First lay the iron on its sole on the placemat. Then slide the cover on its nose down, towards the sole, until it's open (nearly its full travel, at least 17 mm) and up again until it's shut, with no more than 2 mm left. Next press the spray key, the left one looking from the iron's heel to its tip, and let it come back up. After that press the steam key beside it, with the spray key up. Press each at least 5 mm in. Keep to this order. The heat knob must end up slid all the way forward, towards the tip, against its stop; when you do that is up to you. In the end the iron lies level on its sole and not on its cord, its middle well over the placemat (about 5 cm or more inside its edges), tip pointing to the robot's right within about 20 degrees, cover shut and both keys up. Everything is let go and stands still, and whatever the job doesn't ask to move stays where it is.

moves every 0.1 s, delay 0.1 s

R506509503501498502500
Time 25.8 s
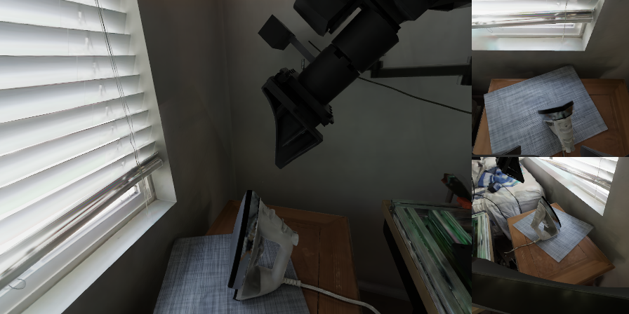C522 R514532337433570524533499594074

R512518505501496505500
R520532508502493507500
R524543509501490506500
R521546508501488507500
R510532504501489506500
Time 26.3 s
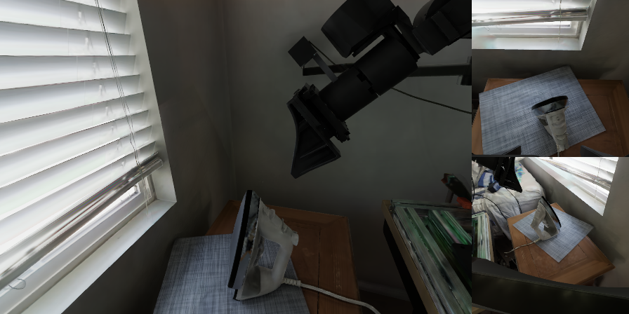C522 R523542341427564523530500595074

R507530502502487508500
R506531502503486510500
R513541505503487511500
R510534502502489507500
R505532500502488508500
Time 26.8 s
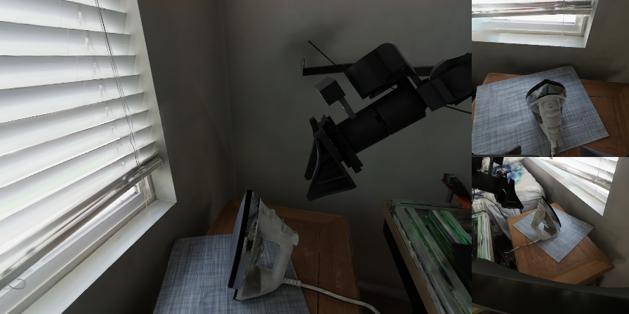C522 R529556344420557517522501598074

R501532502503487510500
R505540504503487509500
R505538501501489506500
R497531498501490505500
R491524497502491506500
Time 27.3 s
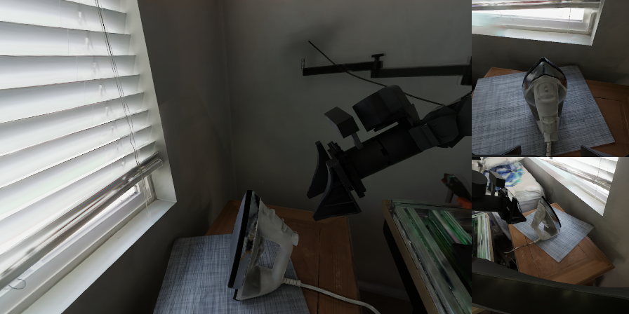C522 R530566347413549511512500599074

R491524498501493504500
R494525497500495503500
R496522496500496502500
R498520495499497501500
R499520494499497501500
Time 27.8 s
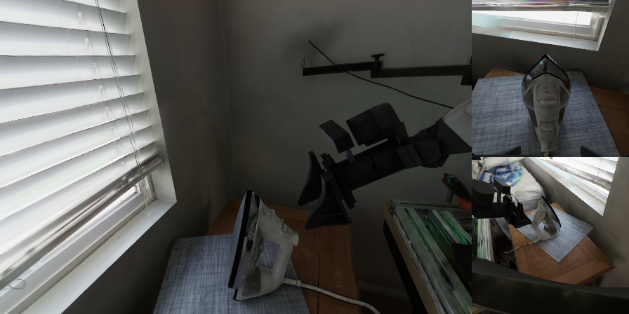C522 R526571349410544508508497600074

R500521494498497500500
R501522492497497499500
R502522492497497499500
R503519491497497499500
R504517490497498498500
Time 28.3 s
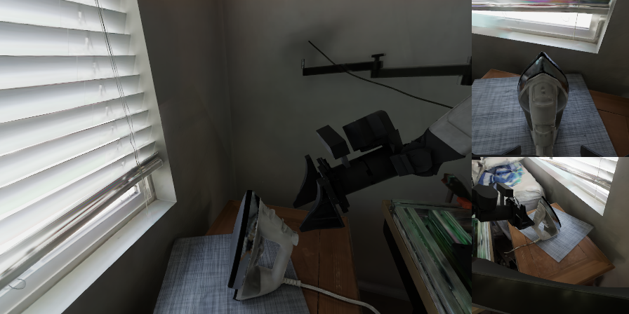C522 R525574350409542508507496600074

R505515489496498498500
R506515489496498497500
R507516489495498497500
R507517488495498497500
R506515490496498497500
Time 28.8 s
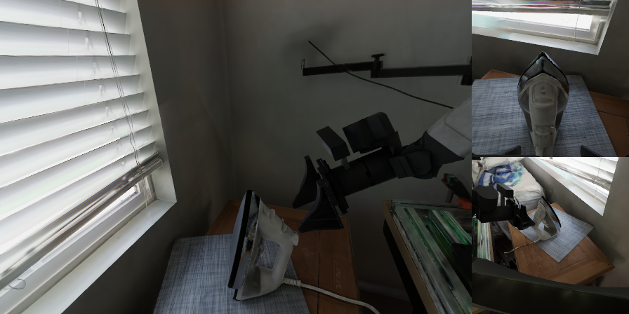C522 R525575349409542507506497600074

R504510493497499498500
R501503498
hold
hold
R494503500500499500500
R488505501500498500500
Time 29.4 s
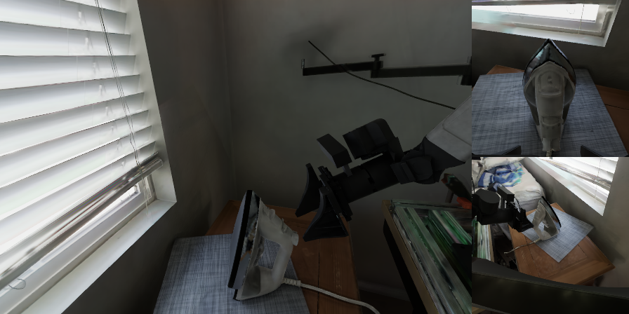C522 R526578347410544505505500600074

R478507501500497500493
R472504504502498501493
R468498510504500503500
R474491515505503504500
R476490517504504504493
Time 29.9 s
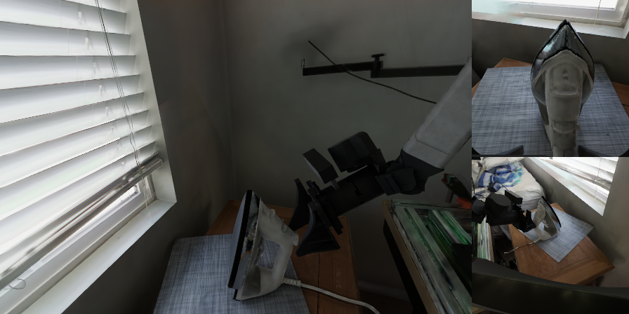C522 R520584344411546497498502600067

R479491515503505503493
R479494513502504503500
R481495511502504502500
R482495511501504502500
R482494512501505502500
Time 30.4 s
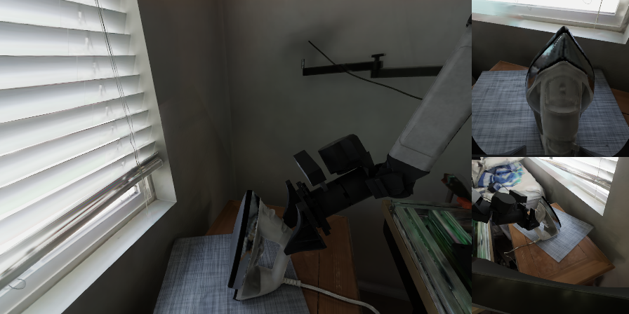C522 R516585345411546498498501600060

R482494512501505503500
R484494511501504502500
R486493510501504502500
R488492510502504502500
R490492509501504502500
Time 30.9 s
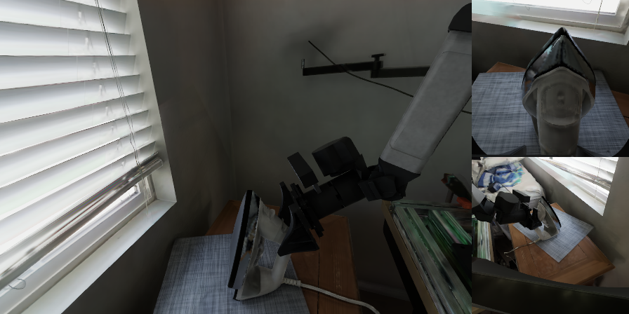C522 R513586346411545499499500600060

R491493509501504502500
R492493508500504502500
R492494508500504501500
R493494507500503501500
R495496505
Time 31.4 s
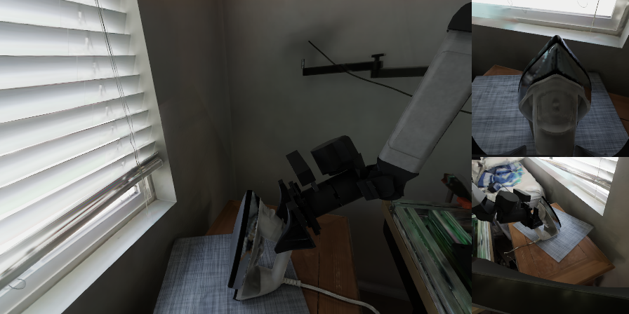C522 R511584347410544501501499600060

R499499502
hold
hold
hold
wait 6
R501501499500500500460
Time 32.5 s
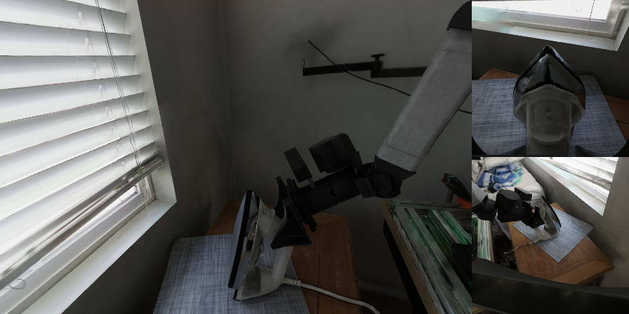C522 R510584348410544502502499600060

R501501499500500500460
R501501499500500500460
R501501500500500499468
R501501500500500499468
R501501500500500499468
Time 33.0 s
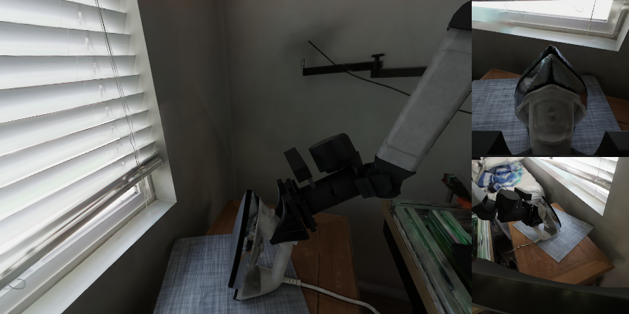C522 R510584348410543502502500600033

R496497501500500495490
R491493500500500491490
R481484500500500483490
R476476500499500477490
R474473500499501473490
R475470500500501473490
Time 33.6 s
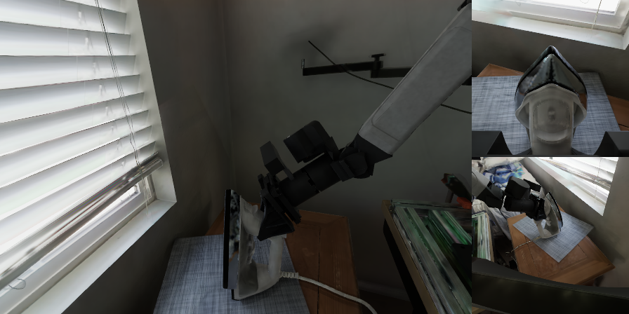C522 R502579347424565501501500600033

R480472502500501475490
R484472503501502477490
R491471503501506479490
R493470501501510481490
R492469498501515486490
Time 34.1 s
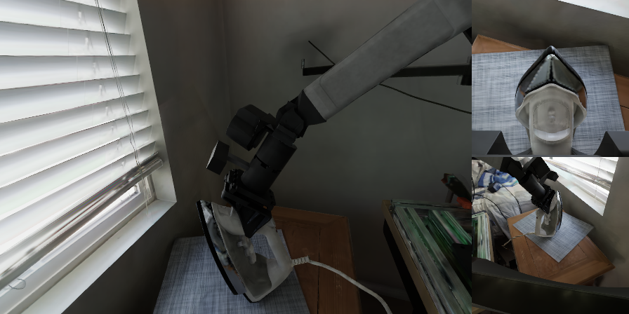C522 R499577346452588501504501600033

R490468496501519489490
R489468493500523492490
R488469492500526494490
R488471490499528496490
R489472489499529497490
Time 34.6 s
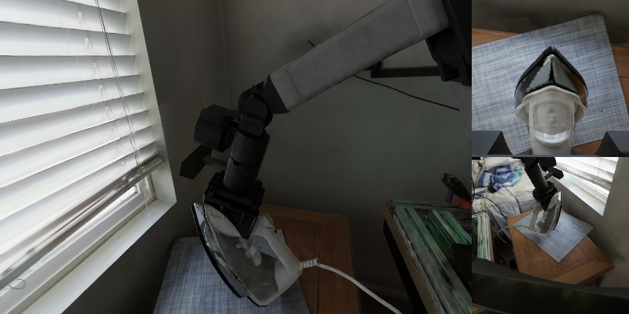C522 R497574342472596509527499596033

R489473487499530499490
R490474485499531500490
R489475483500531501490
R488476481500532503490
R487477480501532504490
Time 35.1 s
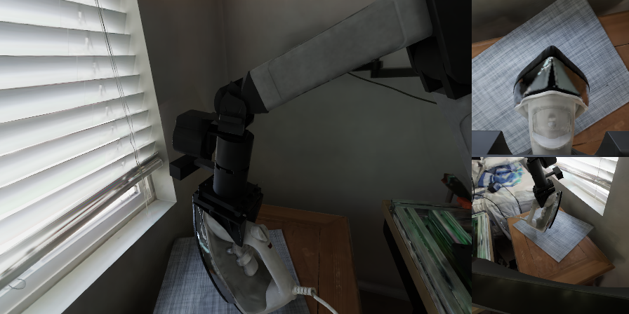C522 R496573335485598515557496582033

R487477480502532505490
R486478481502532506490
R486478481502533507490
R486479482502533507490
R487479482503533506490
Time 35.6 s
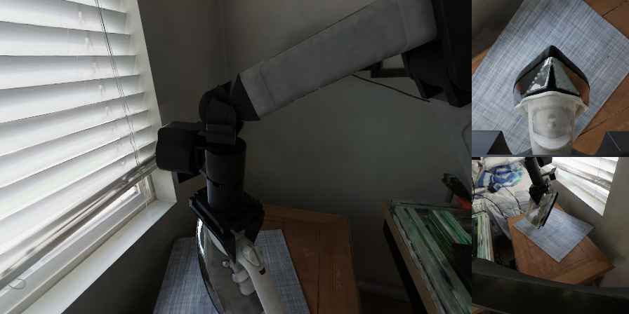C522 R494574324493597522583493555033

R486480481503533506490
R487480481502533506490
R488481481502533507490
R489481482502533506490
R490482483502533506490
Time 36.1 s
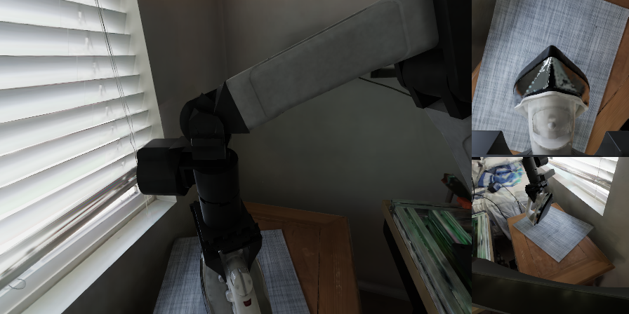C522 R492575316501597526597493525033

R490482484502531505490
R492481490502524505490
R492480492502522505490
R494480494502521505490
R494480494502520505490
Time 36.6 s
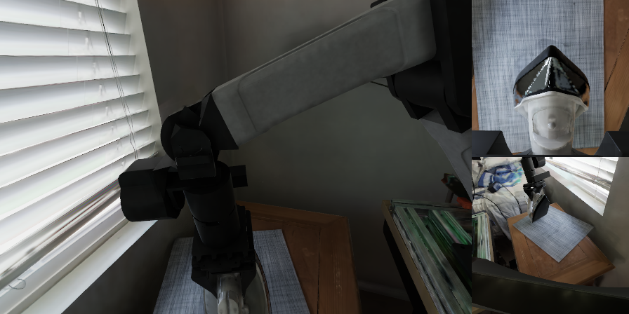C522 R490577310508596526600493496033

R494480495502515505490
R493479494501515505490
R492479494501515505490
R492481493501517504490
R493481493501515504490
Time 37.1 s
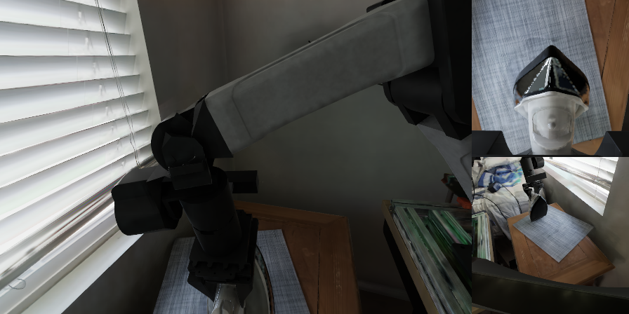C522 R489577308512596527597494478033

R494481495500511504490
R495481497500507505490
R494481498500505505490
R495481499499503504490
R495481499499502504490
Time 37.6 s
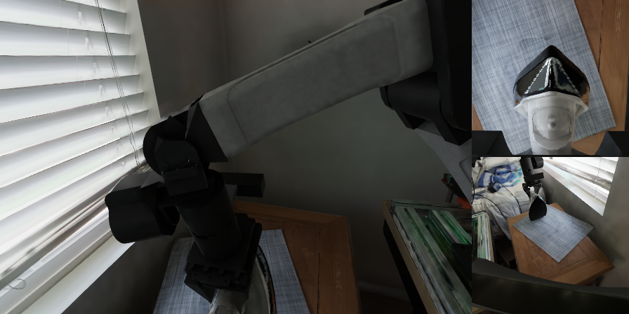C522 R489577307514595527595495470033

R496482499499501504490
R497485499499501503490
R499487499
R499488499
R499490499
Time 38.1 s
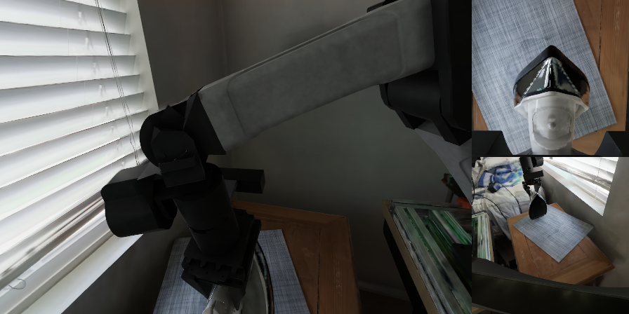C522 R488575307513596526595495469033

R498492499
R498492500
R498493500
R498493500
R498493500
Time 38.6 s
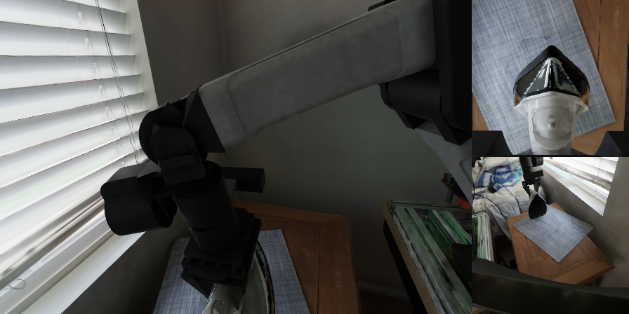C522 R488574307513596526595496469033

R498495500
R499498500
hold
hold
hold
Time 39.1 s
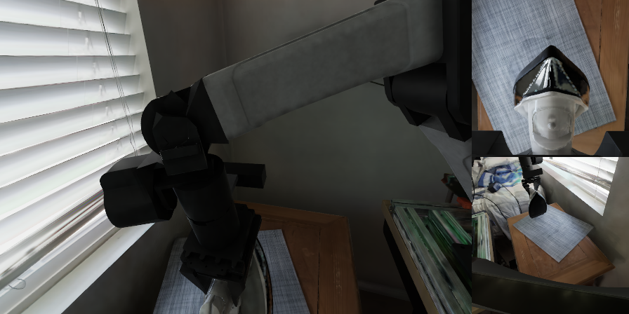C522 R488573307511596526595497469033

hold
hold
hold
hold
hold
hold
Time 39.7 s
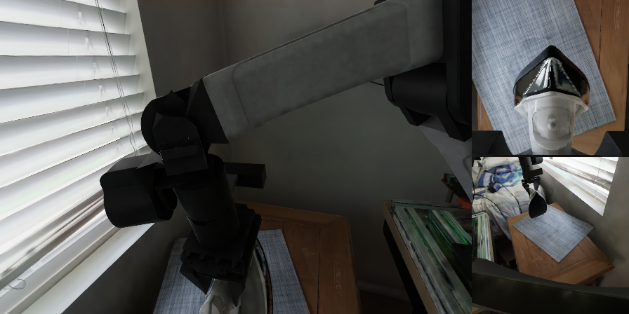C522 R488572307511596526595497469033

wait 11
R503508508499500500490
R506514516498500501490
R511518528496500501490
R512517538494500502490
R509512545493499504490
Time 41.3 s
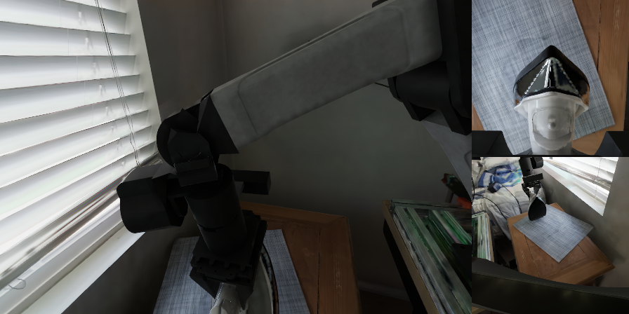C522 R492578313513597521594494468032

R508511546490498507490
R509513544487497508490
R505512528489496506490
R503513523486496507490
R502515520482496508490
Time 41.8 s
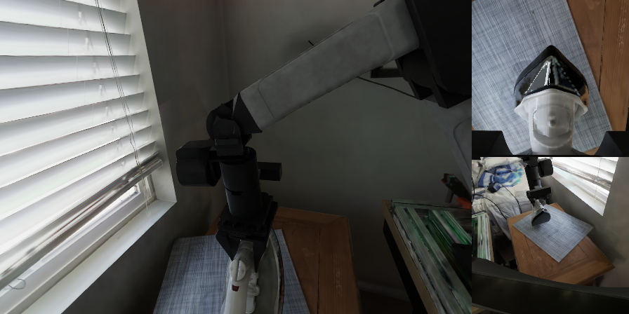C522 R496580328508599511594496466033

R504519520477496510490
R505522522474497511490
R506526523473496511490
R505532520471496511490
R506539517469495510490
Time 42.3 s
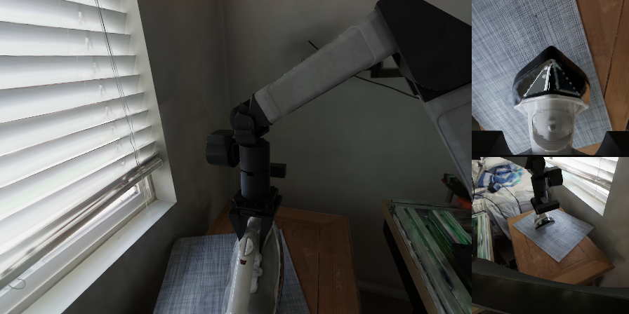C522 R500583341495599484594499466032

R506540515469495510490
R503535506476495508490
R502534502478495507490
R502533501479496507490
R502533501479496506490
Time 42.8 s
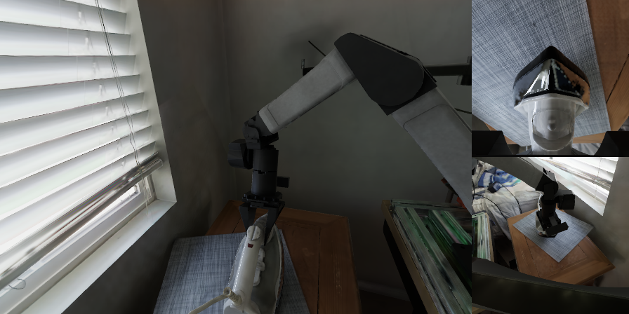C522 R502588349489593465595499468032

R502532498480498506490
R503532495481499505490
R502532492482498505490
R501534491482498505490
R501535490482498505490
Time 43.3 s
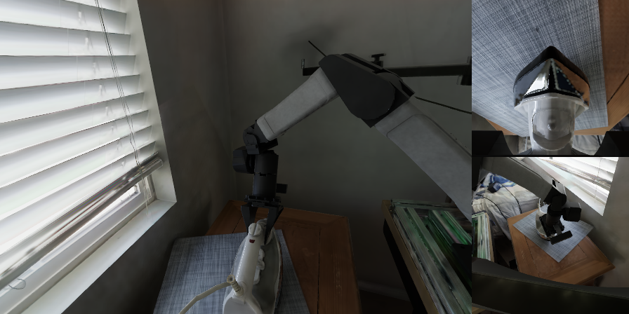C522 R503590353485587453595499469032

R501536489482499505490
R501538489482499505490
R501537489484499504490
R501535487486499504490
R501533485488499502490
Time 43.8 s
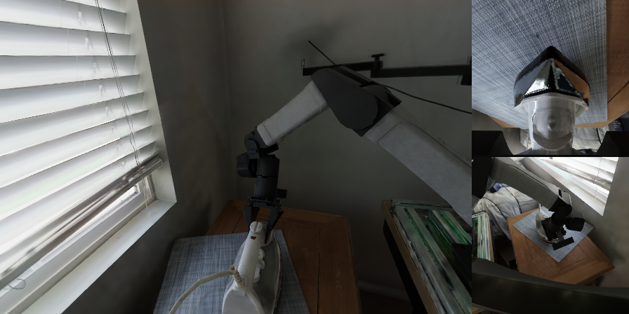C522 R503592354482583447595500468032

R501532484489499502490
R501532484489499502490
R501532484489499502490
R501531485490499501490
R503528488492500499490
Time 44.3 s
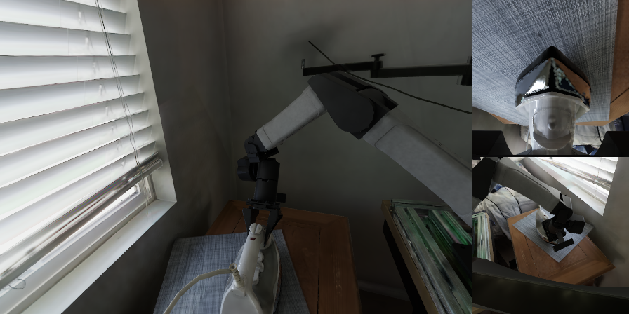C522 R502594353479579443595503469032

R505524490494500497490
R505523490494500497490
R505521491495500497490
R506517492496499496490
R506510494498499496490
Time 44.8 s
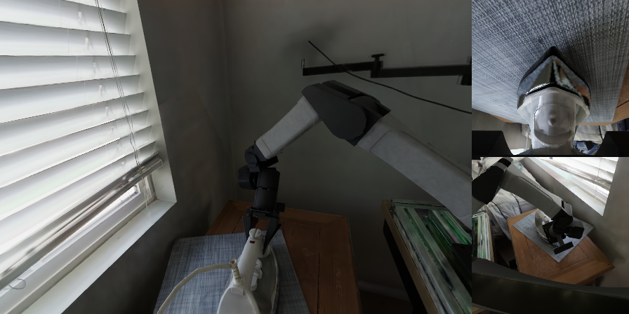C522 R502599352477576440595503468032

R506503495499499496490
R506503496499499495490
R506503496499499496490
R506503496499499496490
R506503496499499496490
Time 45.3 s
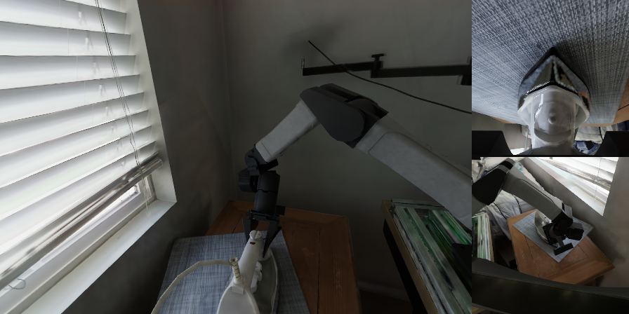C522 R502600352477576440595503468032

R506502496499499496490
R506502496499499496490
R506502496499499496490
R506502496499499496490
R505502496499500496490
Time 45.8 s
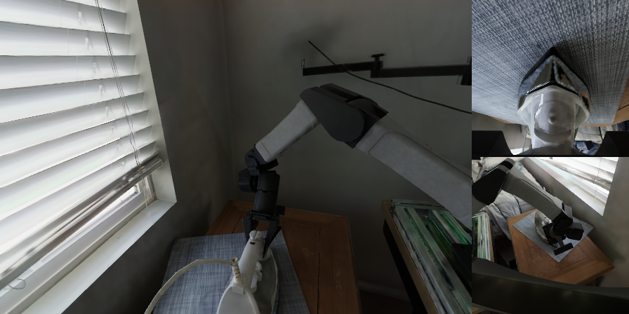C522 R502600352477576439595503468032

R505502496499500496490
R505502496499500496490
R505501496499500497490
R505501497499500497490
R505501497499500497490
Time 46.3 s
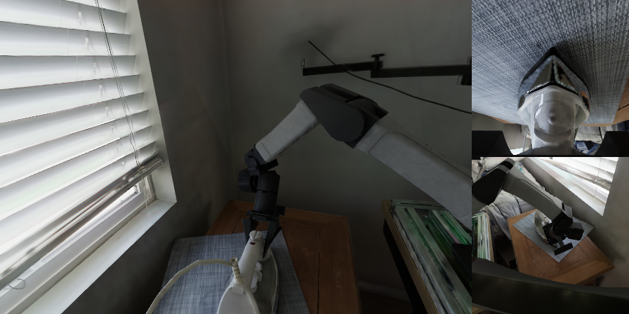C522 R502600352477576439595503468032

R505501497499500497490
R505501497499500497490
R505501497499500497490
R505501497499500497490
R505501497499500497490
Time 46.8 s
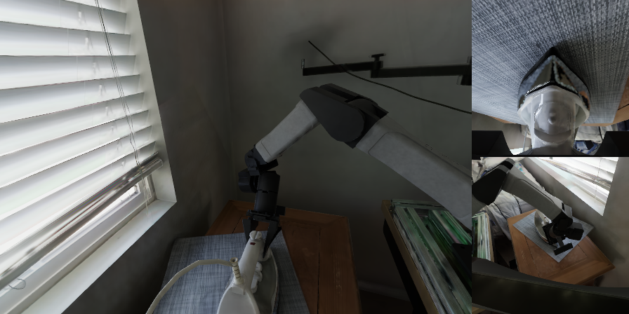C522 R502600352477576439595503468032

R505501497499500497490
R505501497499500497490
R505501497499500497490
R505501497499500497490
R505501498500500497490
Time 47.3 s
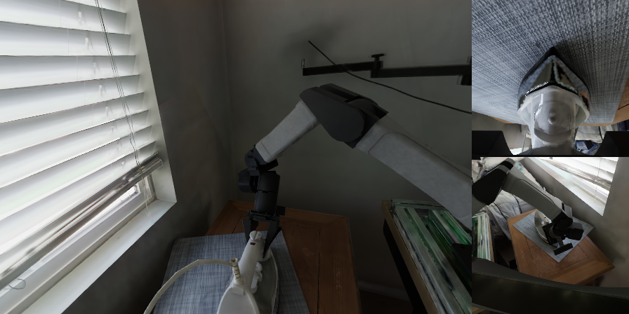C522 R502600351477576439595503468032

R505501498500500497490
R505501498500500497490
R505501498500500497490
R505501498500500497490
R505502498500500497490
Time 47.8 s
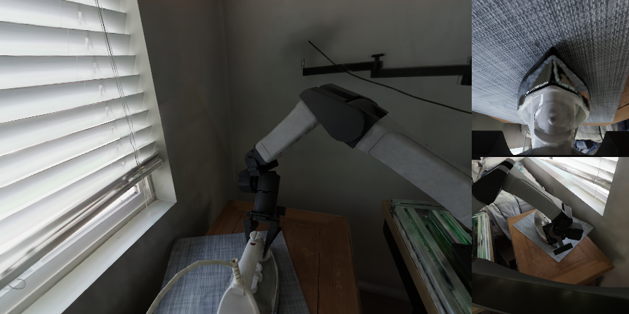C522 R502600351477576439595503468032

R505501498500500497490
R504502499500500497490
R504502499500499497490
R504501499500500497490
R504501499500500497490
R504501499500500497490
R504502499500500497490
R504502499500500497490
R504501499500500497490
R504501499500500497535
R504502499500500497535
R504502499500500497533
R495496508502502503512
R487491517504504508500
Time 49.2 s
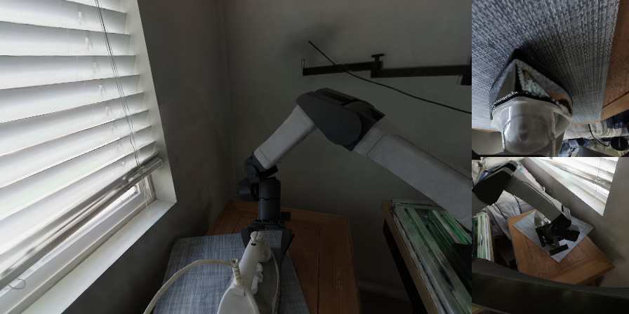C522 R506603346488576436596491473068

R487490517504503509500
R486490515504503509500
R487490515504503508500
R487491514504503508500
R490486519508500506500
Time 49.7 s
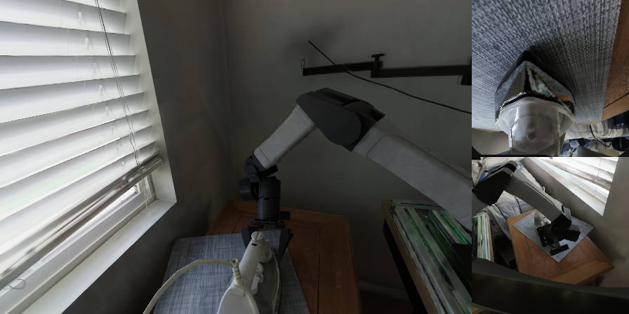C522 R505602348486576437596494471066

R493482523512498503500
R498480527515497500500
R505481527515497497500
R510484524513498495500
R513490515508498494500
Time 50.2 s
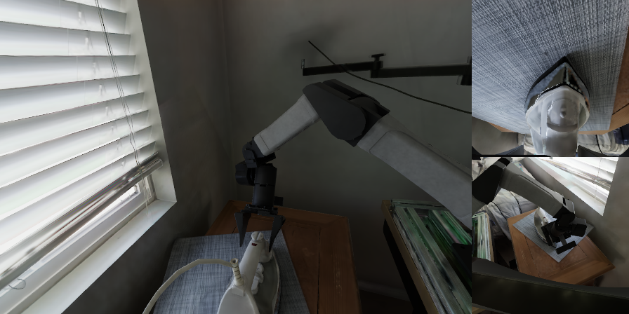C522 R502597359482585450596503471066

R514493510504498494500
R513494507502498494500
R512493507501498495500
R512495506500498496500
R513498502499497496500
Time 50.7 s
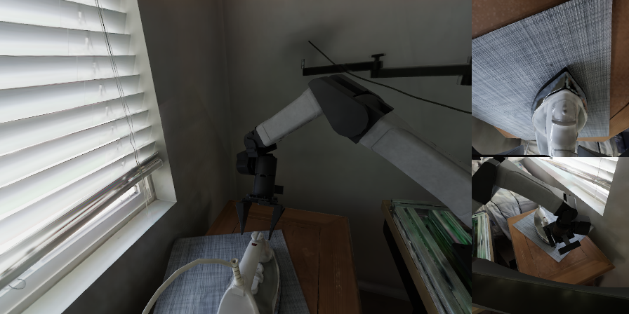C522 R503595364482587454595504470066

R513501501498497495500
R514503500498496495500
R513506500498496495500
R514509497497496494500
R515512494496497494500
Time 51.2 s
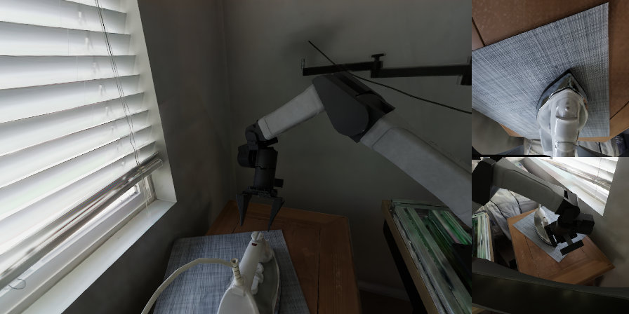C522 R503592367481587455595506470066

R514514492496497493500
R514515490496497493500
R514515490496497493500
R514515490495497493500
R513514490496497494500
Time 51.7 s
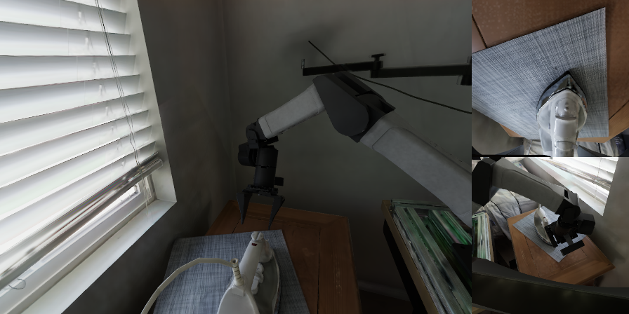C522 R504593367482587455595504470066

R510510492496498495500
R505504496498498498500
R502500498
hold
hold
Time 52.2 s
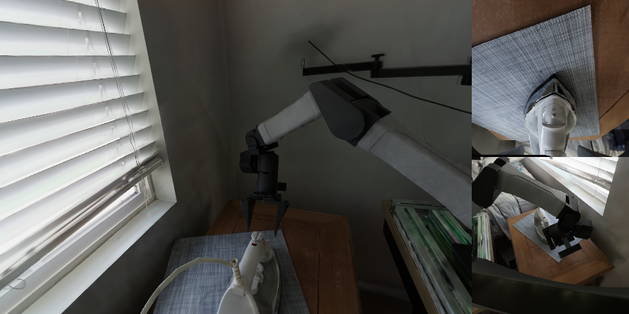C522 R507595365487586451596499473066

hold
R498500501
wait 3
R498500501
R498499501
R498499501
R501500500501503500460
R504502499501505500460
R504505499501505501460
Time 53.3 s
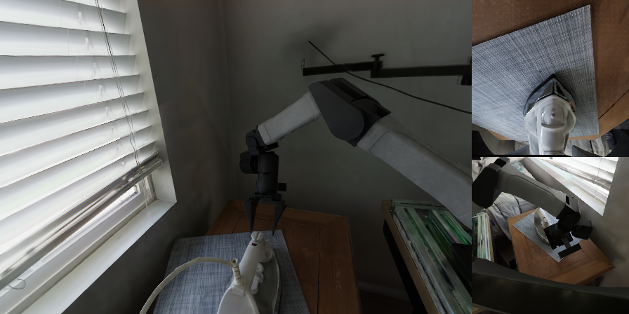C522 R508597364488586450596497473031

R500503502502504502470
R495498506504503503491
R494498505504502502500
R495500505504502502500
R495502505504502502500
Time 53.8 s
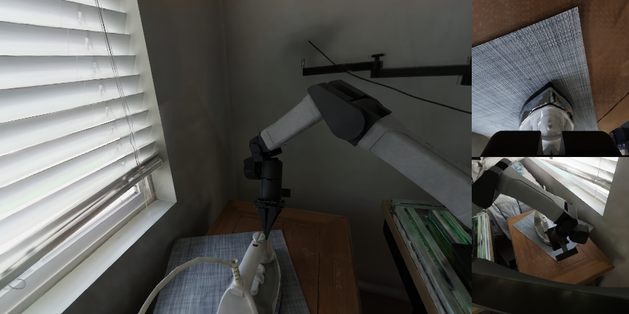C522 R509599364487586450596497471000

R496503506503502502500
R497503505503502501500
R498502503502502501500
R498502503502502501500
R498502503
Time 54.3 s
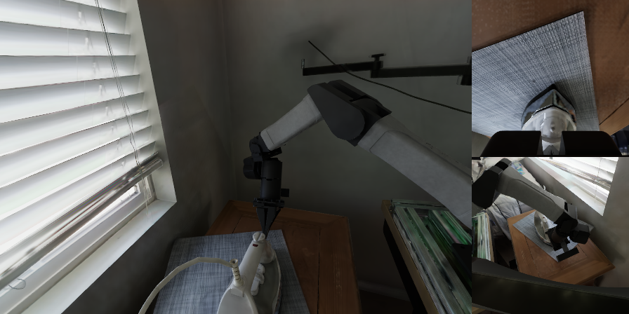C522 R509600364486586451596498471000

R499502503
R499502502
R499501502
hold
R499498501
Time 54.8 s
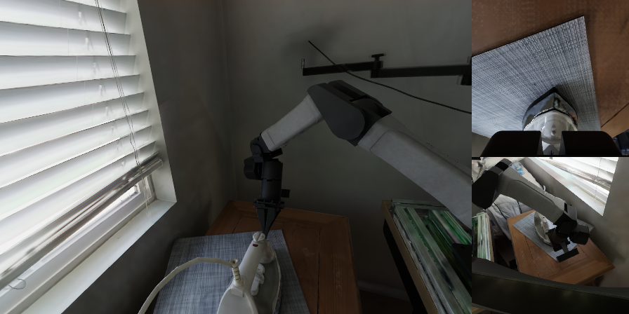C522 R509601365485586452595499469000

R499497500
R499497500
R499496499
R498496499
R501500500501502500500
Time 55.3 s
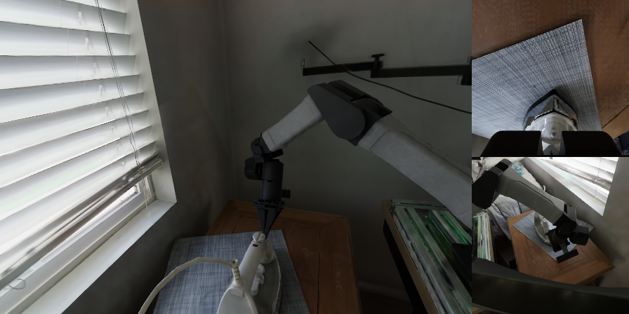C522 R509601365485586452595499469000

R504504501500504500500
R504505501500504500500
R504506501
R504507501
R504508502
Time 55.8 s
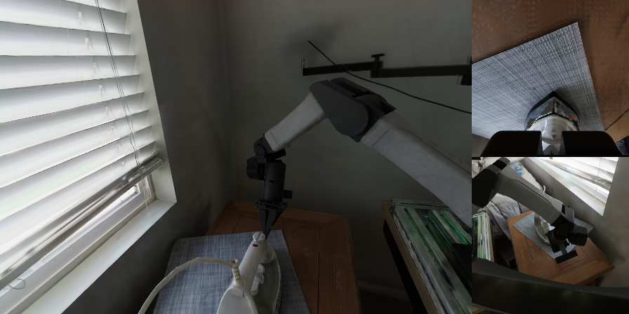C522 R509602365483587454594501466000

R505509503
R505511504
R506513505
R505513505
R505513504
R504513502
R503512502
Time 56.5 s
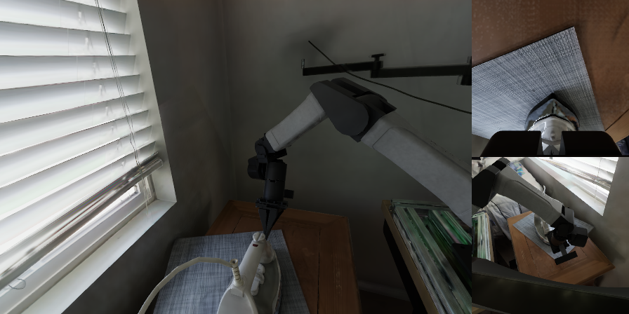C522 R509602366482587454594500465000

R504512502
R504512502
R503510502
R502508501
R502505499
R501503498
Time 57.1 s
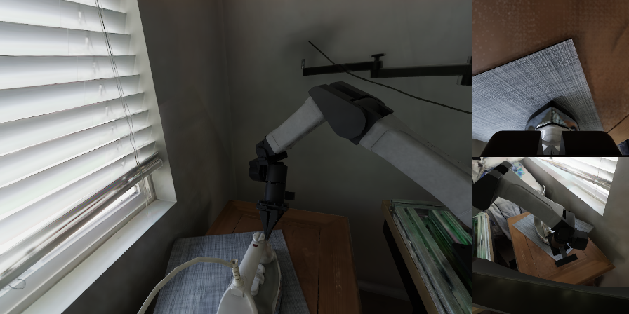C522 R510605367482587453593500464000

R501502497
R501502497
R501502497
R501502498
R501501498
R502501499
R502501499
R502501499
R501501498
R501501499
R501501499
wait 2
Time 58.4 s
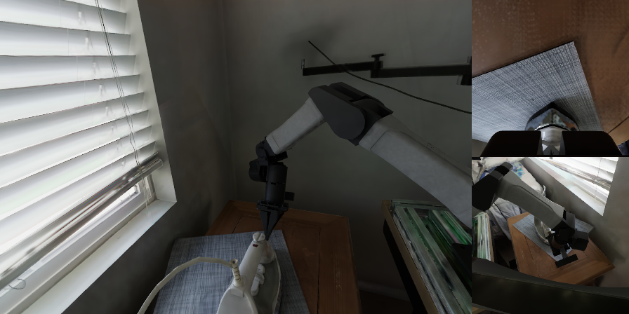C522 R510605367482587453594500465000

R502498502
R504495505
R505494510
R506494514
R508500519
R510505523
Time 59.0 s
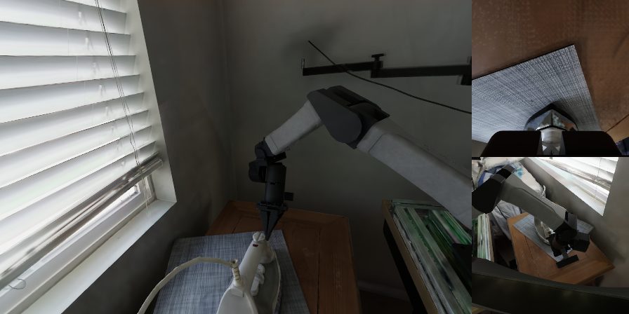C522 R512607370484586451594498466000

R508508522
R505505517
R500497512
R496491509502501503500
R494488508502501504500
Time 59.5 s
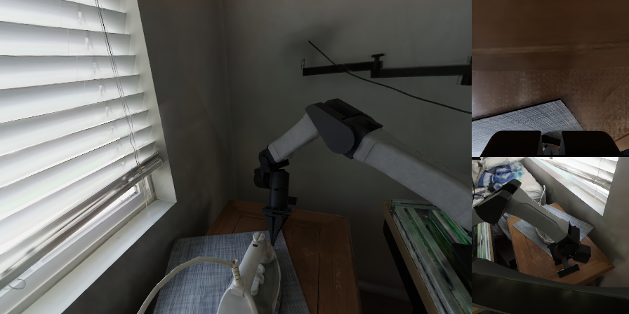C522 R515613373486586451594496466000

R493486506502501504500
R492484503502501504500
R490481499502501504500
R489477495502501503500
R489477499503502504500
R485474505505502506500
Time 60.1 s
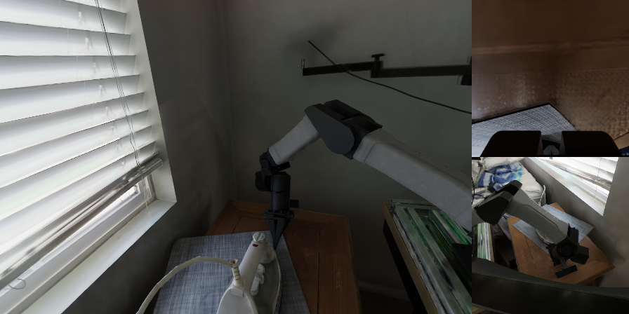C522 R517615369489584447594491467000

R482472510507502507500
R481471513507503507500
R481471514507503507500
R481471514507503507500
R482472513507502507500
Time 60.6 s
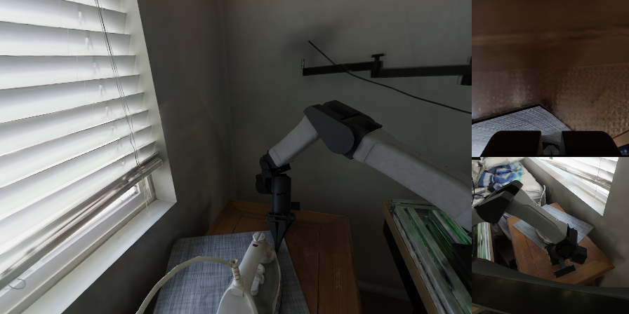C522 R517614369489585448594492467000

R485476511506502507500
R489483507503502505500
R495492502
hold
R502502498
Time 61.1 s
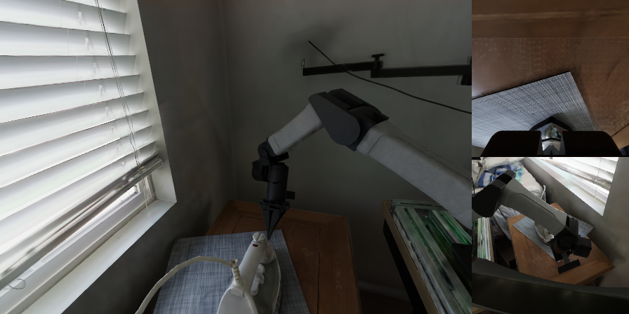C522 R512607372482587454593500464000

R502503498
R502503498
R503503498
R503503499
R502503499
R502503499
R502502499
R502502499
R501502496
R499502493
R499501493
R497500493
R494498495
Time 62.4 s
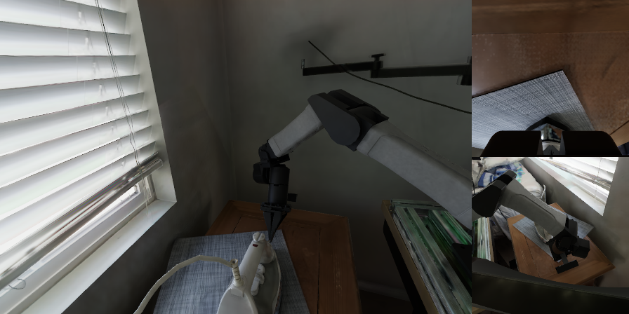C522 R513608370484586451593497464000

R493496496
R492493498503499502500
R492493498503499502500
R492493499503499502500
R492493499503499501500
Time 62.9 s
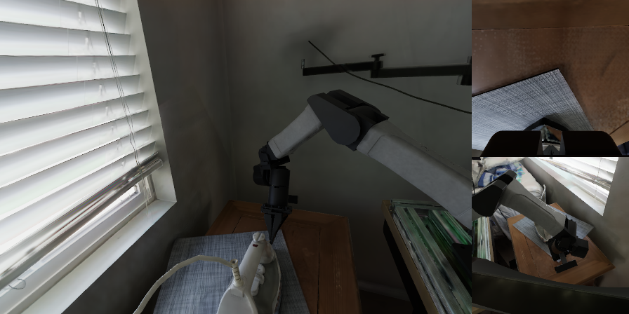C522 R513609369484586451593497464000

R492493499503499501500
R492493499503499501500
R492493499503499501500
R493493499
R494494499
R497496500
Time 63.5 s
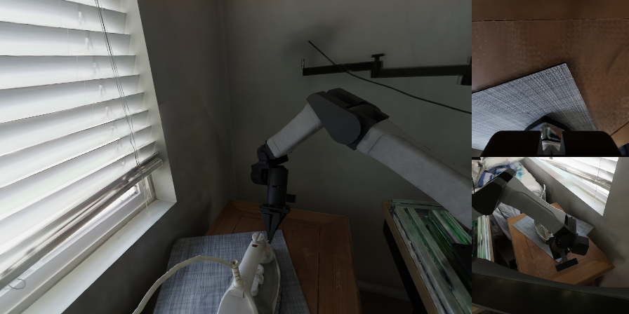C522 R511608369484587453594498465000

R500497501
R501499501
R502499501
R502499501
R502499501
R502499502
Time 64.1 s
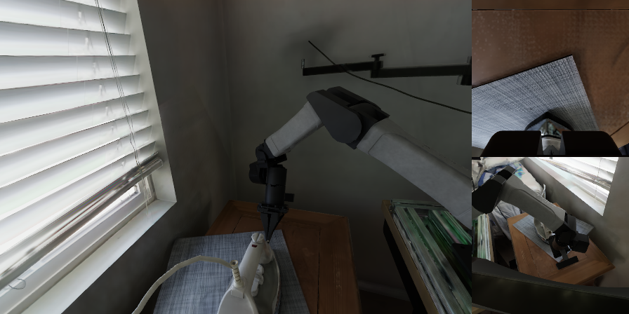C522 R511607368484587454594499466000

R502499501
R501499501
hold
R498499498499499500500
R495499496499497500500
R495498495
R496496495
R496497494
R496496493
R496494491
R495493490
R495491489
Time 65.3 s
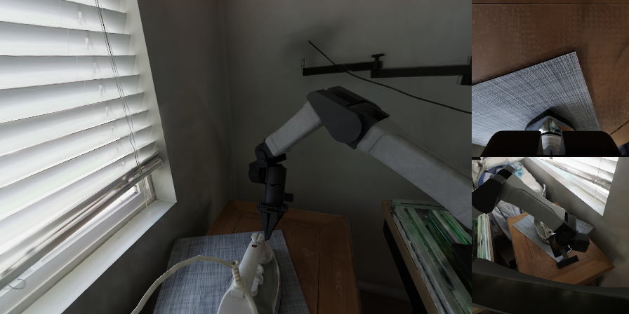C522 R510606368483587453594499466000

R495491489
R496492489
R496492489
R496492490
R495492489
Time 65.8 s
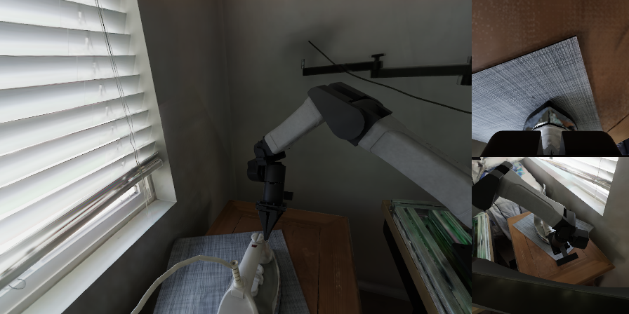C522 R510604366484587453594499466000

R496494491
R496495491
R497496492
R497496492
R497496492
R497496493
R498497493
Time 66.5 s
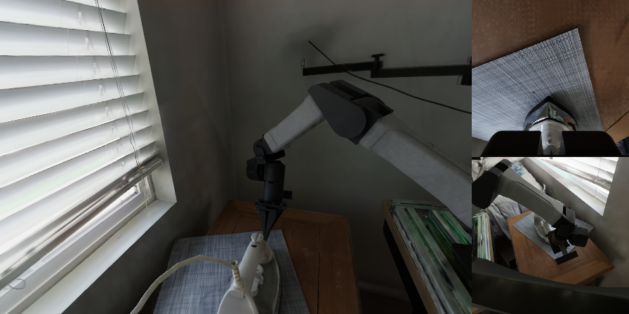C522 R509602366484587454594500467000

R499498494
R500499495
R501500496
R502500497
R502500497
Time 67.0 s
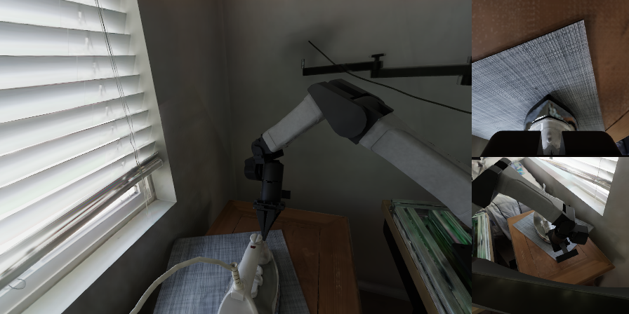C522 R508602365484587454594500467000

R502500497
R502500497
R502500497
R501500498
hold
hold
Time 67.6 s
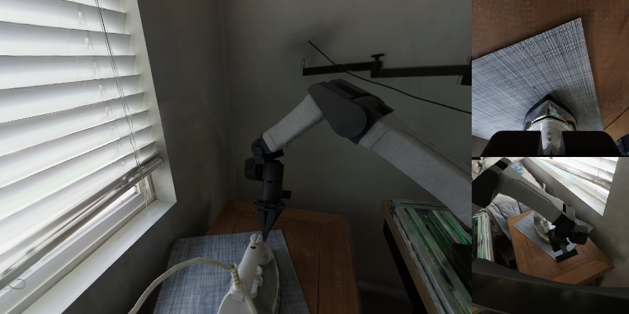C522 R508602364485587453594499467000

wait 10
R499502501500499500500
R499502503500498500500
R500499507
R501498511
R503488514505498500500
R505480516509499498500
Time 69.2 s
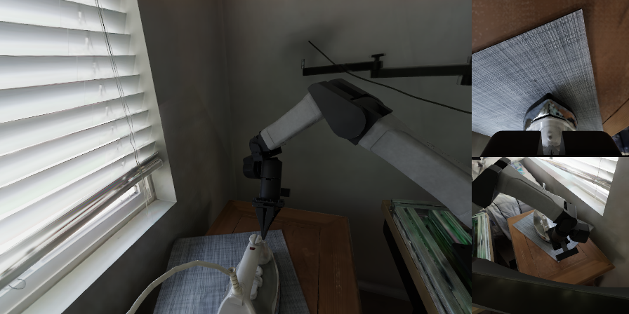C522 R508598364486586451595498468000

R505471513517499495500
R502460513526498494500
R494453506532499493500
R486455501535500493500
R483470498535502492500
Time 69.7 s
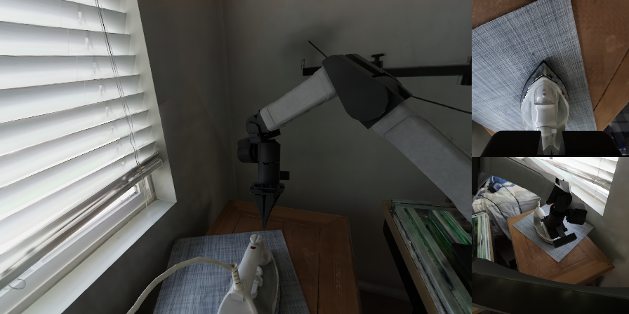C522 R507582358493593465596497473000

R483484500533504491500
R488497511527506493500
R489503516524507496500
R490505517521507498500
R489503518520506500500
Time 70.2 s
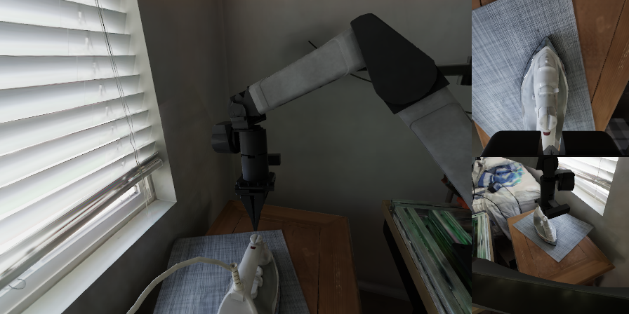C522 R503578347506599484596489473000

R485503518519505504500
R484503518517504507500
R486504520516504508500
R486503525515504509500
R486503527514504508500
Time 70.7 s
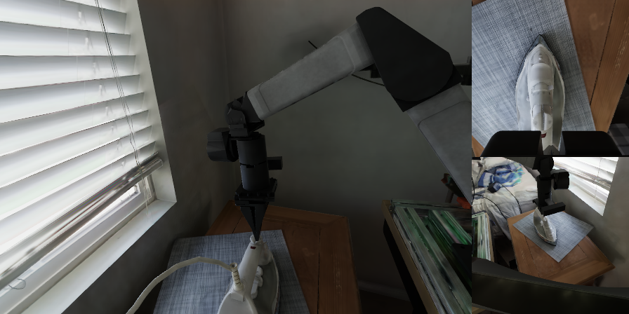C522 R503581343508599489596490472000

R486503528513503507500
R487505527512503506500
R489506526511503505500
R490506525511503504500
R490506525511503504500
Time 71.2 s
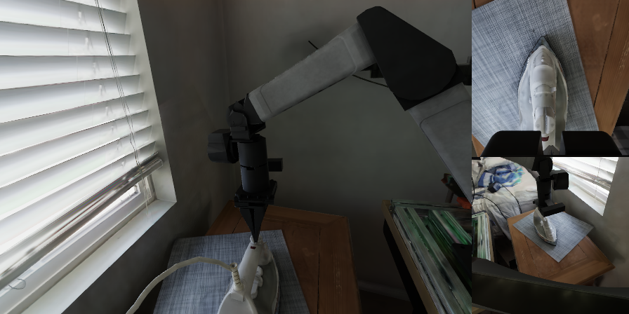C522 R502581343506599490595491472000

R490506525511502504500
R491506525511502504500
R491506525511502504500
R490506525511502504500
R491505522509502504500
R493504518507502503500
R494503512505502502500
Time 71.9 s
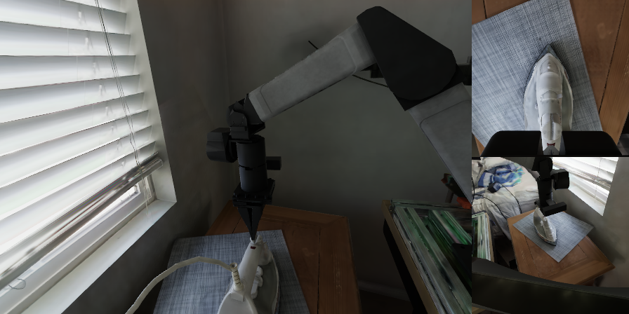C522 R500582347504600497596495471000

R497502508503501502500
R499501504
R501501502
hold
hold
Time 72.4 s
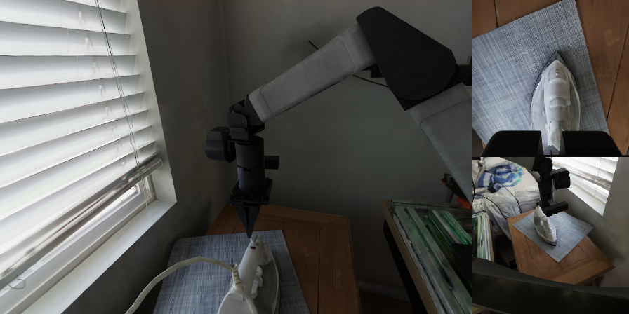C522 R499583349502600500595498470000

hold
R501499498
R500499498
R500499498
R500499498
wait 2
R501503498499500498500
R502506498
R503509498498500497500
R504512497498500496500
R505514497497500496500
R505517496497500495500
R505517496497500495500
R505516496497500495500
R504514497497500496500
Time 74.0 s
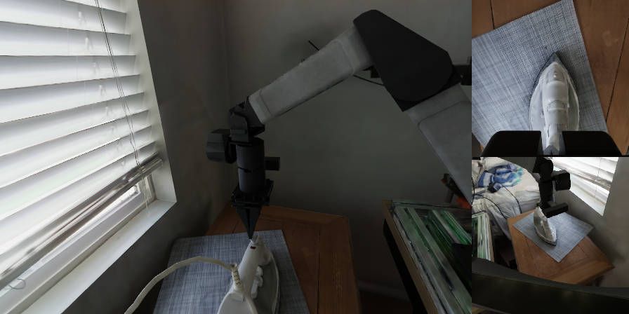C522 R500585349503600499595497470000

R504512497498500496500
R504512497498500496500
R504511497498500496500
R503510497498500497500
R503507498498500497500
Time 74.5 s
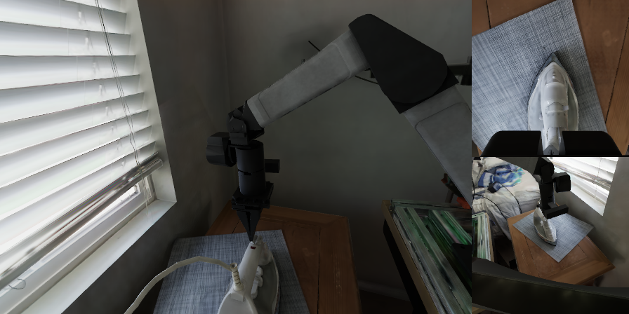C522 R500586349505600499595495470000

R503506498498500497500
R503503498
R502500498
R502501498
R502500499
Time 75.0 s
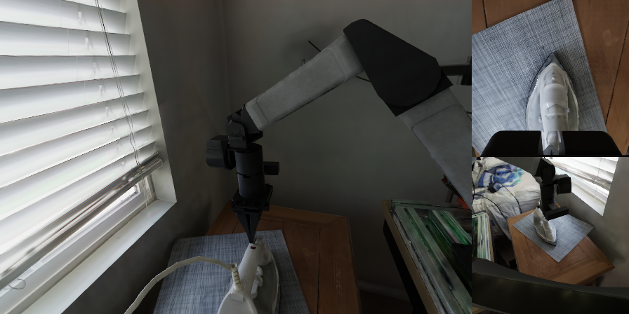C522 R500587349506600498595494470000

R502500499
R502500499
R502501499
R501500499
R501500499
R502500499
R501500499
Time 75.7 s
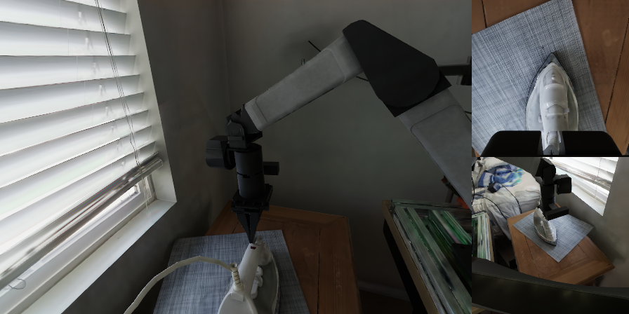C522 R500587349506600498595494470000

R501500499
R499492500501500502500
R497483501503500504500
R495474503504500507500
R493465504505500509500
R496463503504499507500
R498463503502499504500
R503473502503499504500
R501478504505499508500
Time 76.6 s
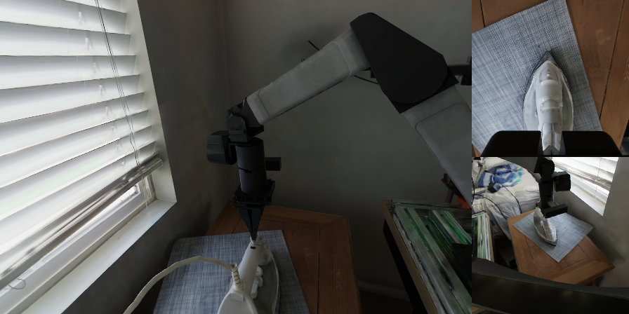C522 R502583348509600496595491470000

R501483505506499510500
R498482507507499511500
R487481513508499513500
R481483516508499514500
R481485516508499513500
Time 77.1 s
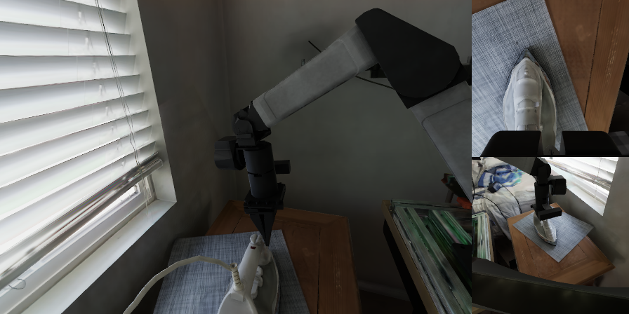C522 R508585345513599494594486470000

R484488514507499511500
R485488513506499511500
R485488513506499511500
R485488513506499511500
R485487513506499511500
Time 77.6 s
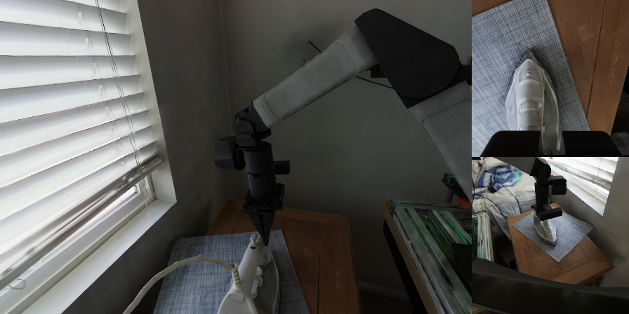C522 R508586345512599494594487469000

R484487513506499511500
R485487513506499510500
R485486512506499510500
R487486509505499509500
R490489506504499506500
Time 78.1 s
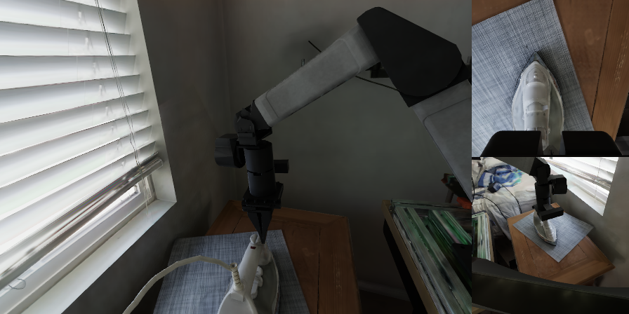C522 R505584348506600498595494470000

R495494503502499503500
hold
R501502499
R501502499
R501502499
R501502499
R501502499
R501502499
R501502499
R501502499
R501502499
R502507498499500498500
R503510498498500497500
R504513497498500496500
R505516497497500495500
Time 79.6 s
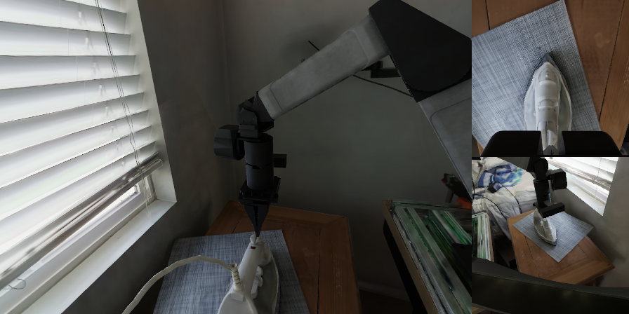C522 R504583348503600499595497470000

R505517497497500495500
R505517496497500495500
R505515497497500496500
R504513497498500496500
R504512497498500496500
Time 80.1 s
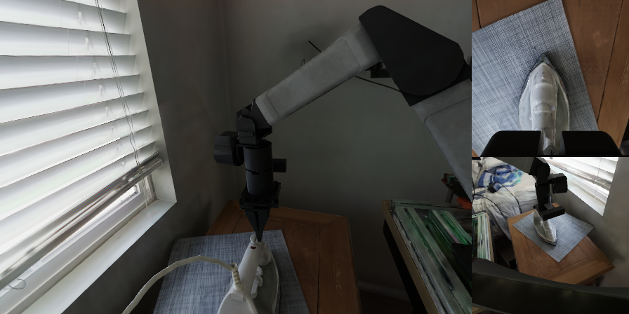C522 R504585348505600498595495470000

R504512497498500496500
R504512497498500496500
R504512497498500496500
R504512497498500497500
R504511497498500497500
R504507497498500498500
R504504497
R504503497
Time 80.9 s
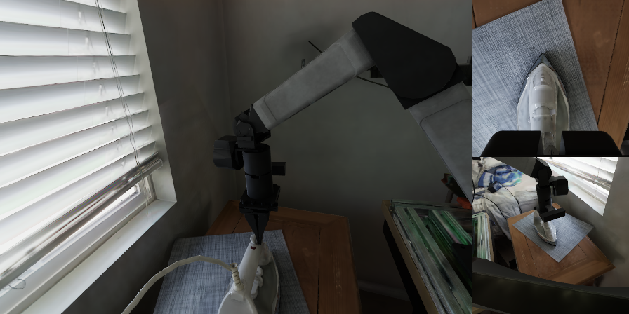C522 R504587348506600497595493470000

R504503498
R504503498
R504503498
R503503498
R503503498
R503503499
R502503499
R502503499
R502503499
R502503498
R502503498
R502503499
R502503498
R499493500501500501500
R497483502503500504500
R494471503505500507500
R491459504506500510500
R485455492507500506540
R479453480508500502540
R478460482507501501538
R475473476510501502540
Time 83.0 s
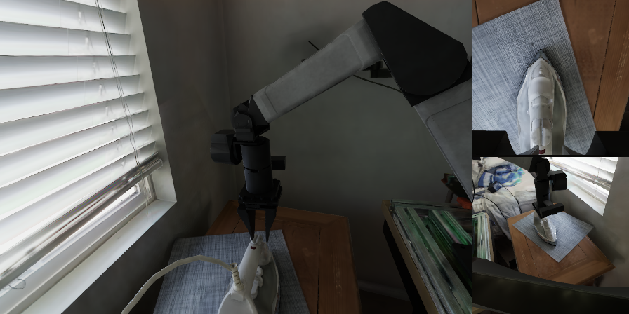C522 R502581343507600500596493473046

R480489475512503501529
R487494482511504501518
R489507486509505502500
R491519490507505502500
R488520496507505504500
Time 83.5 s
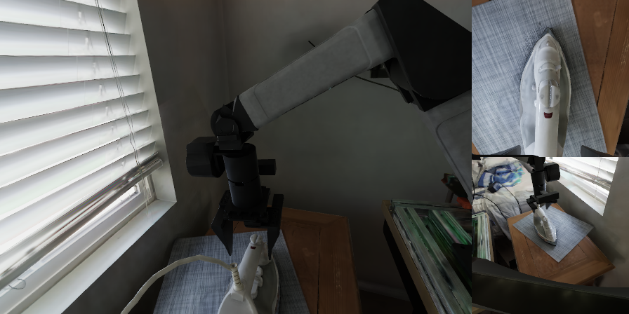C522 R500584333512599507596490474074

R484525501506504506500
R480524503506503509500
R479522504505503510500
R479513505505503510500
R478508505505502510500
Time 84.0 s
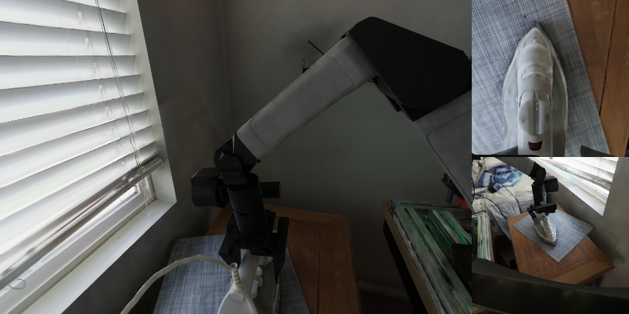C522 R501597332516598508595487471074

R478505505505502510500
R480505505505502509500
R482505503504502508500
R483503503504502508500
R483501503504501508500
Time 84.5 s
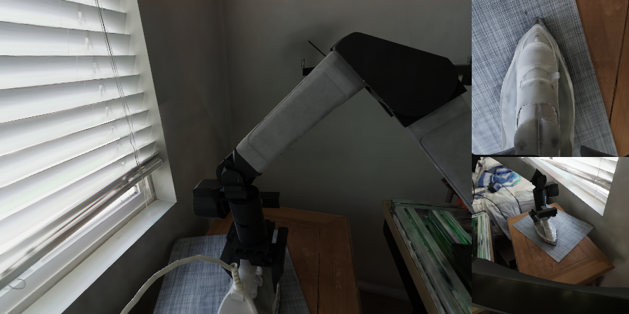C522 R501603332514599509595489471074

R483500503504501508500
R482500503504501508500
R483500503504501508500
R483500503504501508500
R483500503504501508500
R483499503504501508500
R483499503504501508500
R483499503504501508500
R483499503504501508500
R483499503503501507500
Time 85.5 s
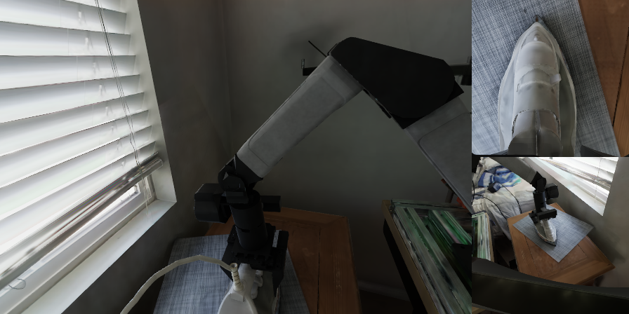C522 R501604332513599510595490471074

R483499503503501507500
R483499503503501507500
R483499503503501507500
R483499503503501507500
R483499503503501507500
R483499503503501507500
R483499503503501507495
R483499503503501507495
R484499502503501507489
R488498502503501506489
R488498502502501505489
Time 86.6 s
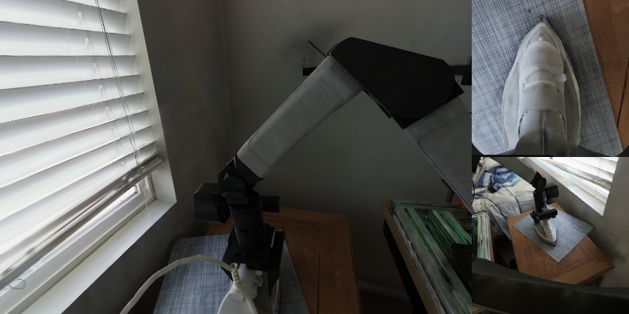C522 R498604333509599512595495470050

R495498500501501502489
R495497500501501502495
R496497499501501502489
R498497499
R496498500500500502494
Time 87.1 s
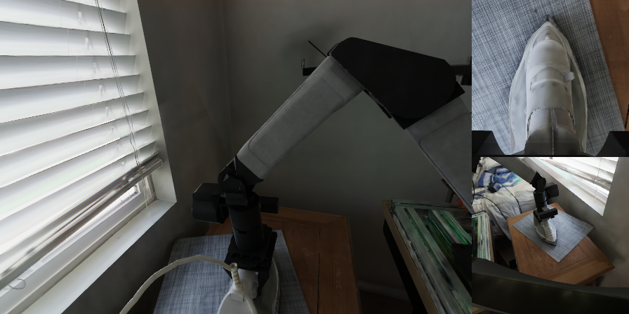C522 R497604333508599513595496469034

R499497499
R499497500
R499497500
R500497504
R502497509
R501497509
R502497511
R503497512
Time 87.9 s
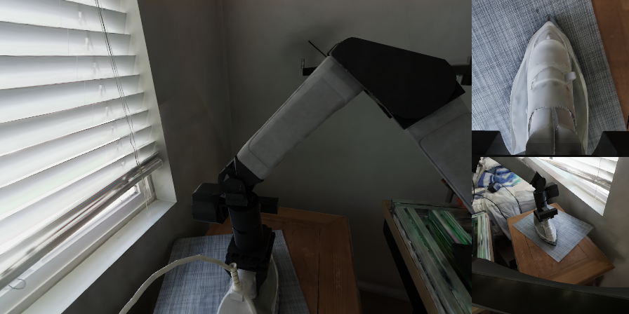C522 R497604333508599512595496470034

R504497515
R504497515
R504497517
R505497520
R506497522
R506497522
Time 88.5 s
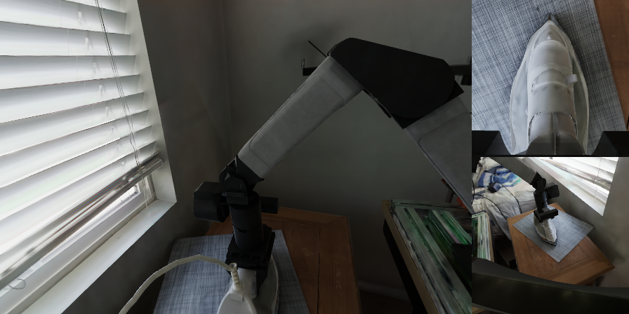C522 R497604333507599510595496470035

R506497521
R506497521504500500500
R506497521504501499500
R506497521504501499500
R506497521504501499500
R506497521504501499500
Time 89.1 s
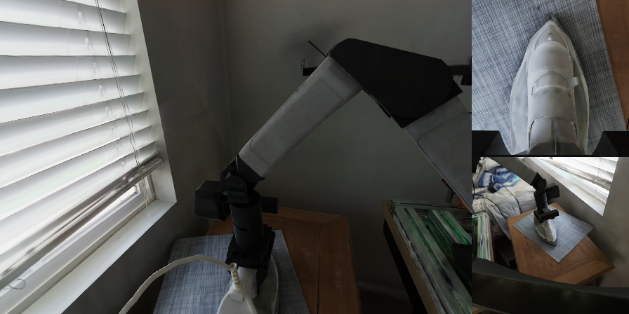C522 R497604334506599509596496471035

R505497519504501499500
R504497516504501499500
R503497513504500499500
R503497511504500499500
R503497511504501499500
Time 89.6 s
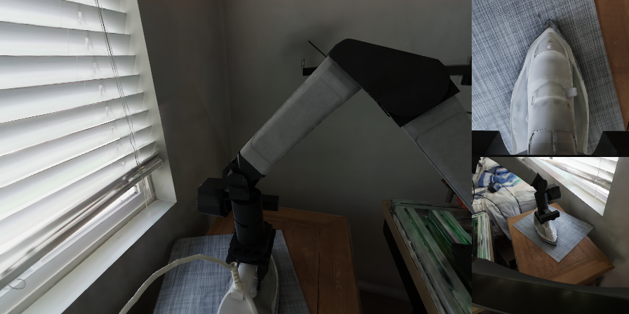C522 R498604336506599509596497471035

R503497510504501499500
R503497510504501499500
R503497510504501499500
R503497510503501499500
R503497510503501499500
R502497509503501499500
R502497509503501499500
R502497507503501499500
R502497507503501499500
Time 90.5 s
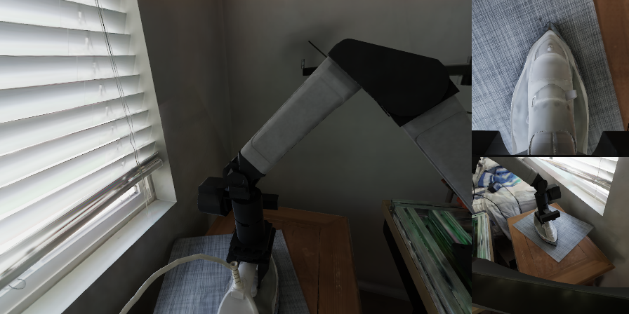C522 R498604337506599510596497471035

R502497507503501499500
R502497506503501499500
R502497506
R501497506
R501497505
R501497505
R501497505
R501497505
R501497504
R501497504
R501497504
R501498503
R500498501
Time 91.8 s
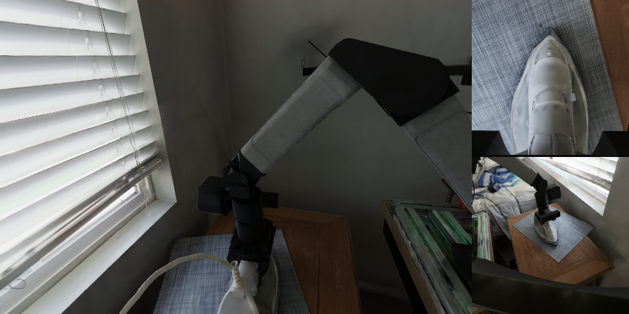C522 R499604339507599513596497471035

R499498499
R499498498
R499498498
R499498498
R499498498
R499498498
R499498498498501501534
R499498498498501501534
R496498496498500502522
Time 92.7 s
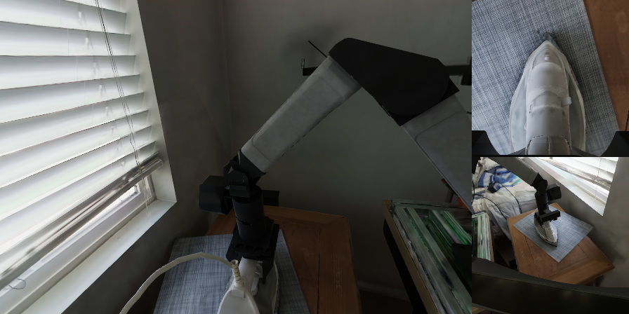C522 R501604340511598514595494470068

R490499494498499504500
R487499485496498505500
R487499484495498505500
R488499485495498505500
R491499486495498504500
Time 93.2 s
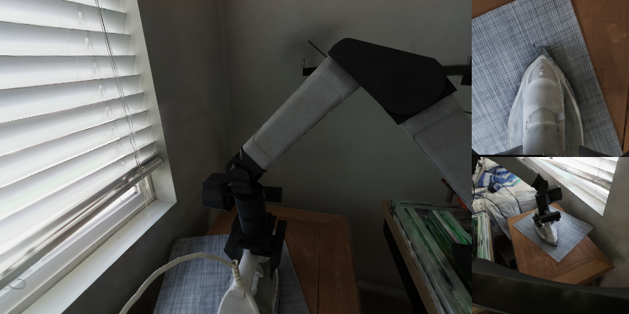C522 R500604342509598515595496468069

R494482490496497503506
R498466495498497501506
R500444499
R503427500
R512422497499498498500
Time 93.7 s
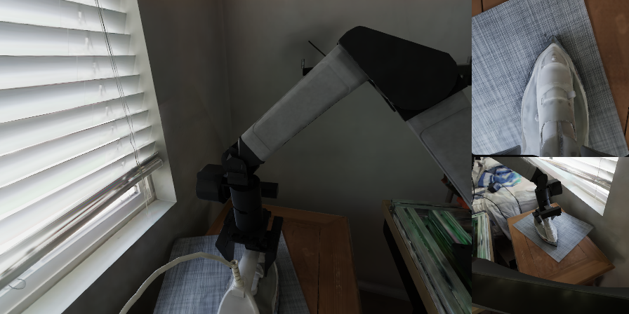C522 R495593341503599515595501469074

R523427493498498495500
R541443486497498492500
R552455482496498490500
R553473482496498490500
R548488483496498490500
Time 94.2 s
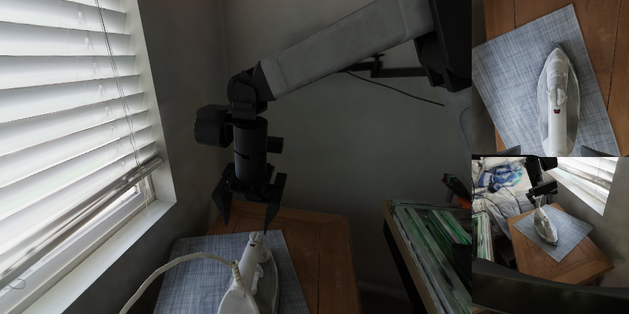C522 R501567339499599516595506469074

R540500486496498490500
R533505489497498490500
R529503491497498492500
R527500491498498493500
R527498491498498494500
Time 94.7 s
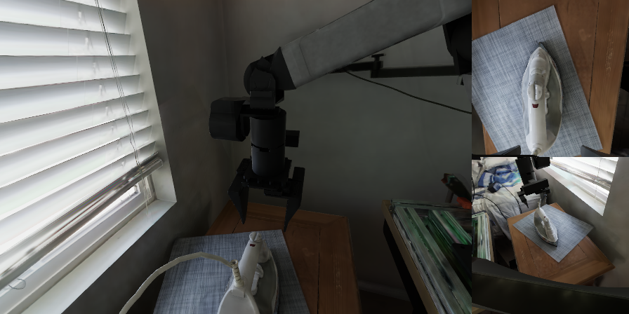C522 R507566337502599515595503469074

R526498492498498494500
R524501492498498493500
R521502493498498493500
R520504494498498493500
R520504494498498493500
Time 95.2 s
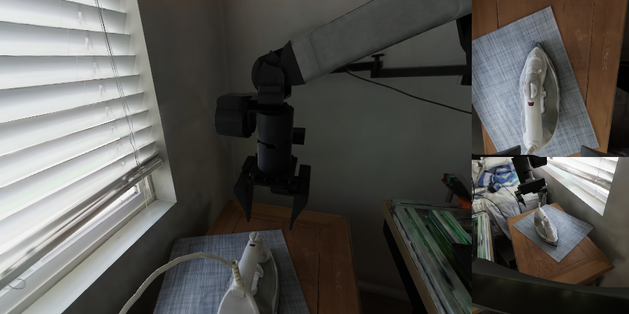C522 R508565336501599515595503469074

R520504494498498493500
R519503494498498493500
R516502495498498494500
R511500497499498496500
R506500499
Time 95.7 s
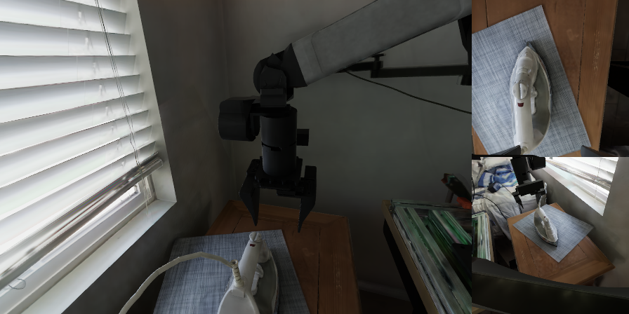C522 R513566335507599513595497470074

R503500500
hold
hold
hold
hold
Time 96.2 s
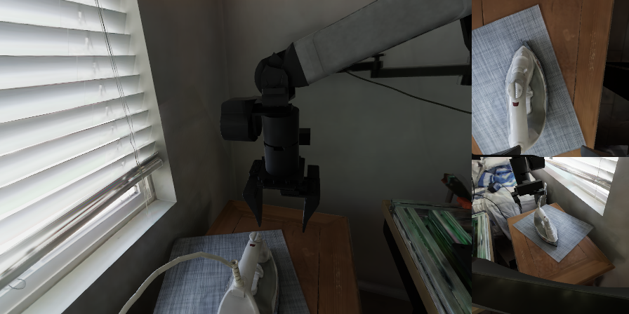C522 R513566334507599512596497471074

hold
hold
hold
hold
hold
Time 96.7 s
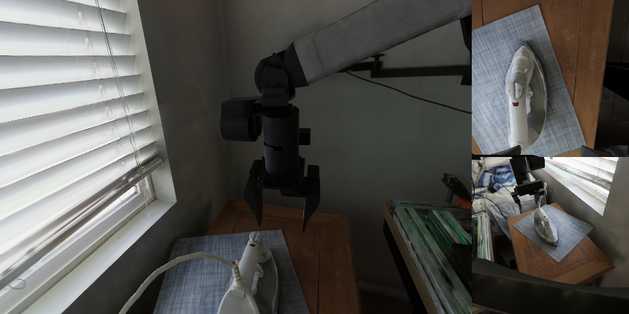C522 R513566334507599512596497471074

hold
hold
hold
hold
hold
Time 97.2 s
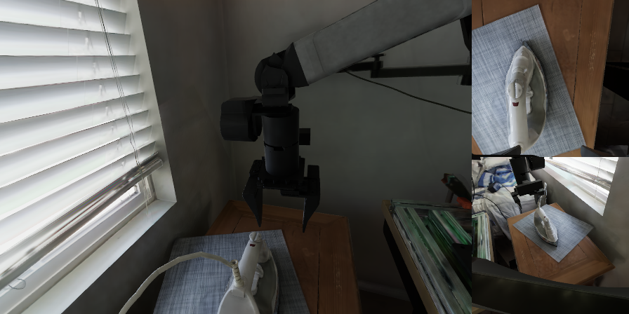C522 R513566334507599512596497471074

done
